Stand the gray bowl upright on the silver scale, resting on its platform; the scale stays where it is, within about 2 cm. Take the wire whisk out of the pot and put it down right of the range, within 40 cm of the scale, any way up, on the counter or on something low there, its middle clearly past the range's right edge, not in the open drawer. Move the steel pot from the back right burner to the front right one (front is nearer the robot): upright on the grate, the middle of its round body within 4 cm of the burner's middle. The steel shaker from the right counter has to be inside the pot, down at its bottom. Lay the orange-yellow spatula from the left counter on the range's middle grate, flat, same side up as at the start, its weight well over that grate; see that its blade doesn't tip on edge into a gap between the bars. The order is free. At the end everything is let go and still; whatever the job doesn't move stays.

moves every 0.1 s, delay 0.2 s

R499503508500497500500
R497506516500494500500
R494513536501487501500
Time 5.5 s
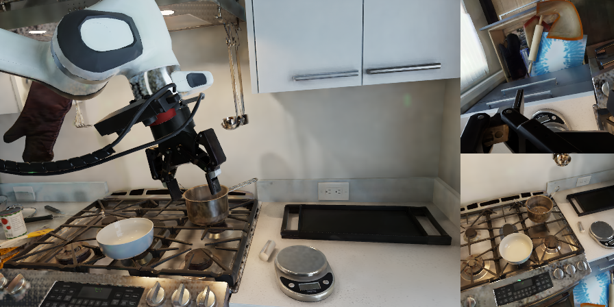C514 R482547376522597486417526549089e370469317

R492519553501481501500
R489526571502475502492
R488531582502471502492
R487533587502469503490
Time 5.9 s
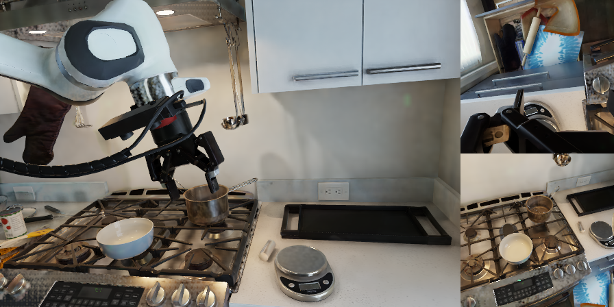C514 R480550386524597490411526539088e373468317

R488534589502468503500
R489533589502467503494
R491531590501467503500
R492529592501467502493
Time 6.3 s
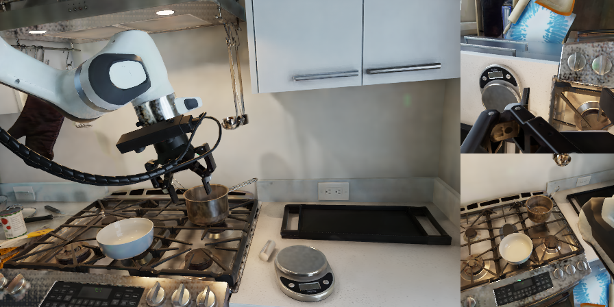C514 R474560411524597499403524510076e382466325

R493529594501467502500
R494530595501467502493
R494531596501467502500
R495531597502467502493
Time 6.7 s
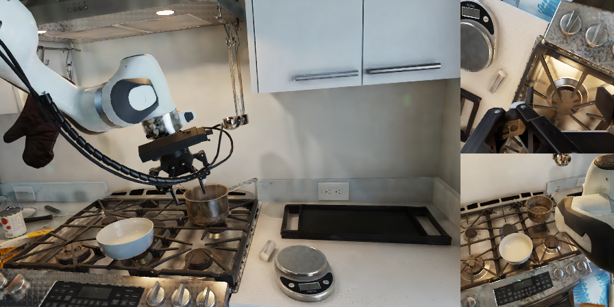C514 R468570436520598508405522478069e392465339

R495532598502467502500
R495532598502467502494
R494532599502467502500
R494531597502468502494
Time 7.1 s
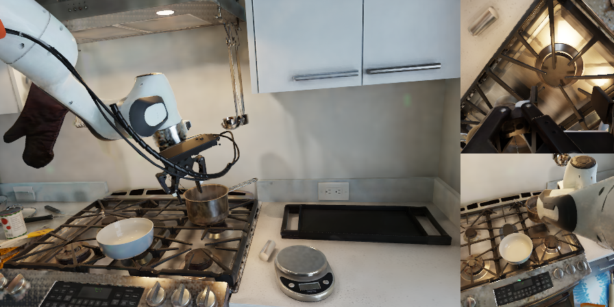C514 R463579462514598516416520449061e400468358

R495530596503469502500
R497526585503473502495
R499522574502477502500
R502516556502483502500
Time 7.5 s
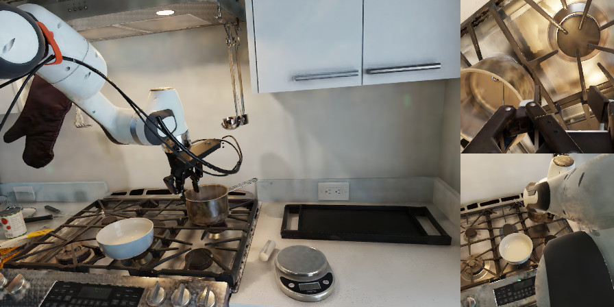C514 R459589487507598520436520426054e406477376

R503510542501487502500
R504503527501491503500
R503498516501495503500
R503495510501497503500
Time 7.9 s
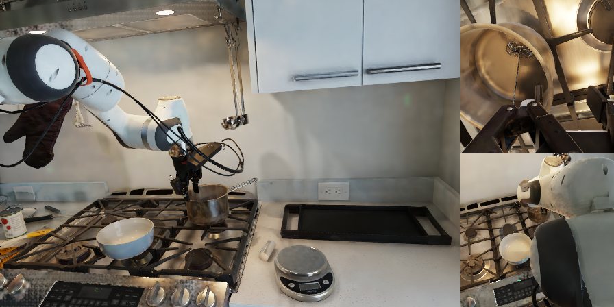C514 R457595502504597522449521417052e411485387

R502495506501498502500
R501495505500498502500
R500496505500498502500
R500497504
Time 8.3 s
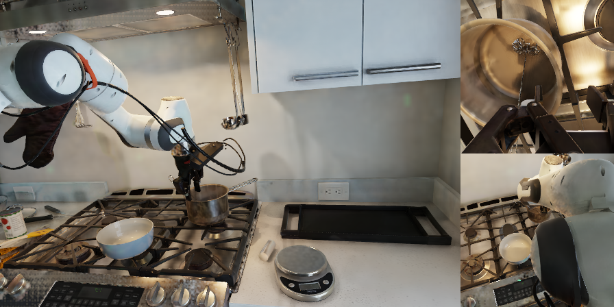C514 R458595505503597523451521416052e412487389

R501499503
hold
hold
hold
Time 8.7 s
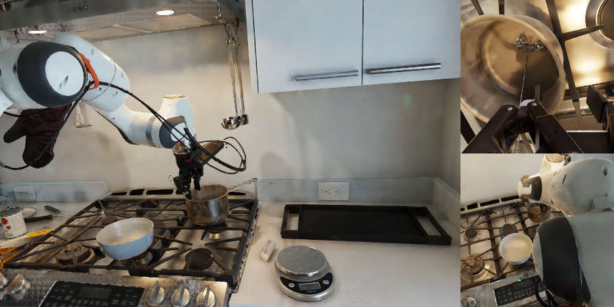C514 R458594506501597523452520415052e412488389

hold
hold
hold
hold
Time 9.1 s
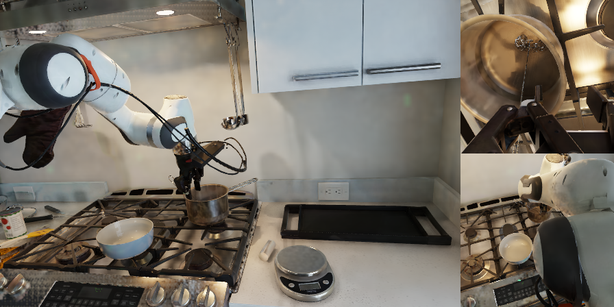C514 R458595506501597523452520415052e413488390

R499505501
R499511502
R499521505
R499530508
R500532511
R501531512
R502525512502500499460
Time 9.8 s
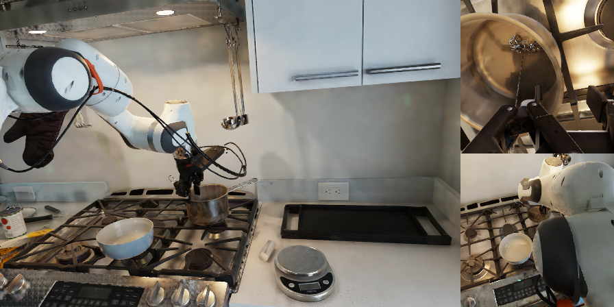C514 R457600506500598521452519414052e414490391

R502518511502500498460
R502510509502500498460
R502504507502500498461
R502501506502500498471
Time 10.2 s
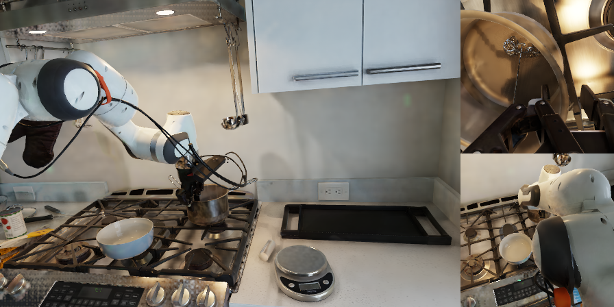C514 R457608507499598521452518414034e415494394

R502500505502500498481
R501501503501500499488
R501501503501500499488
R500496502501500499488
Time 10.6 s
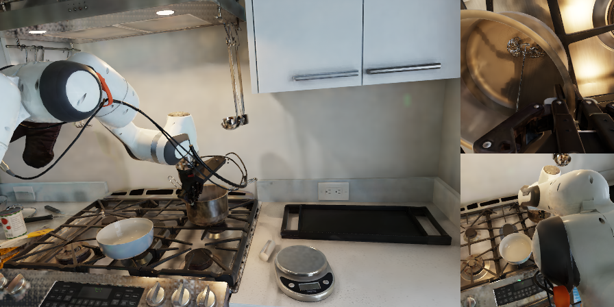C514 R457608508500598522452519415012e415495395

R500491502
R500482501
R500473501
R500470500
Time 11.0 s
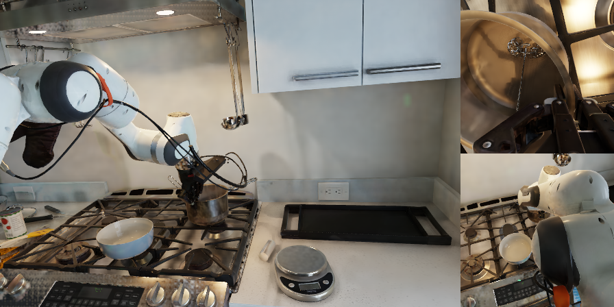C514 R457608509500597523452520415012e415495395

R500468499
R500469498
R500472497
R500475497
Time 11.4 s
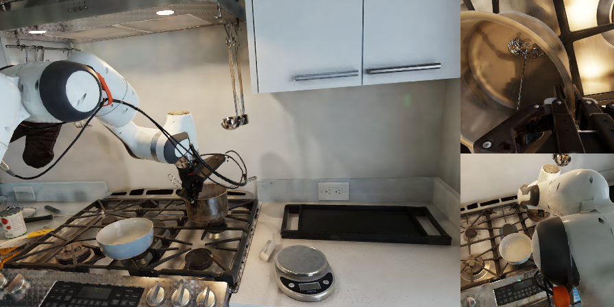C514 R457606510500597523452520415012e415495395

R500477496
R500477496
R500477496
R500479497
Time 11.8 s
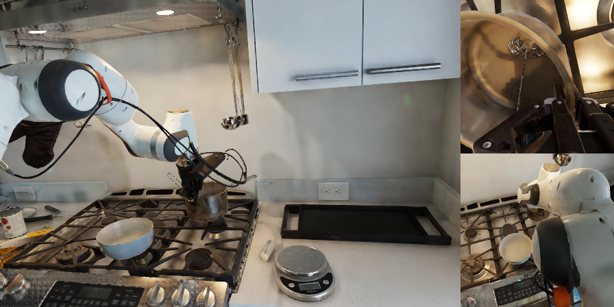C514 R457605510500597523452520415012e415494394

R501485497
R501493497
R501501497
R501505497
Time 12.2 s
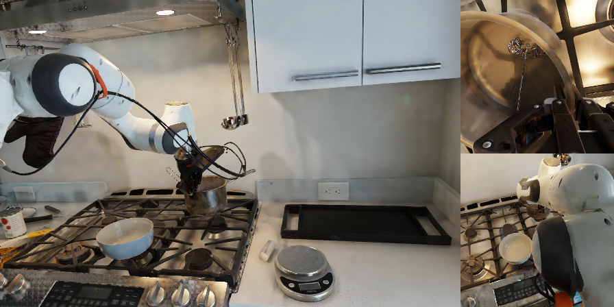C514 R457599510500597523453521414012e414492393

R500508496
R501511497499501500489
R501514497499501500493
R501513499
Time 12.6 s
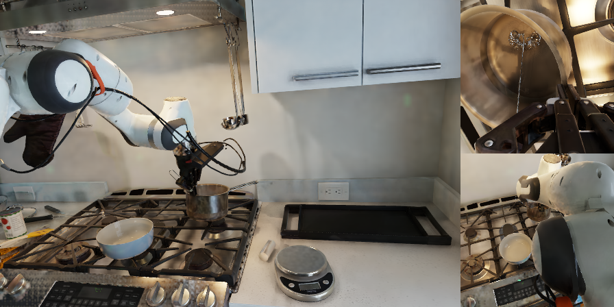C514 R457596510501597524452521415004e413491392

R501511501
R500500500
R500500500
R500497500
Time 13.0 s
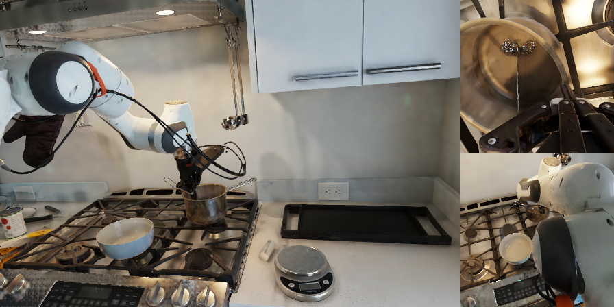C514 R457599509501597523452520415000e414491392

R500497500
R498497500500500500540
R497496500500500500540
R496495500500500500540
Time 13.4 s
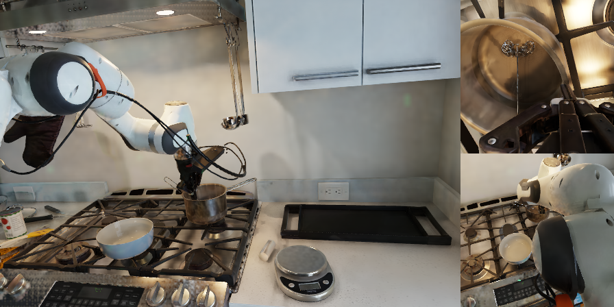C514 R458599509501597523452520415001e414491392

R494495500500500500539
R493494500500499500530
R492494501500499500520
R493500502500499500510
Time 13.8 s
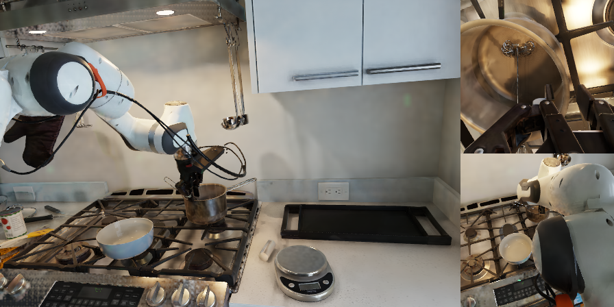C514 R458599509501597523451520415036e414491392

R494507503
R495516505
R495523507
R496524508500500500460
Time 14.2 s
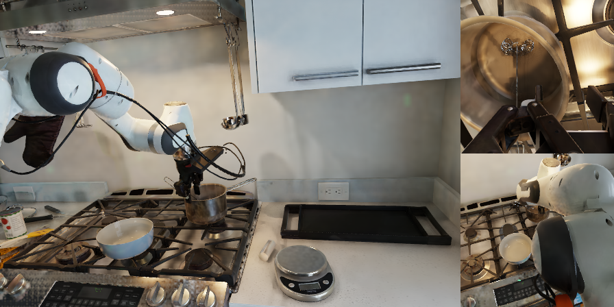C514 R457600509501597523452520415052e414492393

R496521508500500500460
R497512508501500500460
R498504508501500500462
R498499507501500500472
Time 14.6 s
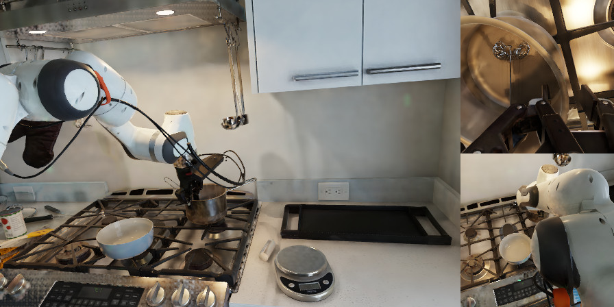C514 R456607509501597522452520415033e415494395

R497498506500500500482
R497499505499500501488
R497499505499500501488
R497494504499500501488
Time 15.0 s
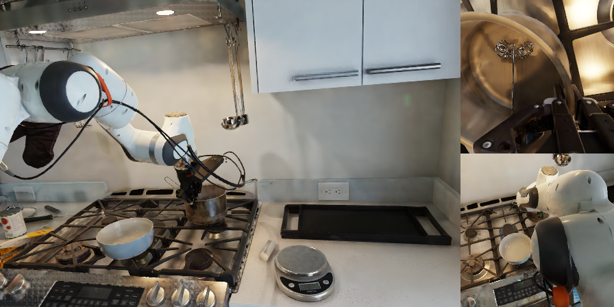C514 R456608510502597523452521415012e415495395

R497489504
R498480504
R498472504
R499470504
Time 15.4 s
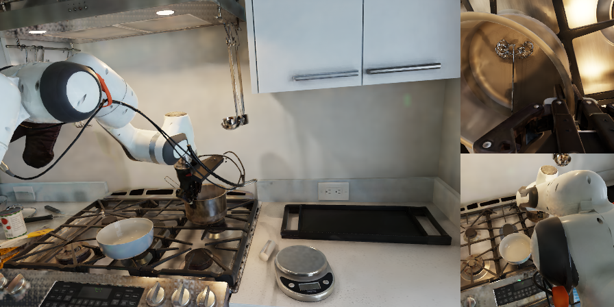C514 R456608510501597522451520415012e415495395

R500468504
R501470504
R501472503
R501475502
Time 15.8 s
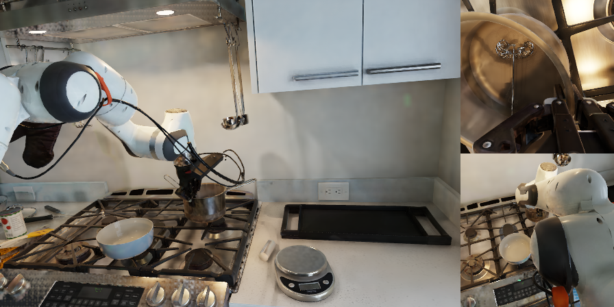C514 R455605510500598521451518415012e415495395

R501477502
R501478502
R501480501
R500485500
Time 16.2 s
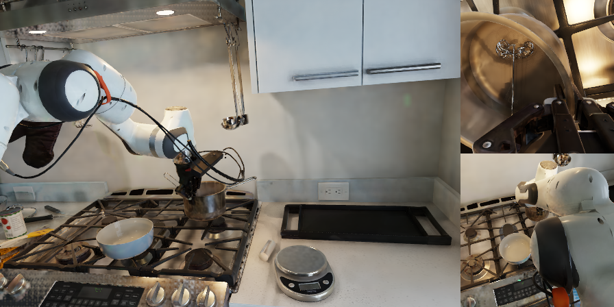C514 R456603511500598521451519415012e414494395

R500493499
hold
R500505498
R500506498
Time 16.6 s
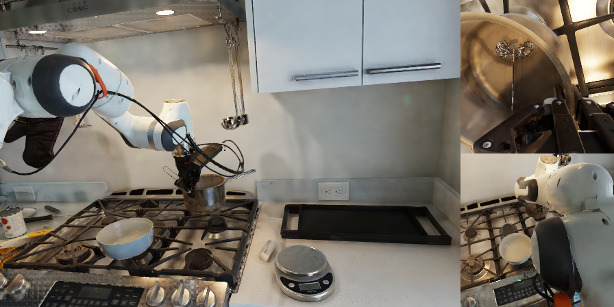C514 R456598512501597523451520415012e414492393

R500505499
R500503500
R501502501
R501501502
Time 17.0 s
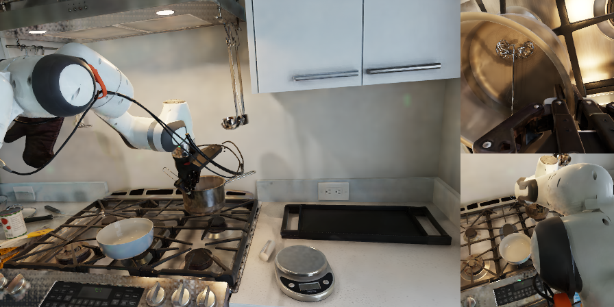C514 R455599511501598522451519415012e414492393

R502500502
R502500502
R502500502
R502500494501498499490
R502500485501497499490
R501499462501493500490
R500497440501489500490
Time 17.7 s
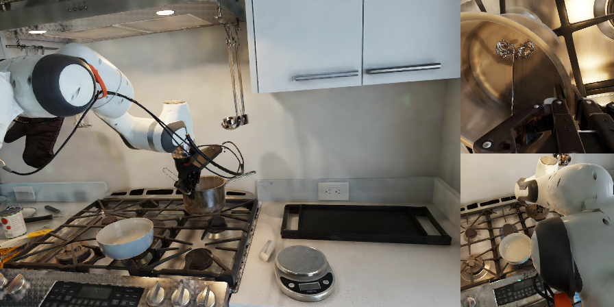C514 R456599511501598522451520415012e414491393

R498493417501486500490
R496489401501485501490
R493488393501484501490
R491487390501483501490
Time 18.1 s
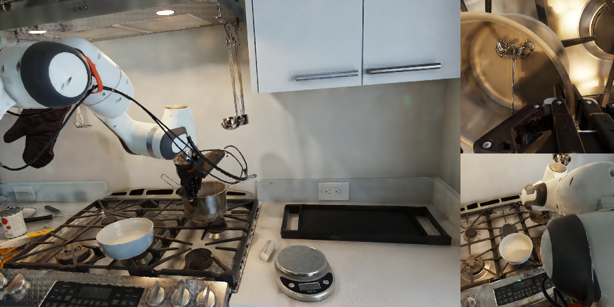C514 R459601498500597523459521411012e414486386

R489491399502484500490
R489495409502485500490
R489504435502489500490
R490512458502494500490
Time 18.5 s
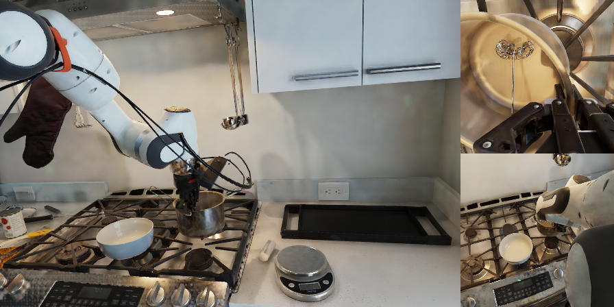C514 R460601469495597522473520406012e411475371

R491515480503497500490
R492515493503498500490
R495508499503498501490
R498503502
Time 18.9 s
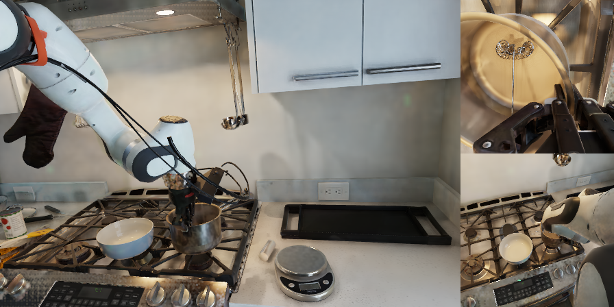C514 R458605455495598521479520404012e408472365

R500499502
R501497503
R500497502
R500497503
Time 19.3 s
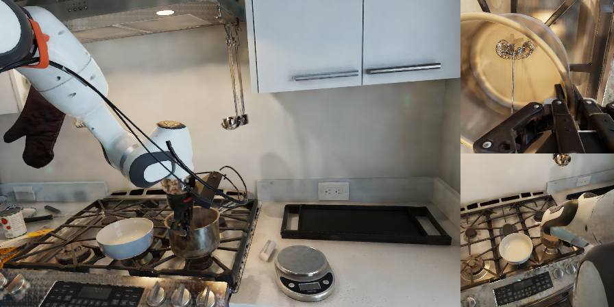C514 R457607455495597522480520404012e409472365

R500497502
R500498502
R500498501
R500498501
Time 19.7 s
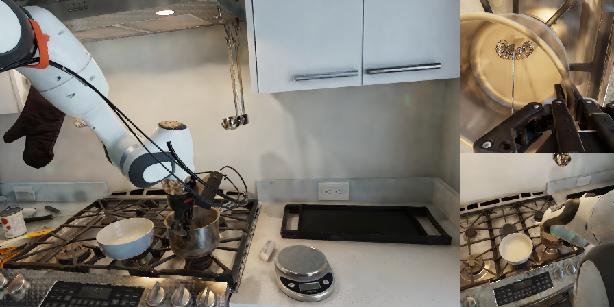C514 R457607455494597523481522404012e409472365

R500498501
R500498501
R500498501
R500498501
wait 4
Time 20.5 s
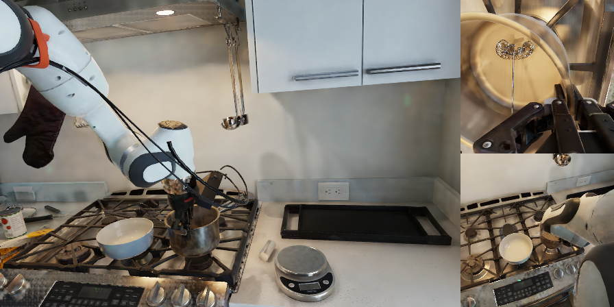C514 R457607456494597524481522404012e409472365

hold
R500499499499500500528
R499499499499500500528
R499500499499500500528
R497504496499500501518
R496502492498500502509
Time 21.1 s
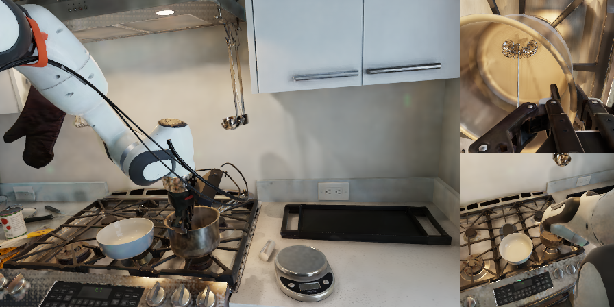C514 R458605457495597525481524405026e408471365

R496496489497501502500
R495475489
R494456489
R480446504494501502500
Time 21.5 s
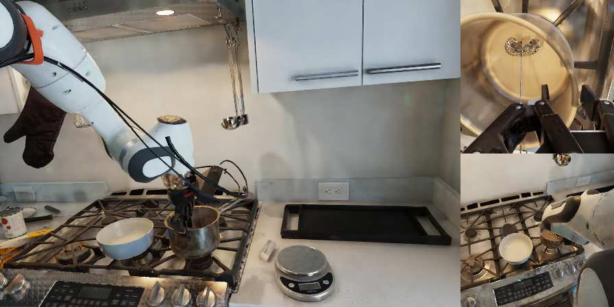C514 R458603456494597525481524405040e407471363

R467443518489502503500
R453456535486503504500
R444471548485503504500
R448489549486503504505
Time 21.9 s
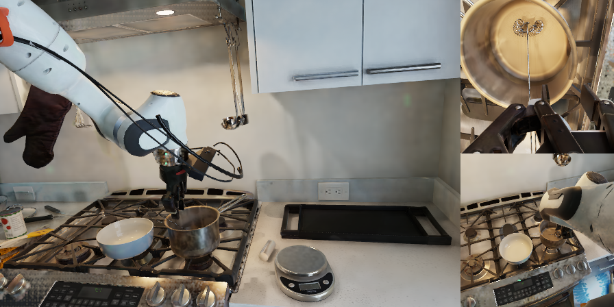C514 R451587458491598520480518404040e400468358

R457502546487503504505
R474511536490503504500
R486515528492503503500
R497515519494502502500
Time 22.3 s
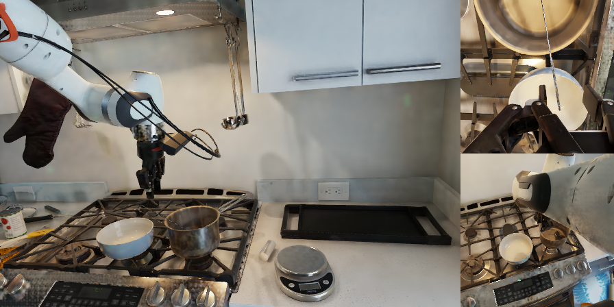C514 R433577471489599509479506402045e399468361

R502513512495502501500
R504511507496501500500
R503510505497501500500
R503510504
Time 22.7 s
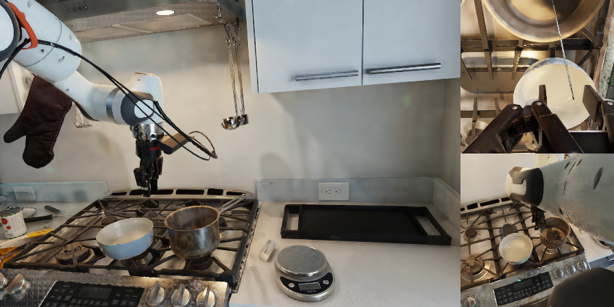C514 R430579475486599505477502403045e402471366

R502511504
R502510504
R501508503
R501504502
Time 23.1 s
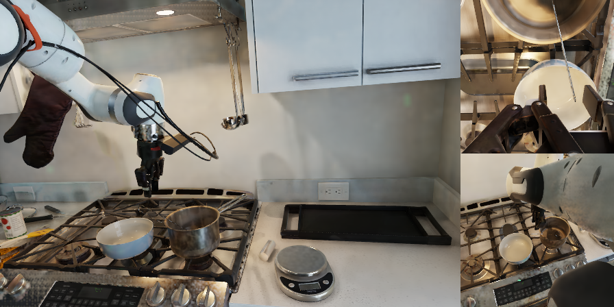C514 R431580476487599504477501403045e403471367

hold
R501498499
R501497498
R501498498
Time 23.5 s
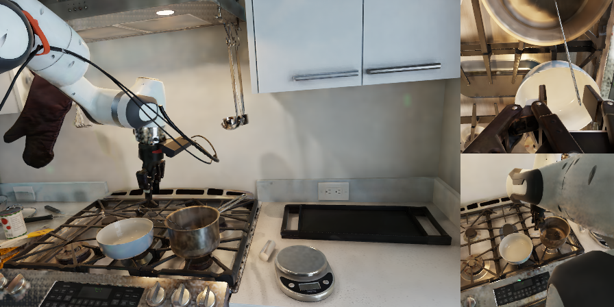C514 R431582477486599503477499403045e404472369

R500499498
R500499498
R499499498
R499499498
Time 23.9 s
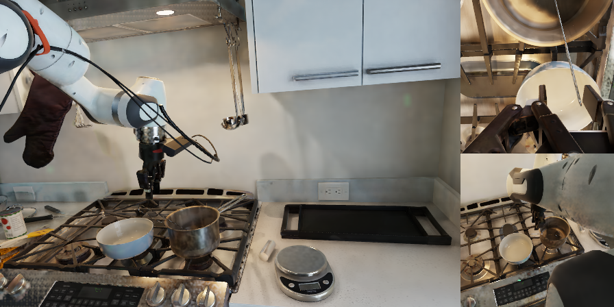C514 R431581477486599503477499403045e404472369

R499499498
R500499498
R500500495500496500500
R499502492500492500500
R499507488500485500500
R499511485501478500500
R498521485501480500500
R497529485501484500500
R497534490501490500500
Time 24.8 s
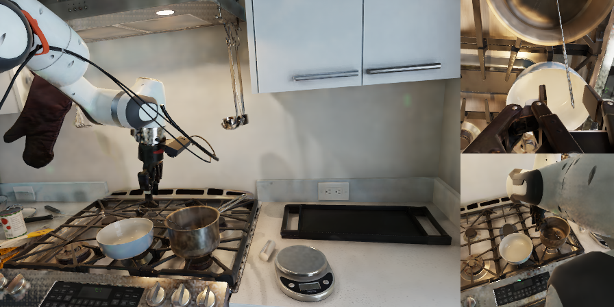C514 R430583475486599501489499401045e404472369

R498537495502494500500
R498534500502496500460
R498530503502497500460
R499521504502497500460
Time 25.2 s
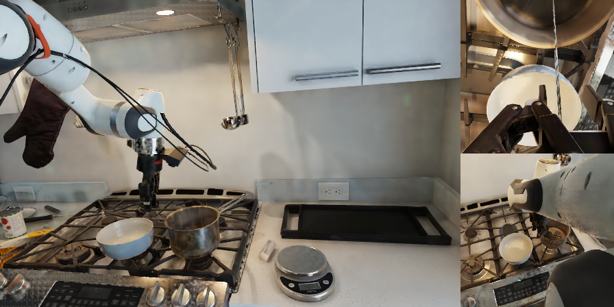C514 R429590471486599498498498400043e404473370

R499514505503497500469
R500509505503498500478
R500507505503498500489
R500500504503498500500
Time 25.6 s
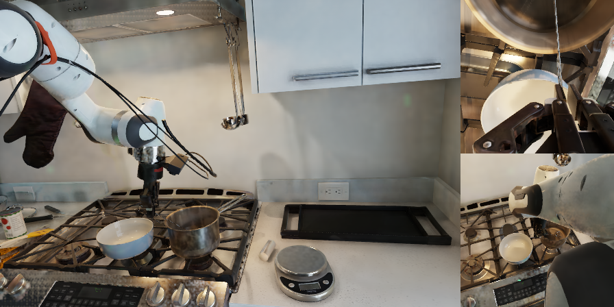C514 R429595470486599498498497400007e405474371

R499493504503498500500
R499480504502498500500
R499466503
R499449503502498497497
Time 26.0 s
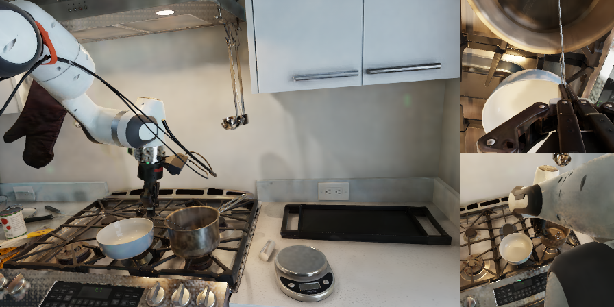C514 R429595471486599498499498400003e405473371

R499437501501498494497
R498437500500499490497
R498443498500500487497
R497458498499501488497
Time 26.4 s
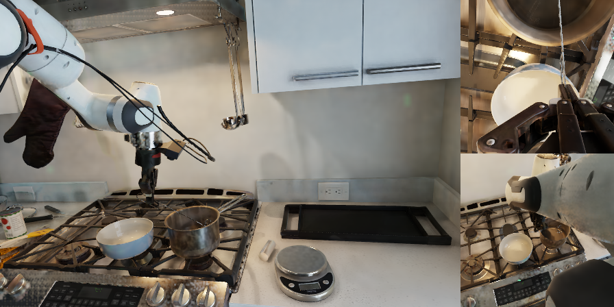C514 R430582472490600500500500400003e402471367

R497471498499501490497
R498484499499501494497
R500493499499501497497
R500498499
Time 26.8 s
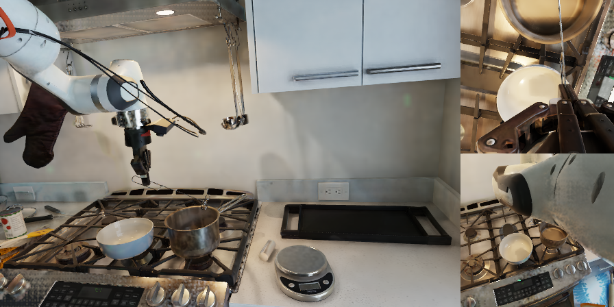C514 R429569472502600500502500400003e396468361

hold
hold
hold
hold
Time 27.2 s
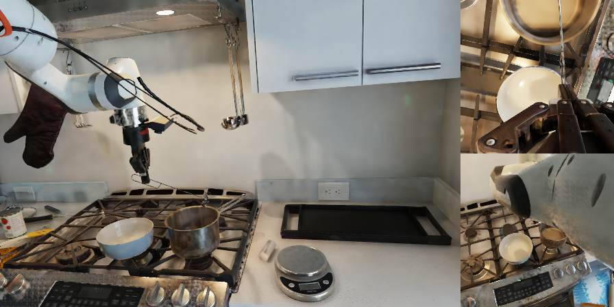C514 R430568472504600500502500400003e396468360

hold
hold
R501499501
R502499501
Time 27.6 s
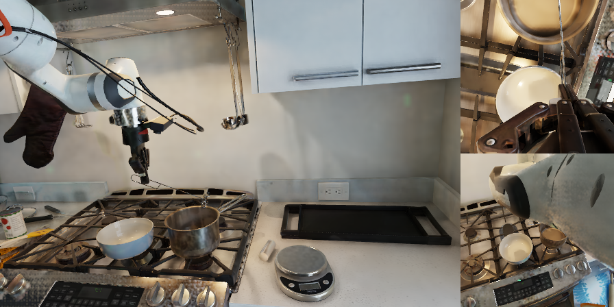C514 R429568471504600500501500400003e396468360

R502499501
hold
hold
hold
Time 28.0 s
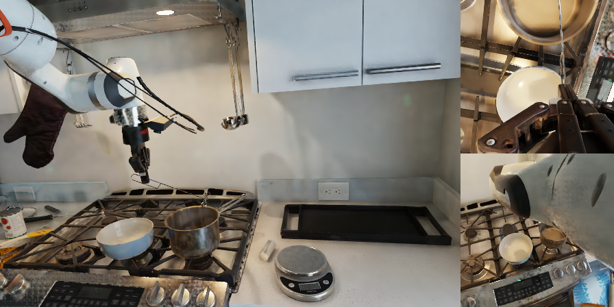C514 R429568471504600500500500400003e396468360

hold
R508501498
R517501496500501499497
R539501489500501498497
R558501483500501497497
R577501477500500497497
R588501475500500496497
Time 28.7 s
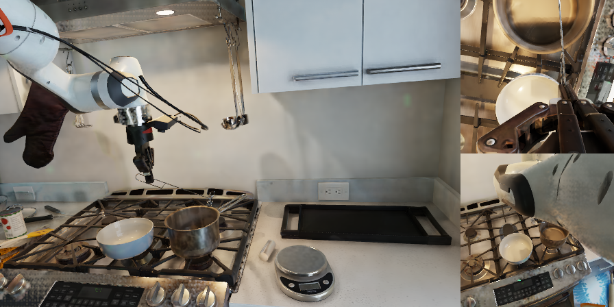C514 R435568470506600499498499400003e397468360

R593502475500500494497
R593503477501501492497
R592504479501500492497
R591504480501500492497
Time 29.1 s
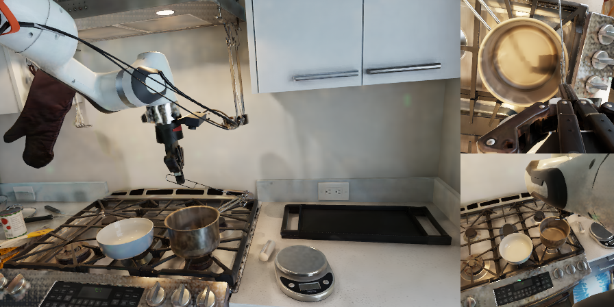C514 R462567460511599497495498400003e401468360

R592503480501500492497
R593503480501500492497
R594503480500500493497
R595504481500499493497
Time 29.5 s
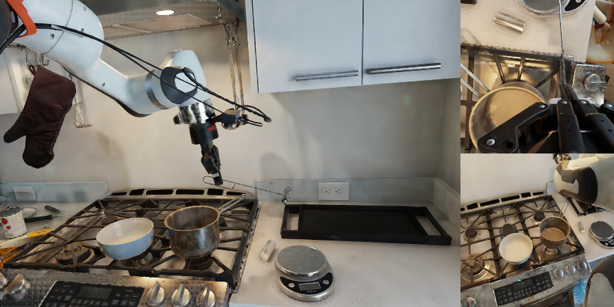C514 R489567451520598496491498400003e408470361

R596505482500499492497
R597506483500499492497
R597513483500500491497
R597519483500500491497
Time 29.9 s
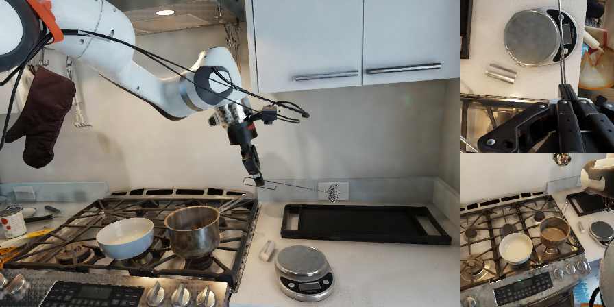C514 R517567442527596494487497401003e417474364

R593533485500500490497
R590544486500500491497
R581560490499499491497
R573571492499499491497
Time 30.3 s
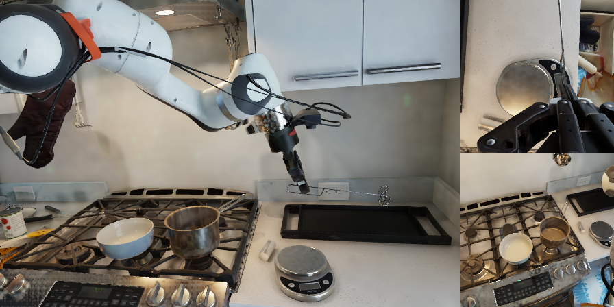C514 R544572434535593492483498401003e429482368

R562581496499499491497
R554586499500500490497
R547586501500501490497
R544584502500501490497
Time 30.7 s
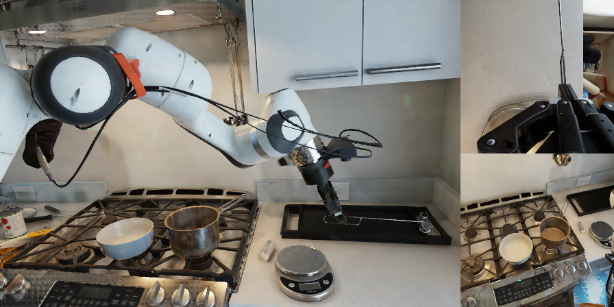C514 R563593428541591490482498402003e442496372

R537575504500500491497
R532567506500500492497
R523553509500499493497
R517542511500499494497
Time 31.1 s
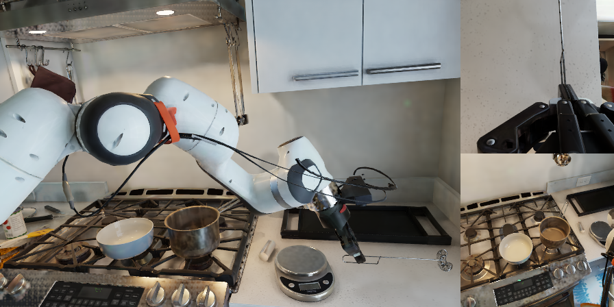C514 R573619425545588489479498402003e452513377

R513529512501498495497
R510521512501498495497
R508510511500498495497
R507503510500498496497
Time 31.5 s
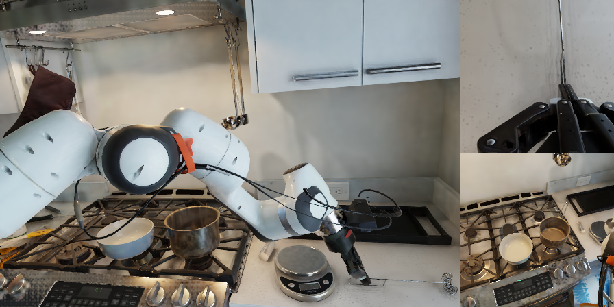C514 R576634425547588488478499402003e456524378

R505500509500498496497
R504500509500498497497
R503500508500498497497
R503500508500498497497
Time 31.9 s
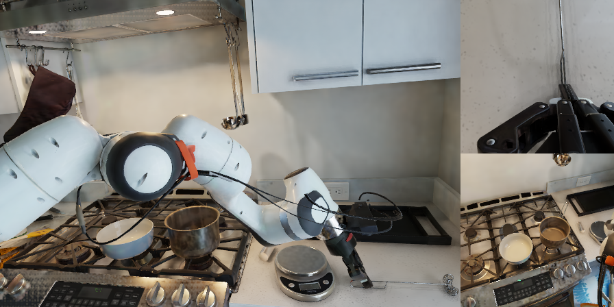C514 R578635425548587489478499402003e456527379

R502500507500498497497
R501500505
R501500502
hold
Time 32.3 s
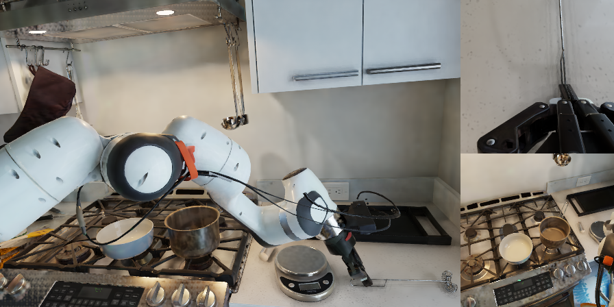C514 R578635427550586489480500402003e456528380

R501499498
hold
hold
hold
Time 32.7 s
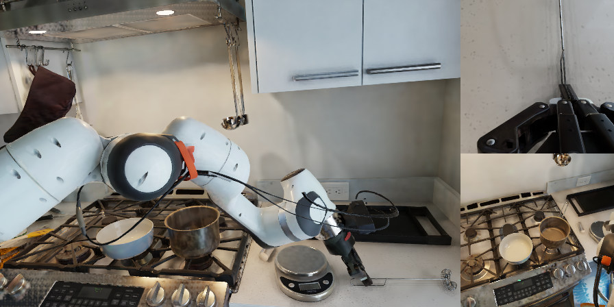C514 R578635428551586489480500402003e456528380

hold
R499500500500500500521
R499500500500500500521
R499500500500500500519
R499500500500500501509
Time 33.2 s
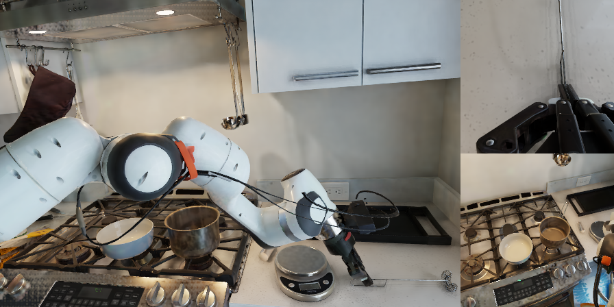C514 R578635427551585490480500402010e456528380

R495493500
R491486501
R479470507501502501500
R466457512501504501500
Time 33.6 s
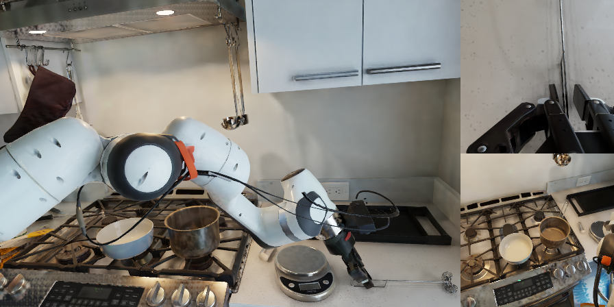C514 R579635428551585490480500402024e455528381

R454454518504516504508
R446456520507528507508
R441462522510537509513
R439468525512541510506
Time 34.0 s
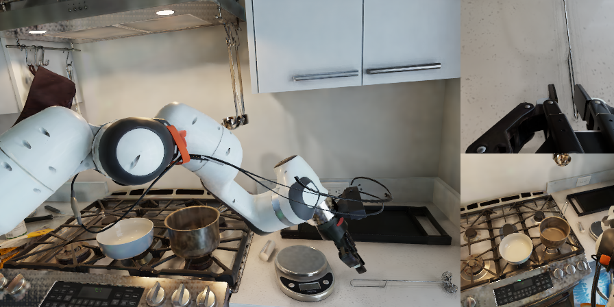C514 R574625433551585489472505404029e452521382

R439477526513543510512
R441483527513544510507
R444489530513544510514
R446493533513544510509
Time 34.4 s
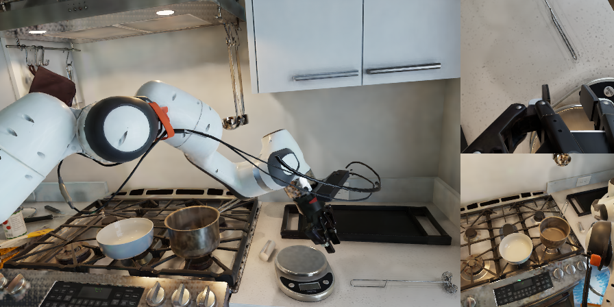C514 R558616443538591483436513424041e445514387

R447498534513543510514
R449502536513543510507
R449509537513543510509
R448514539513543510500
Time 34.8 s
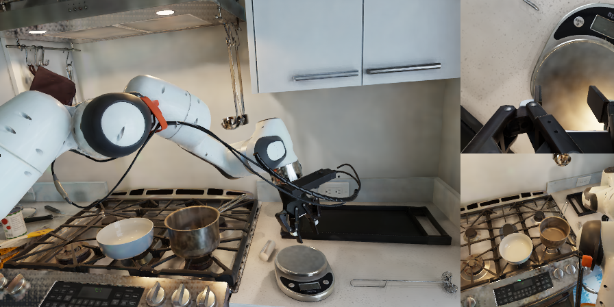C514 R543614453523596483409515461057e441513390

R450519539513542509500
R451522539513540509500
R457521533511535509500
R462519528510530508500
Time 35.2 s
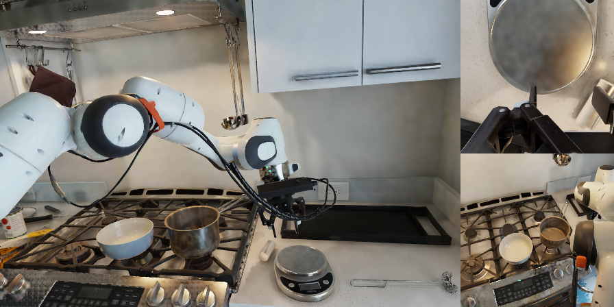C514 R529617464510599490401511506063e439514393

R472515520507522506500
R478511514506516505500
R483507508504510504500
R487504505503505503500
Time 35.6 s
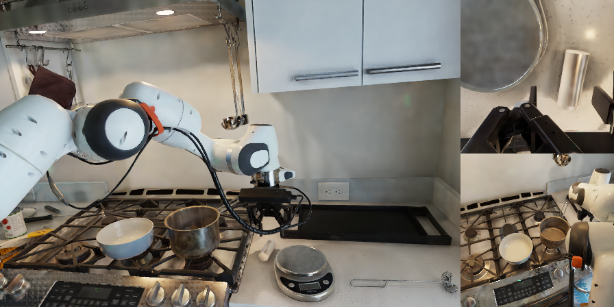C514 R521622472503600497406504535063e438515395

R489502502502503503500
R489502502501501503500
R489502502
R489502502
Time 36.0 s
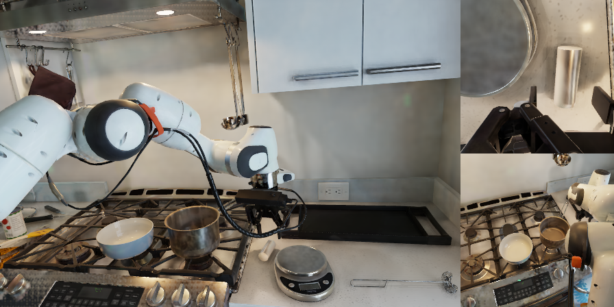C514 R520623473502600499409502541063e437515395

R491501501
R493500500
R496499499
R497498498
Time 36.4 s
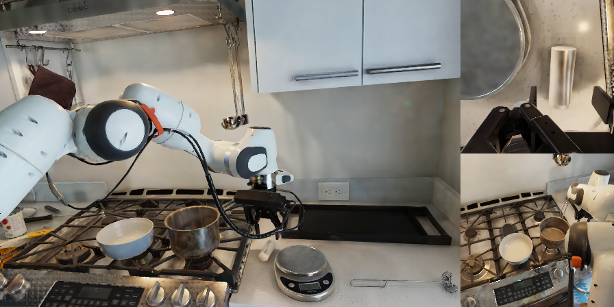C514 R518624474500600499409500541063e437515395

R498497498
R499497498
R499497498
R499497498
R499498498
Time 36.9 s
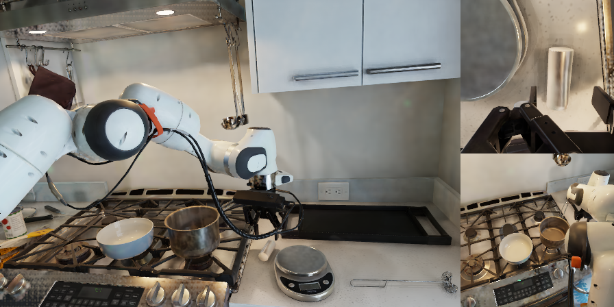C514 R517624474500600500409500542063e437515395

hold
hold
hold
hold
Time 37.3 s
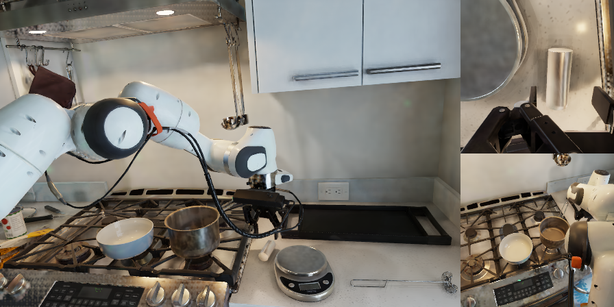C514 R517623473499600499409500541063e437514395

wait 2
R500509500
R500517500500501499500
R500527501
R501535503501502499500
R503535505502502498500
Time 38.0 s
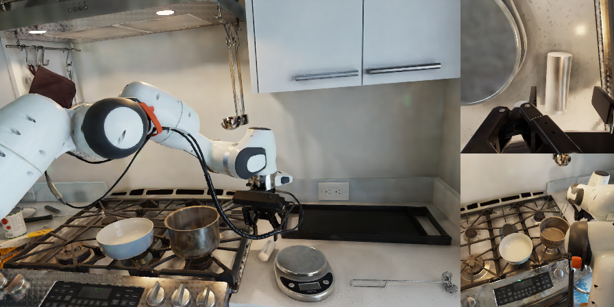C514 R516625472498600498409499541063e437515395

R505532507502502498500
R506523507502502498460
R507514508502502498460
R508508508502502498460
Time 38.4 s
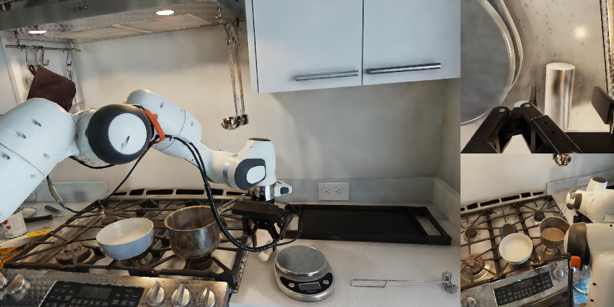C514 R515633471498600498409499541061e438517396

R508505509502502498460
R508505509502502498460
R508505509502502498469
R507499508502501498469
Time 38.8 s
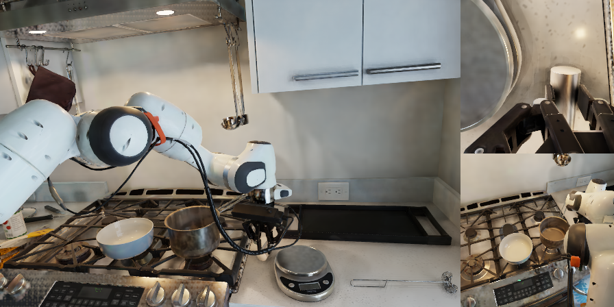C514 R515634471498600498409499541030e438518396

R506493507501501498470
R504478504
R503463503
R501455500
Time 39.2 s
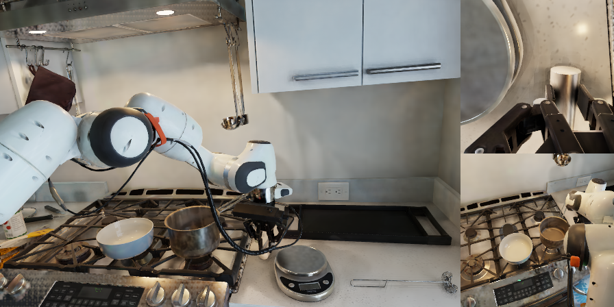C514 R516633473499600500409499542030e438518396

R498450496
R497457493
R496467491497501501490
R496480490497501501490
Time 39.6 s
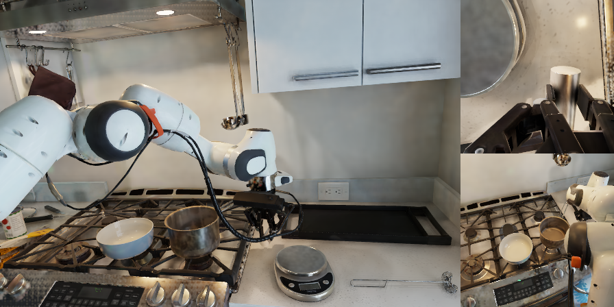C514 R517623476501600502409500542030e437515395

R496490489497501501490
R497495489497501501490
R496496489497501501490
R496496490497501501490
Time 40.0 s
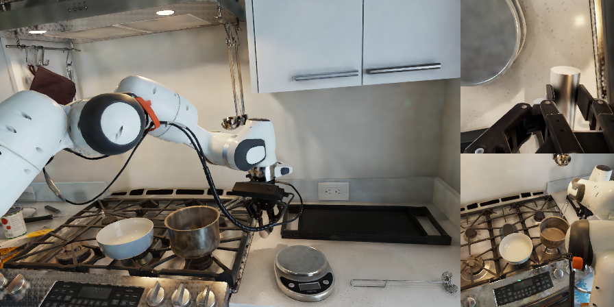C514 R517618476500600503409499542030e436512394

R496496490497501501490
R496496492
R498495493
R498496495
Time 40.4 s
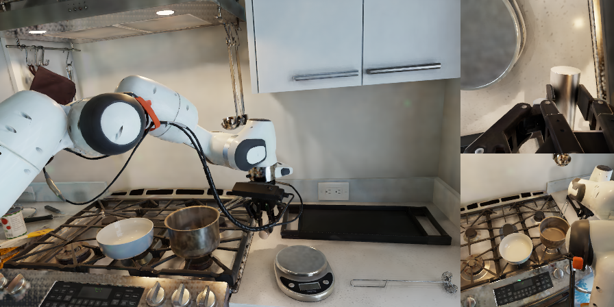C514 R517618475499600502409499542030e436512394

R498498497
R499499498
hold
hold
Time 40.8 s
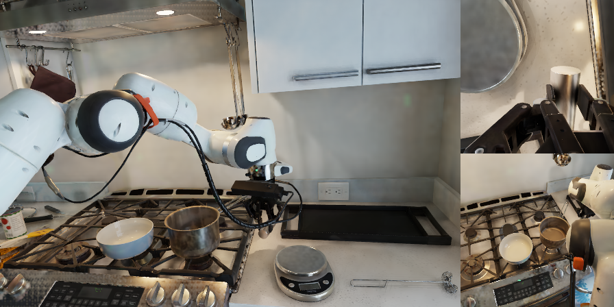C514 R517616473499600500410499543030e436511394

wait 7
R496493502
R492486502
R481467501
R470451500
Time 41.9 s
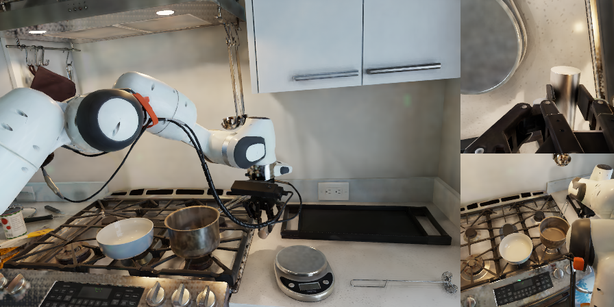C514 R516616473499600500410499543030e435509393

R453437498
R441429496
R426434493
R417443491
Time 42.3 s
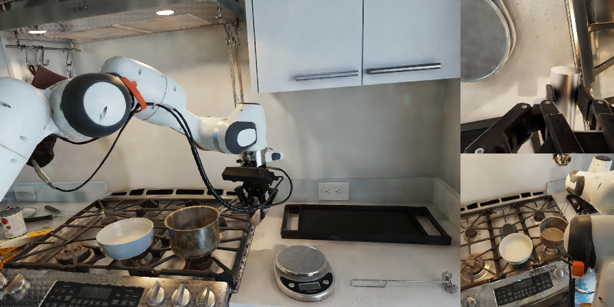C514 R509603476500600501409500542030e430501391

R409464489
R405482488
R413500487
R424511489
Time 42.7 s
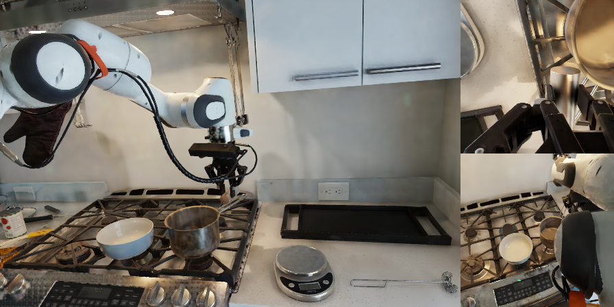C514 R486586477499600500409499542030e418486384

R448525490
R468535492
R487548494
R497556496
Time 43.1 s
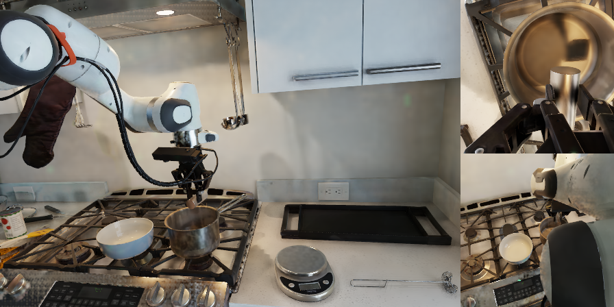C514 R462589475498600499409499542030e409479379

R503562499
R505565503
R506557506
R506549507
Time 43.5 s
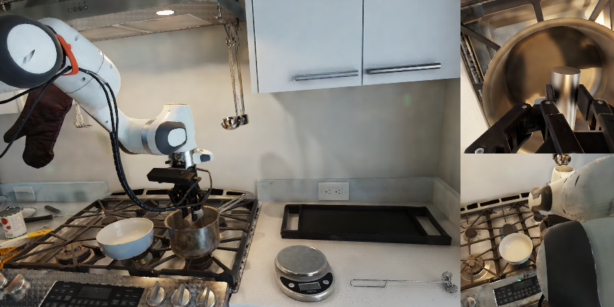C514 R459604472499600499409500542030e409480381

R506536508
R506527508
R507517508
R507509508
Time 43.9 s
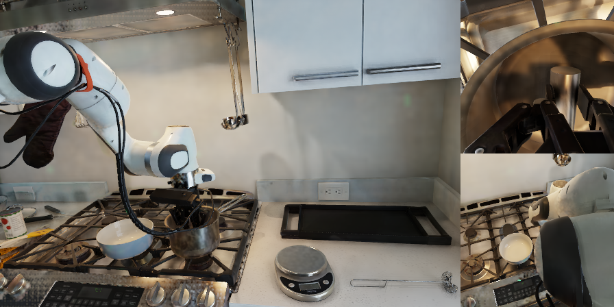C514 R459618472499600498409500541030e412485387

R507505507
R507503508
R507503507
R507503507
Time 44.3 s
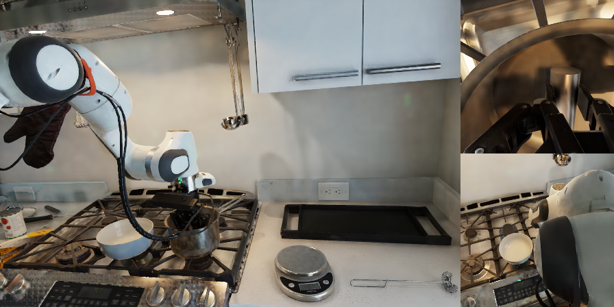C514 R459621472500600498409500541030e412486388

R506504507
R505504506
R503503505
R501502504
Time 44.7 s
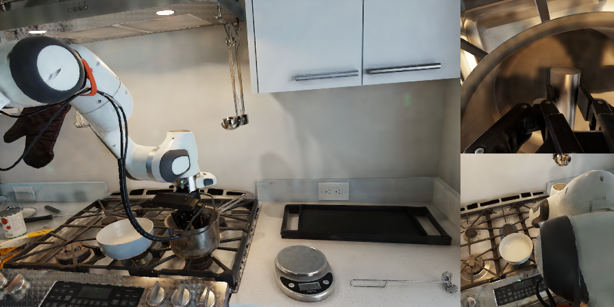C514 R460621472500600499409500542030e413487388

R499501502
R499499501
hold
hold
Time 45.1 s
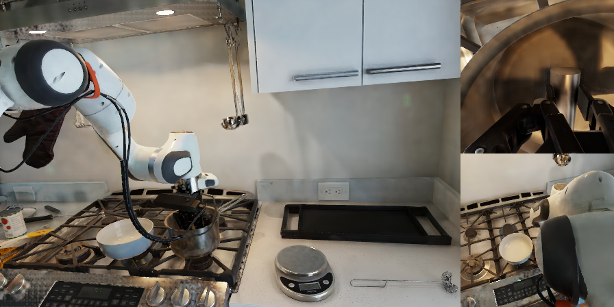C514 R460622474500600500410500543030e413488389

hold
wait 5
R500499498499499500514
R499499498499499500512
R499499498499499500512
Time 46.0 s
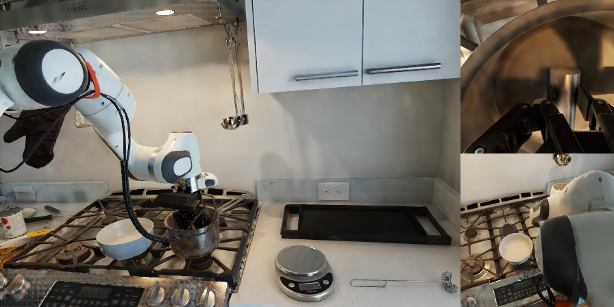C514 R460622474499600500410499543030e413488389

R499499498499500500505
R499491498
R500482498
R500459499
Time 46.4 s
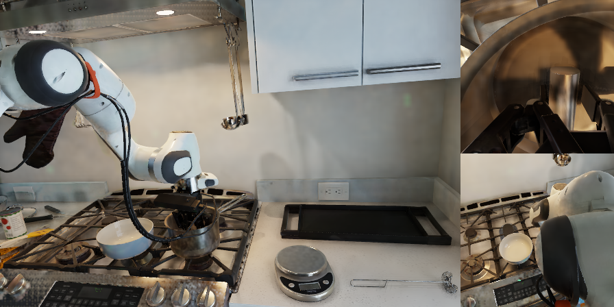C514 R460622474499600500410499543042e413488389

R500439499
R496425498
R491420497
R470436499499498497500
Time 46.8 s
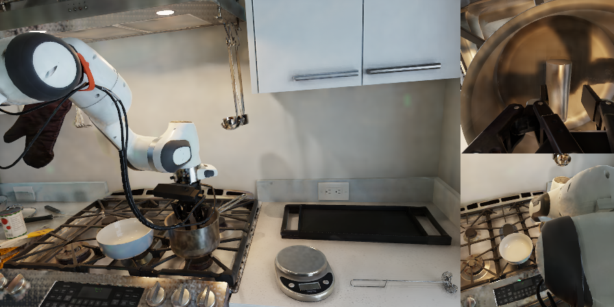C514 R460612475499600500410499543042e412484385

R449454502499496496500
R426475505498494495500
R411490505497494494500
R406502504497494494505
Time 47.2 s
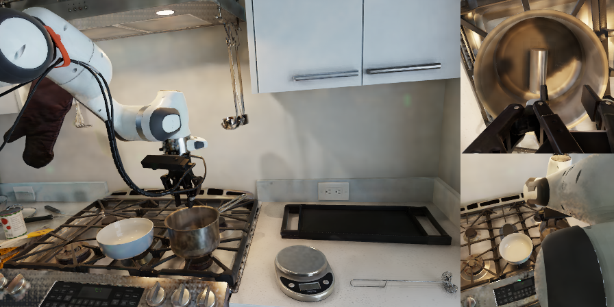C514 R452591477499600501408499539042e406477377

R406508503497495493505
R411515503498495493505
R414520504499495493500
R420525505500495493500
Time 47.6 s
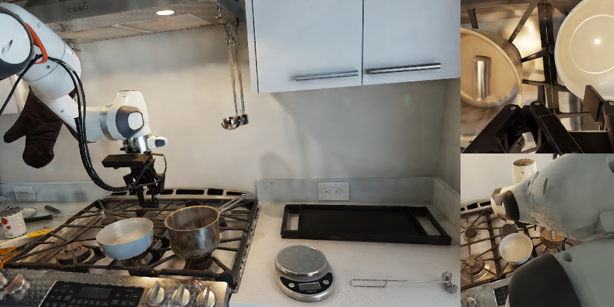C514 R422591481502600498405503530047e398474376

R424530508501495493500
R436531509501496494500
R445532511501497495500
R462526510501499496500
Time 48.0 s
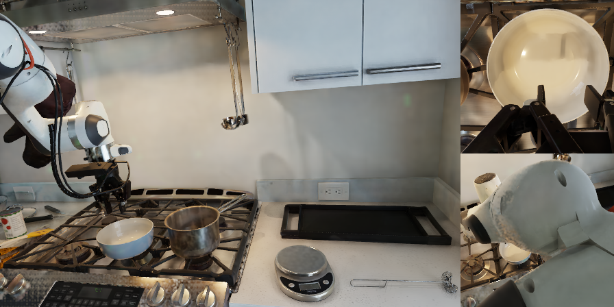C514 R396596481508600496403508522048e392475377

R475520511502500497500
R488512511502501497500
R496507511503501497500
R500505510503502498500
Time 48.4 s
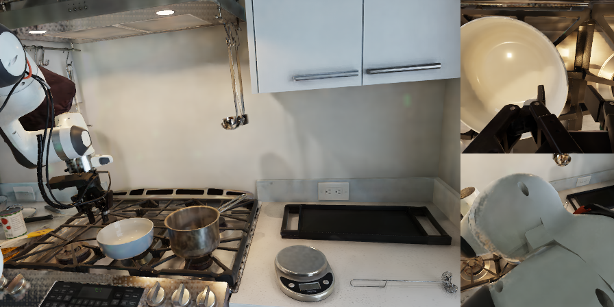C514 R383603481510599495402510518048e389477381

R500504509502502498500
R500505508502502498500
R500505507502502498500
R499505506
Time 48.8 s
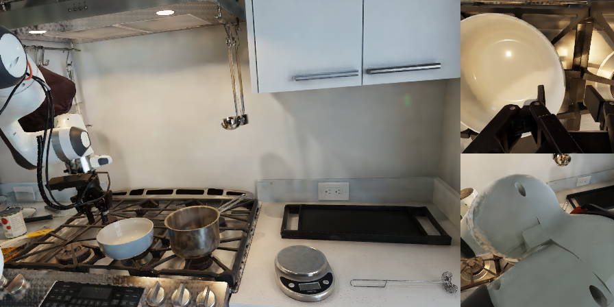C514 R382603482510599496402511518048e388478382

R498504504
R498502503
hold
hold
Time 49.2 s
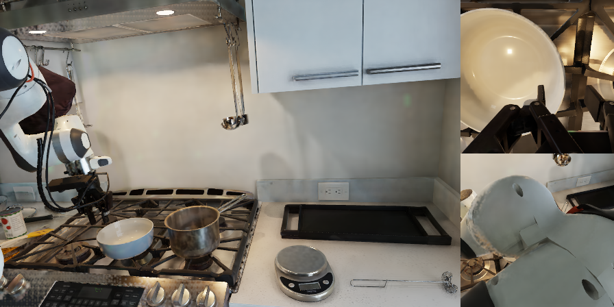C514 R382604484512599497403512520048e388478383

R501499500
R502499499
R502499499
R502499499
R501499499
R501499498
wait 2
R500508498
R500517498
R500527497
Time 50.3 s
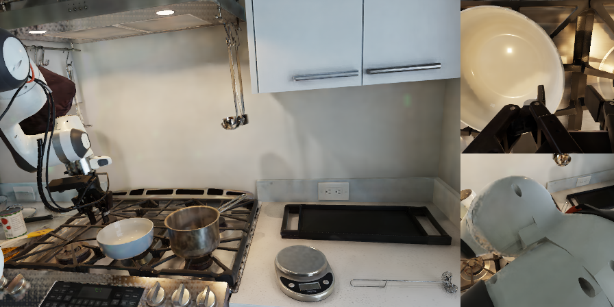C514 R382604484512599497403512520048e388479384

R500536497
R500535496500500500460
R501531497500501500460
R500520498500501500460
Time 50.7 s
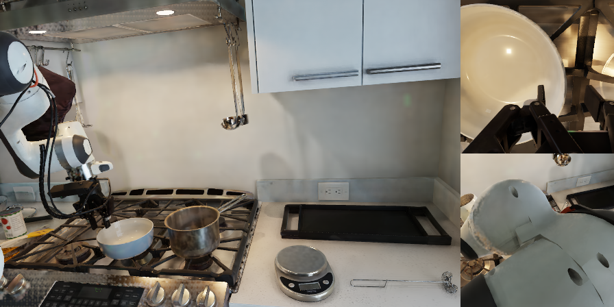C514 R382610484512599497403512519046e388481386

R500510498501501500466
R499504499501501500476
R499501499501501500486
R499501498501501500495
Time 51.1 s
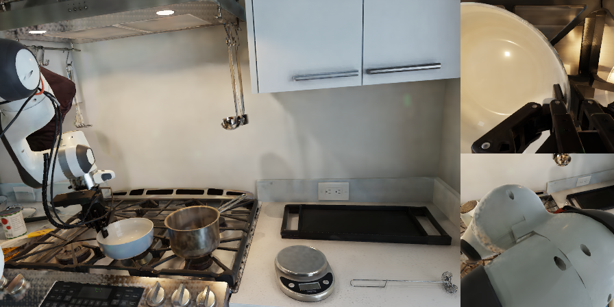C514 R383616484512599497403513519010e388483389

R499501498501501500495
R499494498501500500495
R499486498
R500468497
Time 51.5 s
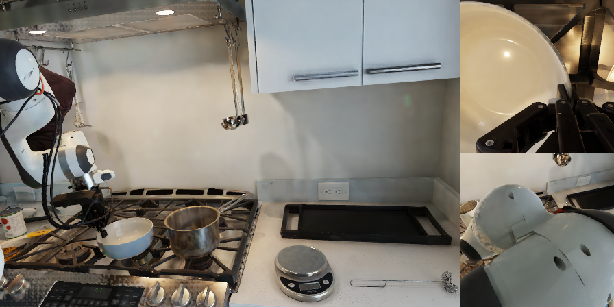C514 R383616484512599497403513520005e388483389

R500451497
R500441495
R499438493
R497449492497500502495
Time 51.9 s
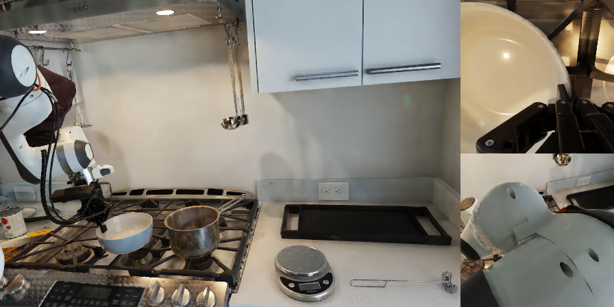C514 R383610485513599499403513520005e388481386

R496461492497499503495
R496477493497498503495
R496488494497498503495
R496493495496498503495
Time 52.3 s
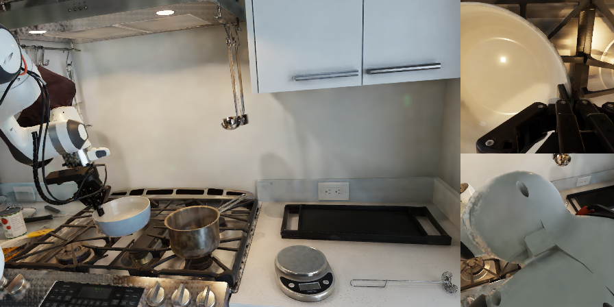C514 R384597485514599500403514522005e388476380

R495495494496498503495
R495495495497498503495
R495495496497498503495
R497494497498498502495
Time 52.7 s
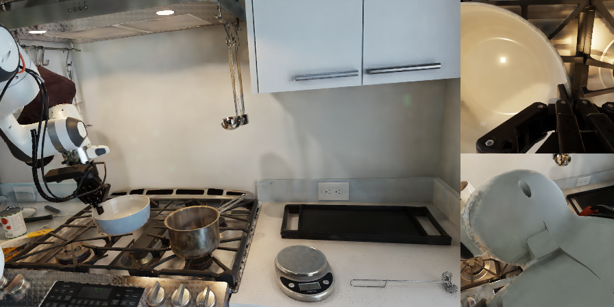C514 R384596484514599499403514522005e388476379

R499494499
R501496500
R501498500
hold
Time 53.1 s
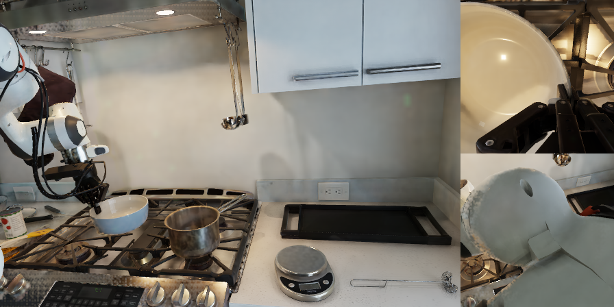C514 R382594483512599498403512520005e388475378

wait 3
R506495498
R512489497
R530474492
R545461488
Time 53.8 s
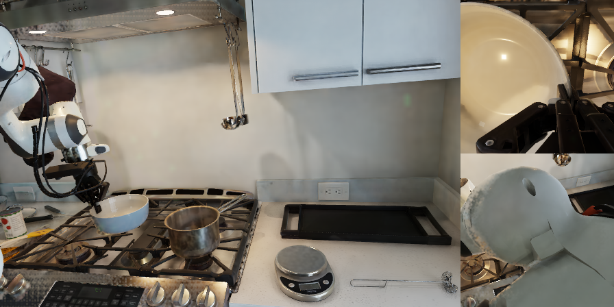C514 R383594483512599498403512519005e388475378

R564454483
R577452479
R585461475
R588470472
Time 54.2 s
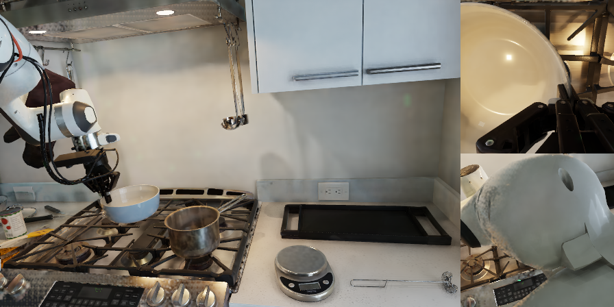C514 R396584482512599497403512520005e391472372

R588483471
R588491471499500500495
R588498472
R588501474
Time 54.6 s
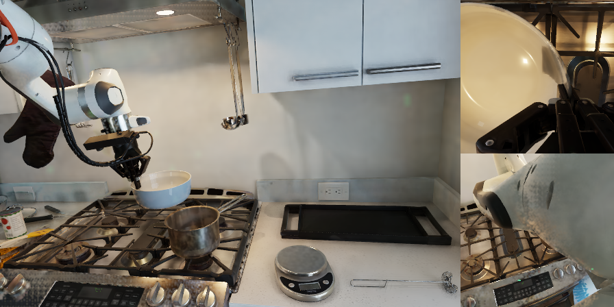C514 R424573475512599497403512520005e395469365

R589505476
R590508480
R591515485
R593522489
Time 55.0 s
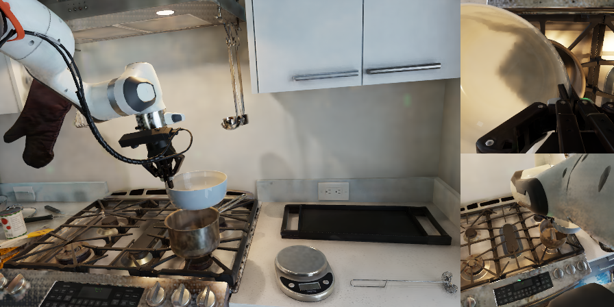C514 R452572465511599495403512520005e399469364

R593532492
R593539493
R590548495
R588555495
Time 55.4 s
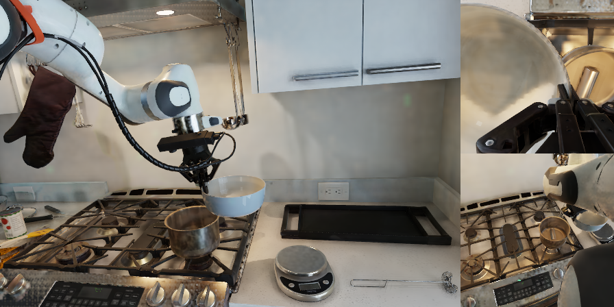C514 R478577457511599496403511520005e407472367

R585559496
R583560497
R570560500
R559559503500499497495
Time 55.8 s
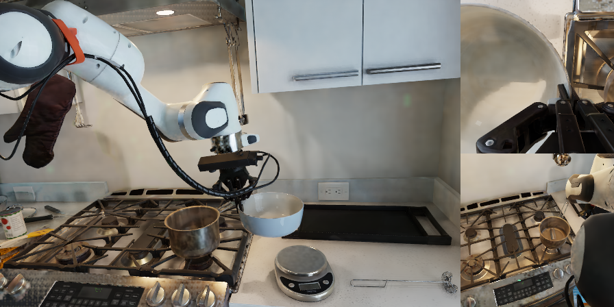C514 R501591452510599496403510520005e418480375

R540553507500499497495
R526548510501499497495
R516537511501499497495
R512529510501499497495
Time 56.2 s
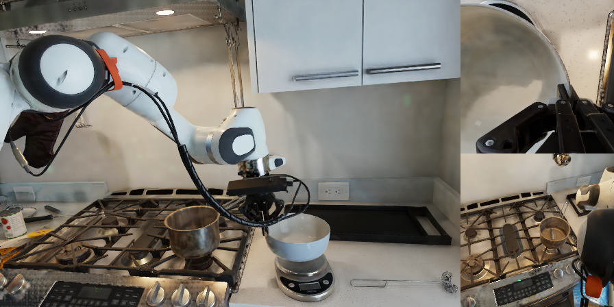C514 R516608449509599495403510520005e428490381

R510517509501499497495
R509509509502499497495
R509505509502499497495
R508503508502499497495
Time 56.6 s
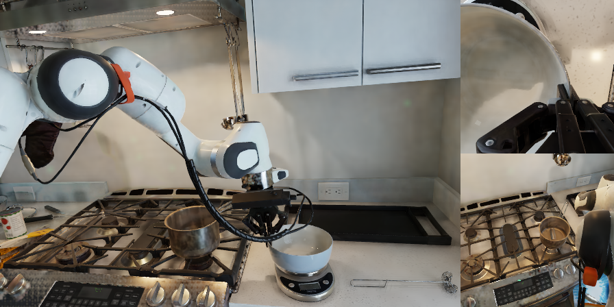C514 R517616450510599494403511520005e431494384

R508504507502499497495
R507504507
R506505505
R504504504
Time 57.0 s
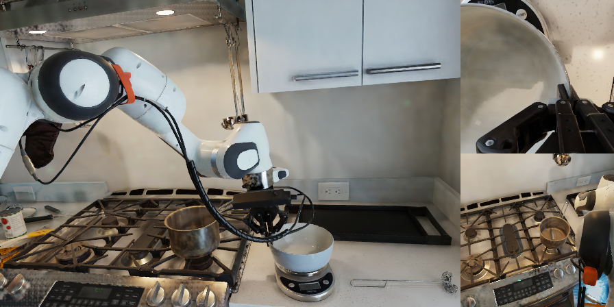C514 R518615451511599496403511520005e431495384

R502503502
hold
hold
hold
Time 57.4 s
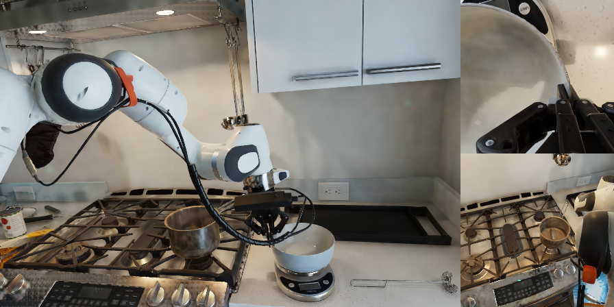C514 R519617452512599497403513519005e432496385

hold
hold
hold
hold
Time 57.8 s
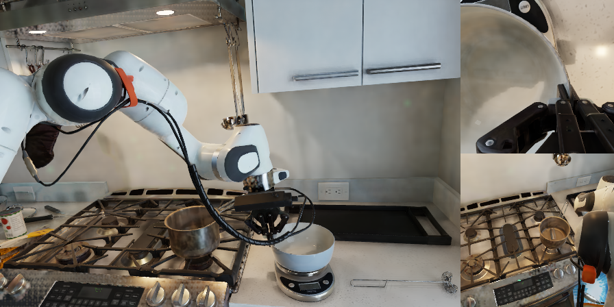C514 R519617452512599497403513519005e432496385

hold
hold
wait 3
R499499499499501501535
R499499499499501501535
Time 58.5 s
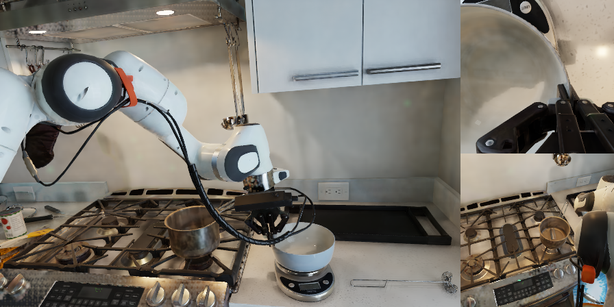C514 R519617452513599497403513519005e432496385

R499499499499501501533
R499500499499501501523
R497491500500500501514
R497482501
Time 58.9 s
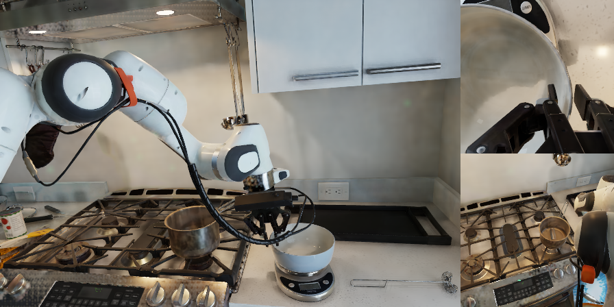C514 R520617452513599496403513519031e432496385

R488461503
R479443504
R454439510501501501500
R432442514503503502500
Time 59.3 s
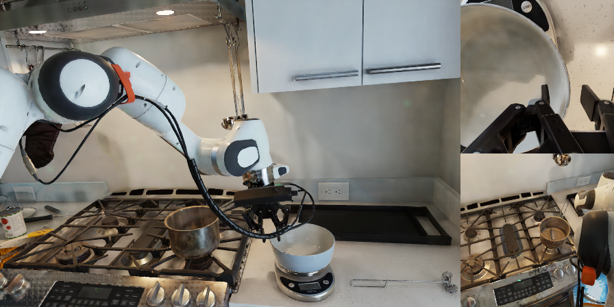C514 R519612453512599497403513519040e430494384

R412454515503504502500
R401464514503504502500
R396473512503504502500
R396479510502504502500
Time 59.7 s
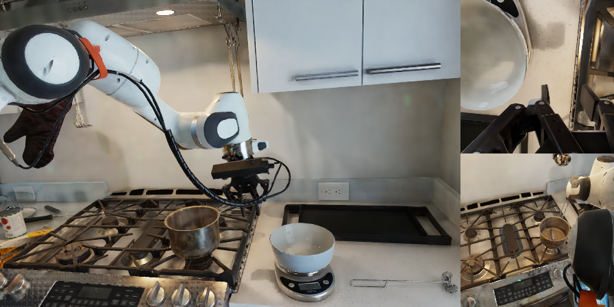C514 R503595461511599500403511520040e420484380

R398485509503504502506
R400489509504505501506
R402493510505505501506
R404496512506505500500
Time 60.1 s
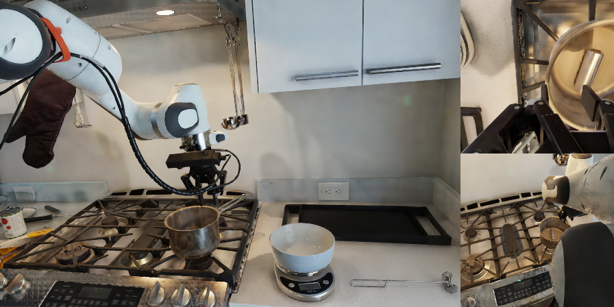C514 R472588468507600502403506523044e409476374

R405498514506505500500
R405499515506505500500
R406500516506505500500
R407500517506505500500
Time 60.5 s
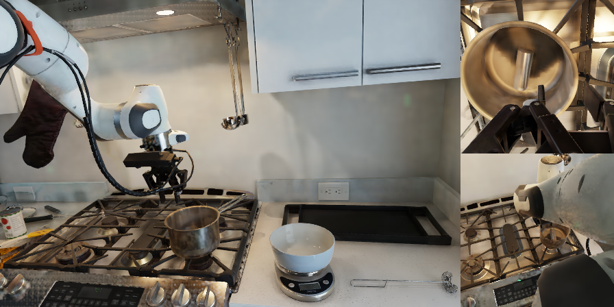C514 R442587475504600506404502527048e400472369

R409500518506504500504
R410500519506504500500
R411500519506504500506
R411500520506505499500
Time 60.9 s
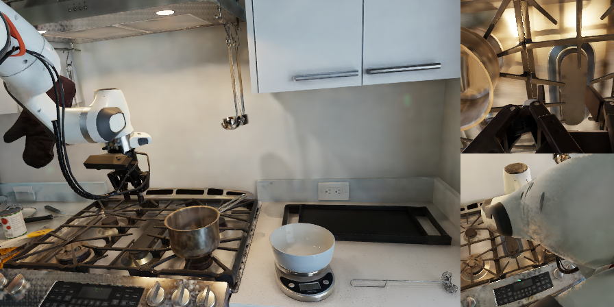C514 R411586482501599511405498530050e394470368

R412502522506505499500
R411505525506505500500
R411509529507504501500
R411512533507504501500
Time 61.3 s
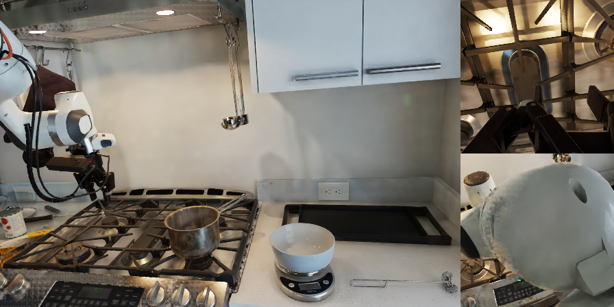C514 R382585486500599515406495533054e389471369

R411518535506504501500
R409521536506504501500
R408526538506504502500
R408529538506504502500
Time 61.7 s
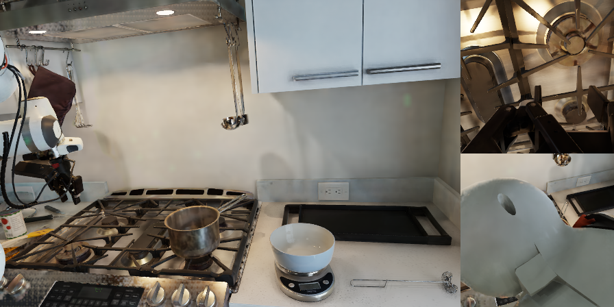C514 R355587492500598520407492535054e384474375

R409534539506504502505
R409537539506504502505
R410540540506504502500
R410542541507504502500
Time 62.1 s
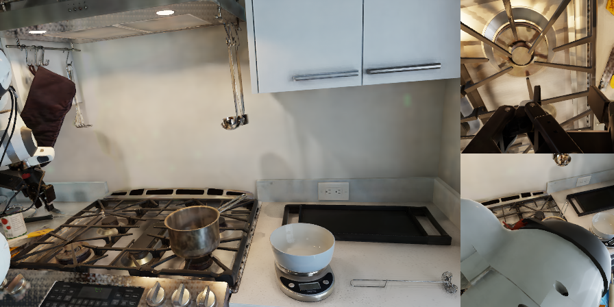C514 R327594499498597524408489538057e376482386

R412542541507504502500
R413541540507504502500
R424537537506504502500
R435532534505504501500
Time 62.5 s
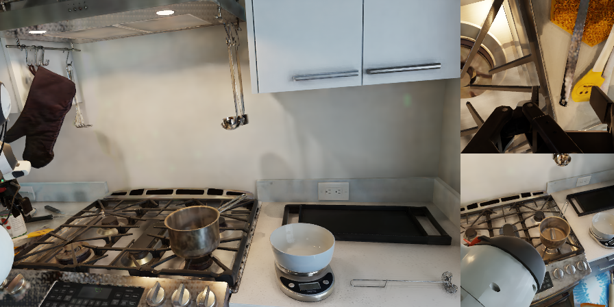C514 R300605506496596528409485539059e364496397

R453524529505504500500
R467517526504504500500
R482510521503503499500
R492506516503502499500
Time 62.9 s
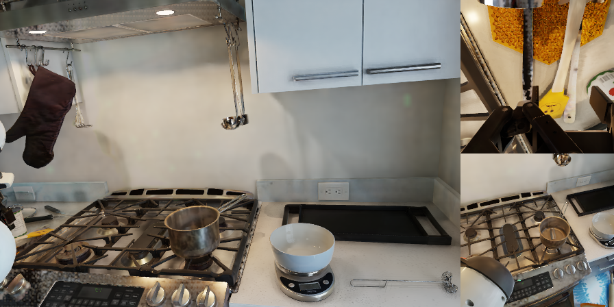C514 R280614511495595531410482541059e353512402

R498503512503502499500
R500503509502502499500
R500502506
R500503505
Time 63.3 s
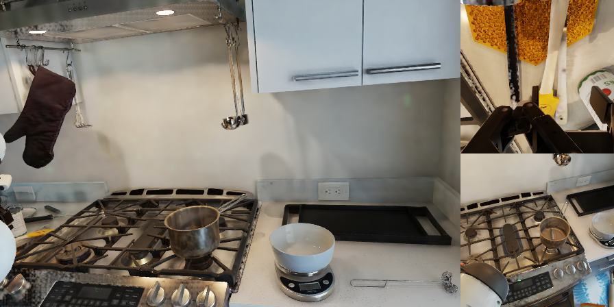C514 R277615514495594533411481541059e350518403

R499503504
R499503502
R499502501
hold
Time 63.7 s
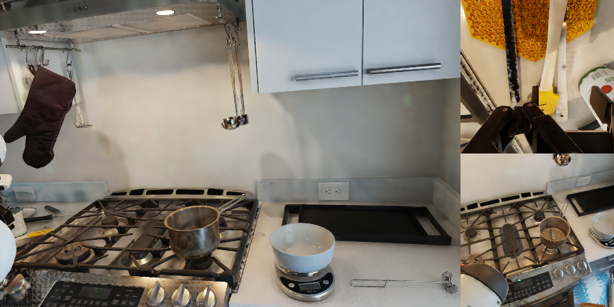C514 R277616516496594534411481542059e350519404

hold
hold
hold
hold
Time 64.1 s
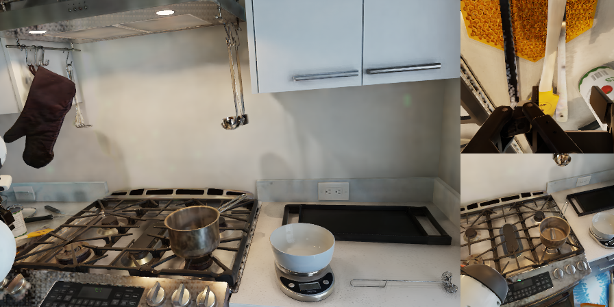C514 R277616516496594534411481542059e349520404

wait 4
R502507499500502500486
R504515500500503500486
R506525502500504500480
R507532505500504500490
R505532509501503500491
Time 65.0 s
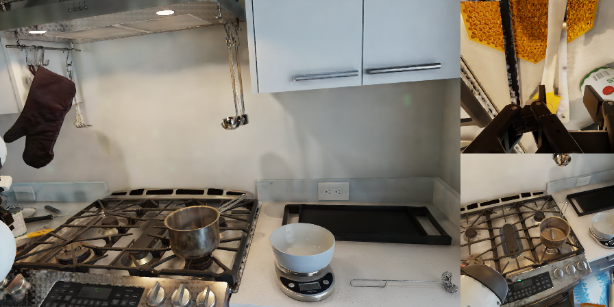C514 R277618516497594534412481544045e349521404

R502528513
R499521514503501501500
R497517515503501501500
R496510513503500501500
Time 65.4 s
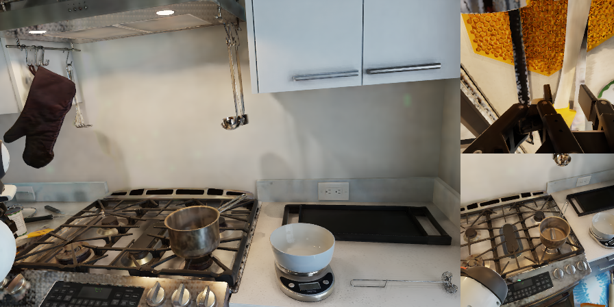C514 R280627516499595531413483547036e349526405

R496505511503500501500
R497502509503500501500
R497500507
R498500506
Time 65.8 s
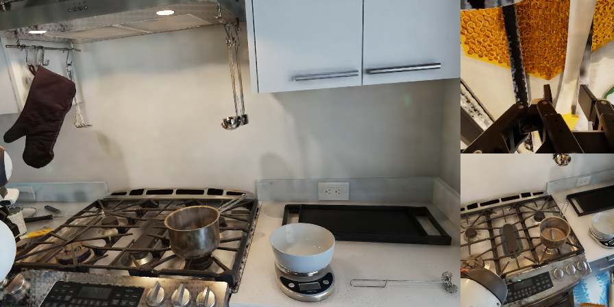C514 R280630517499595532414483548036e348530406

R498500506
R498501505
R498502504
R499502502
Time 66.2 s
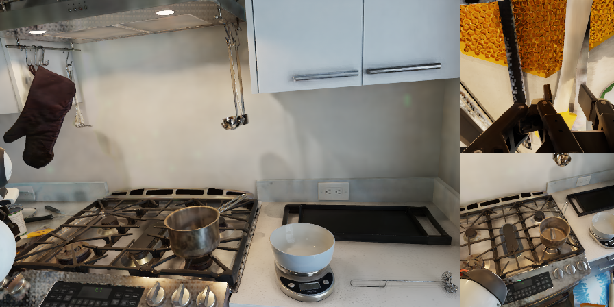C514 R279630518499594533414482547036e348530406

hold
hold
hold
hold
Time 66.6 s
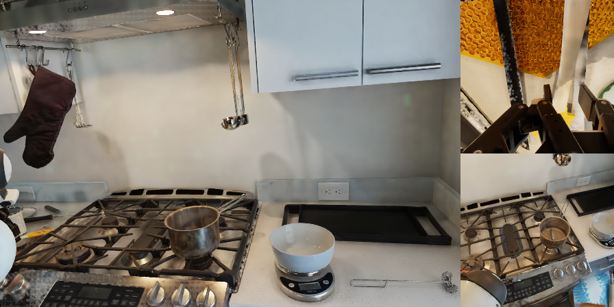C514 R279630519498594534414481547036e348531406

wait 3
R500499499499500500464
R500499499499500500464
R500499499499500500467
R500500499500500500478
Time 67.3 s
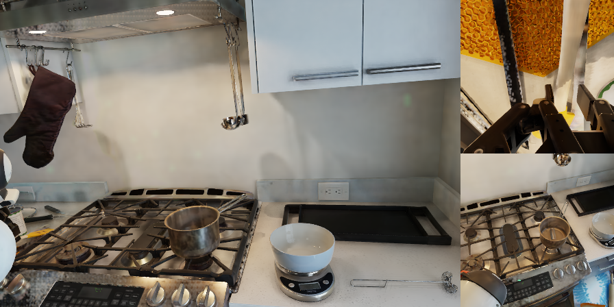C514 R279630519498594535414481547027e348531406

R501493499500500500485
R501486499500500500485
R501474499500500500485
R501463498
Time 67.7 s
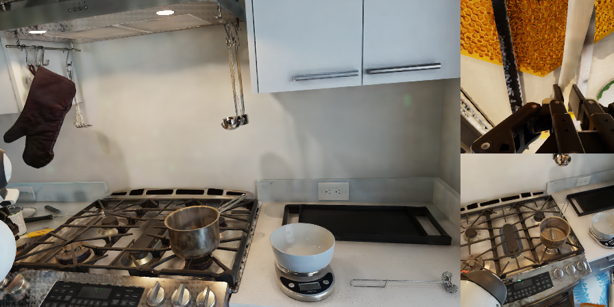C514 R279630519498594535414481547015e348531406

R502453497
R504447494
R504455491497499498490
R504465488497498498490
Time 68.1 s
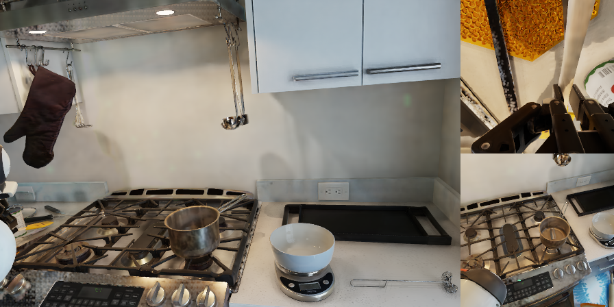C514 R278621522497593537415478548015e348528405

R504480487497497498490
R504492487497497498490
R505498487496497498490
R504500487497497498490
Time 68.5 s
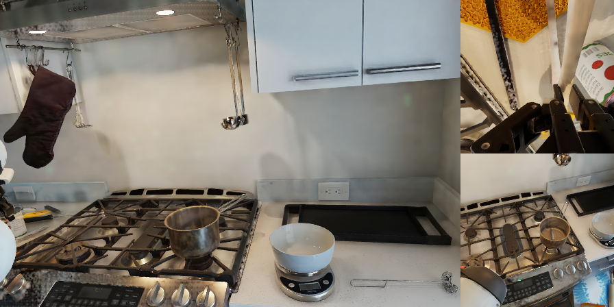C514 R278610522497593537415478548015e349523404

R504499488497497499490
R504498489497497499490
R503497491497498499490
R504497493
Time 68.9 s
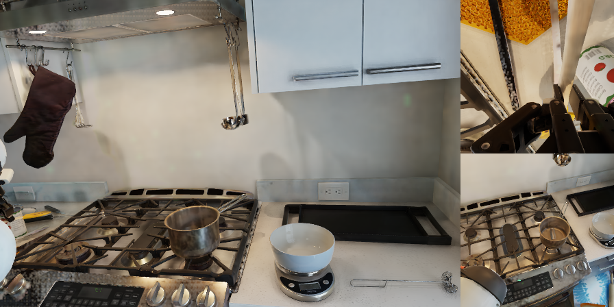C514 R278611521498593536415480548015e349522404

R503498496
R503500498
R502502500
R501502501
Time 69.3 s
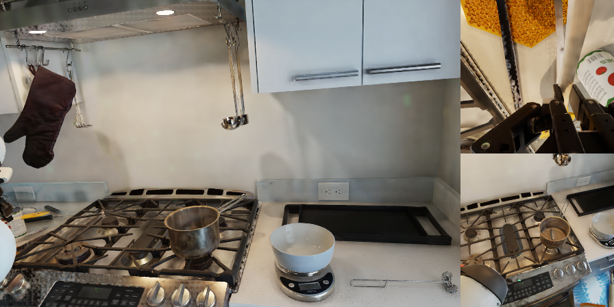C514 R279609519498594534414481547015e349520404

R499501501
R498500502
R498500502
R498500502
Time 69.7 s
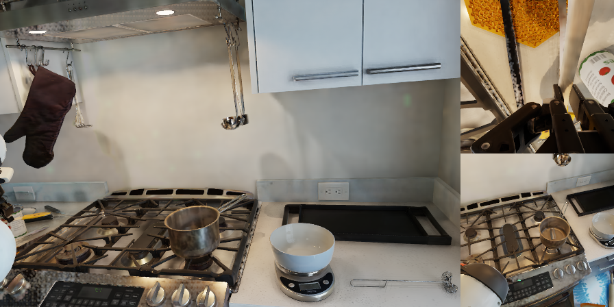C514 R279610519498594533414482547015e350519404

R499500502
R499500502
R499500502
R507500502501499500490
R515500501
R536500500502496500490
R555500497503494500490
R577499493503492499490
R592497488503490498490
R598496483503489498490
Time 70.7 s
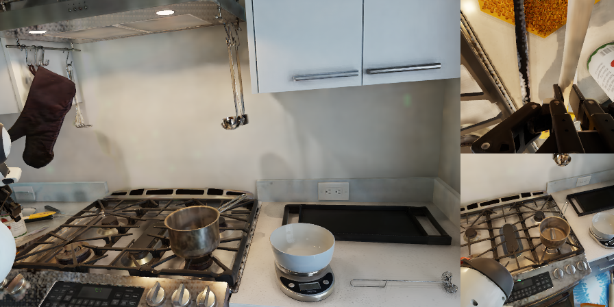C514 R287611521496594535413480544015e355515404

R599495478503489498490
R596496475503489498490
R593496474504488498490
R591497475504488498490
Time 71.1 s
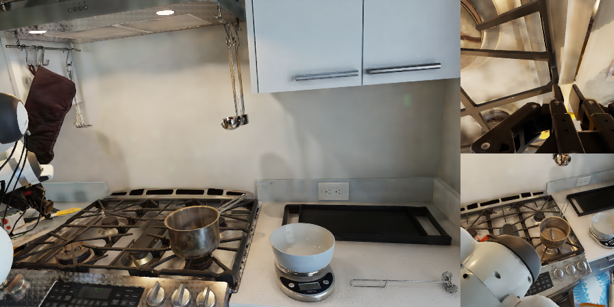C514 R316611522494593537409480536015e368503403

R590498477504488499490
R589499479504488499490
R589499481504488499490
R588500482504489500490
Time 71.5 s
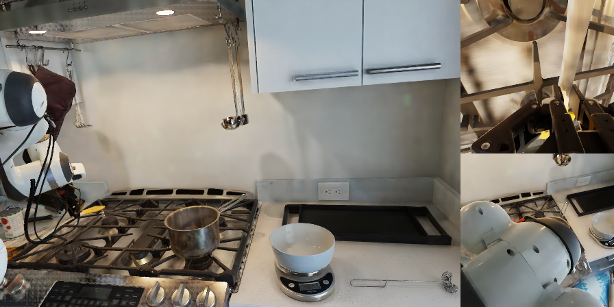C514 R345612519492592539405481526015e383495400

R586500484504489500490
R582500485504489500490
R578501487504489500490
R561509491504491500490
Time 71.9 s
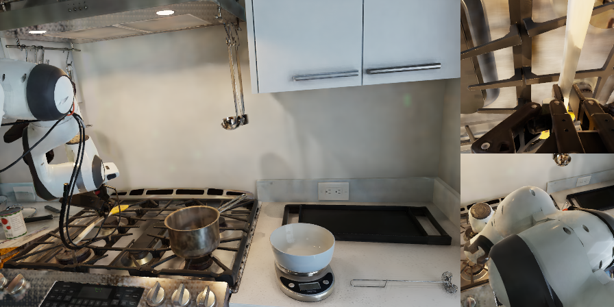C514 R374613516489591540403481515015e400492397

R546518494504493501490
R521525498503496502490
R504527502503497502490
R495524504503498502490
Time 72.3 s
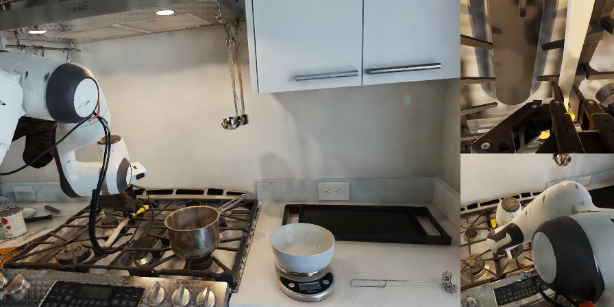C514 R396615512487591540402483507015e414492394

R494520506503499501490
R498513506
R501507507
R502504508
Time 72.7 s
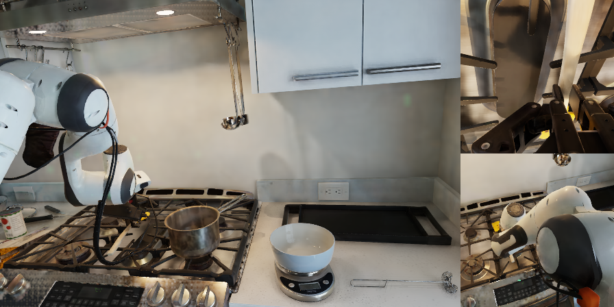C514 R395622511484590540402480506015e416496396

R503502508
R503502508
R503502508
R502502507
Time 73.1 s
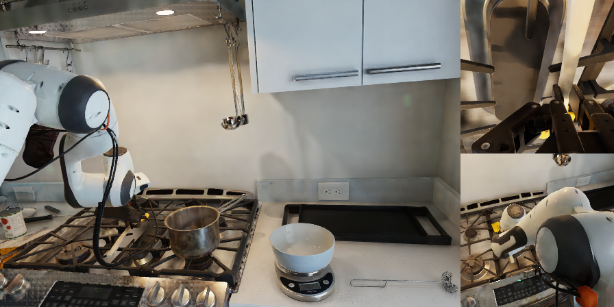C514 R395623511484590541402480506015e416497396

R501502505
R501502503
R501501502
hold
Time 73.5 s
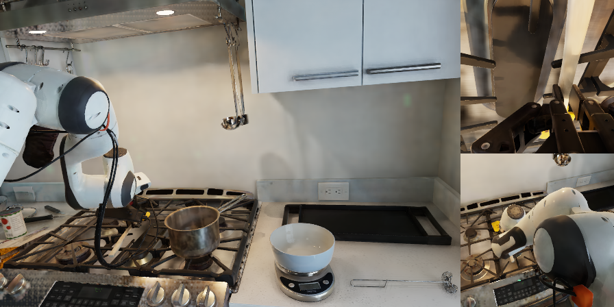C514 R396623513485589542402481505015e416497397

hold
hold
hold
hold
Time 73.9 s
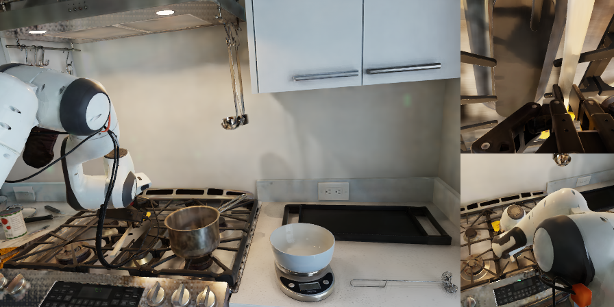C514 R396623513485589543402481504015e416498397

hold
hold
hold
hold
R499499498500500500530
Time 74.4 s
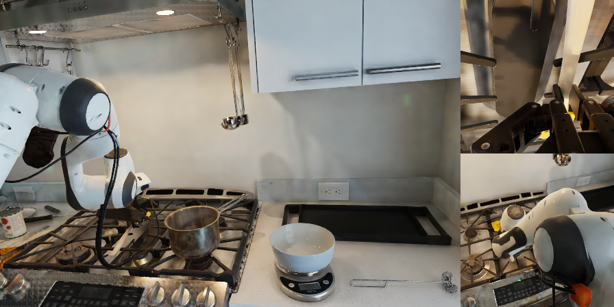C514 R396623513485589543402481505015e416498397

R500499498500500500530
R500499498500500500529
R500499498500500500520
R501492495500500500510
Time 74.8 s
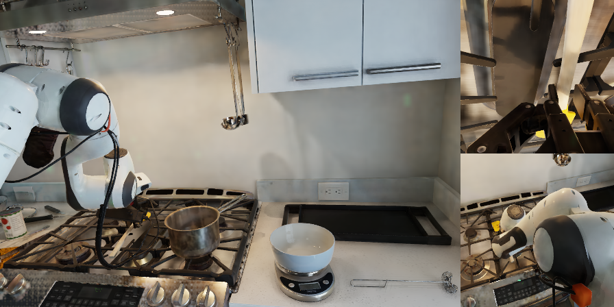C514 R396623513485589543402481505029e416498397

R502486492
R505467483
R507450473
R510435463498500500526
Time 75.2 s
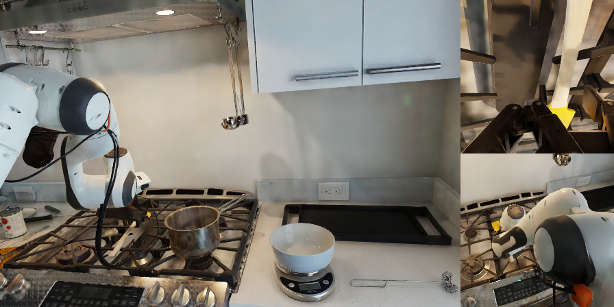C514 R396622514485589544402481505045e416497396

R512427456497499499526
R511433455496498498537
R509443456496498497527
R506462462496498497522
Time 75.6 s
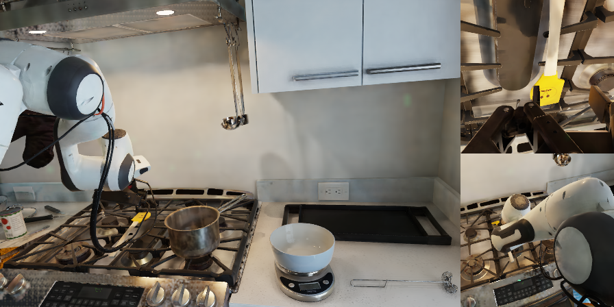C514 R398603510483587546403478506062e418488386

R503475468496498497512
R502489476497498498500
R501496482497498498500
R501500486497498499500
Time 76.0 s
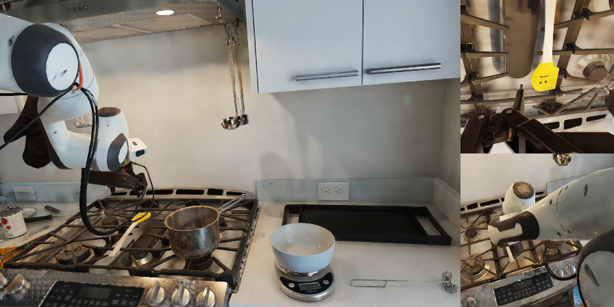C514 R400590503485588545402479507089e416478374

R501501489498498499500
R501500490498498499500
R501500491498498499500
R501499492
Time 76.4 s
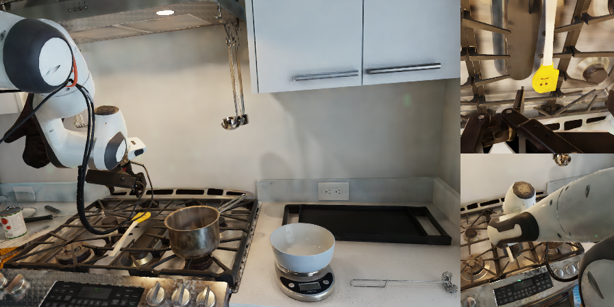C514 R401589501485588544402480507089e415477372

R501498495
R500498497
hold
hold
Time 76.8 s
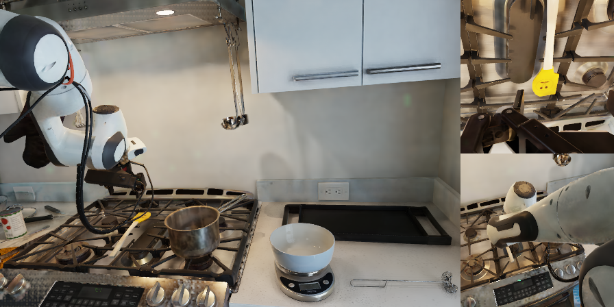C514 R401589499485589543402481506089e414476371

hold
hold
hold
hold
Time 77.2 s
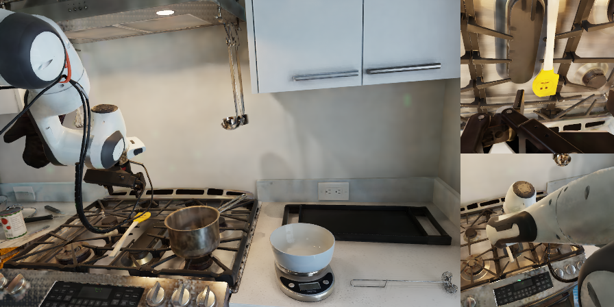C514 R401589499485589542402481505088e413476371

hold
hold
hold
hold
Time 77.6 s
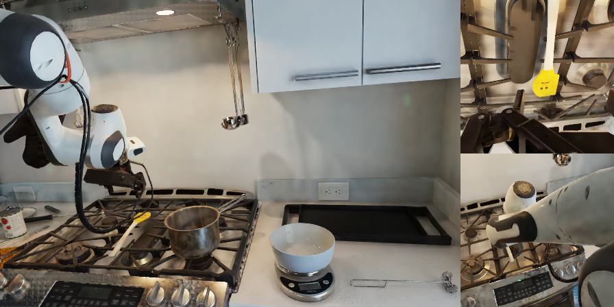C514 R401589499485589542402481506088e413476371

hold
hold
hold
hold
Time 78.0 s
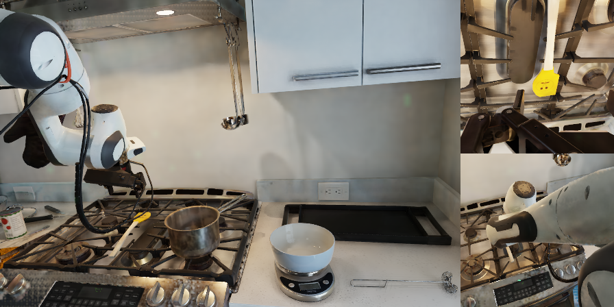C514 R401589499485589542402481506088e413476371

hold
hold
hold
hold
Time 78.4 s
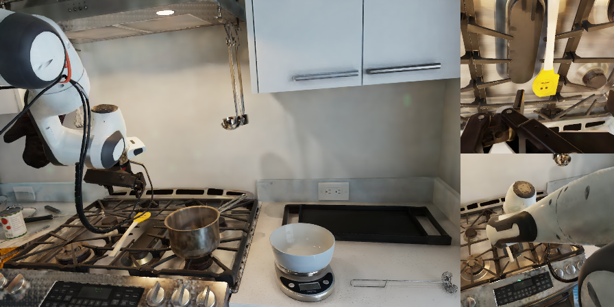C514 R401589499485589542402481506088e413476371

done
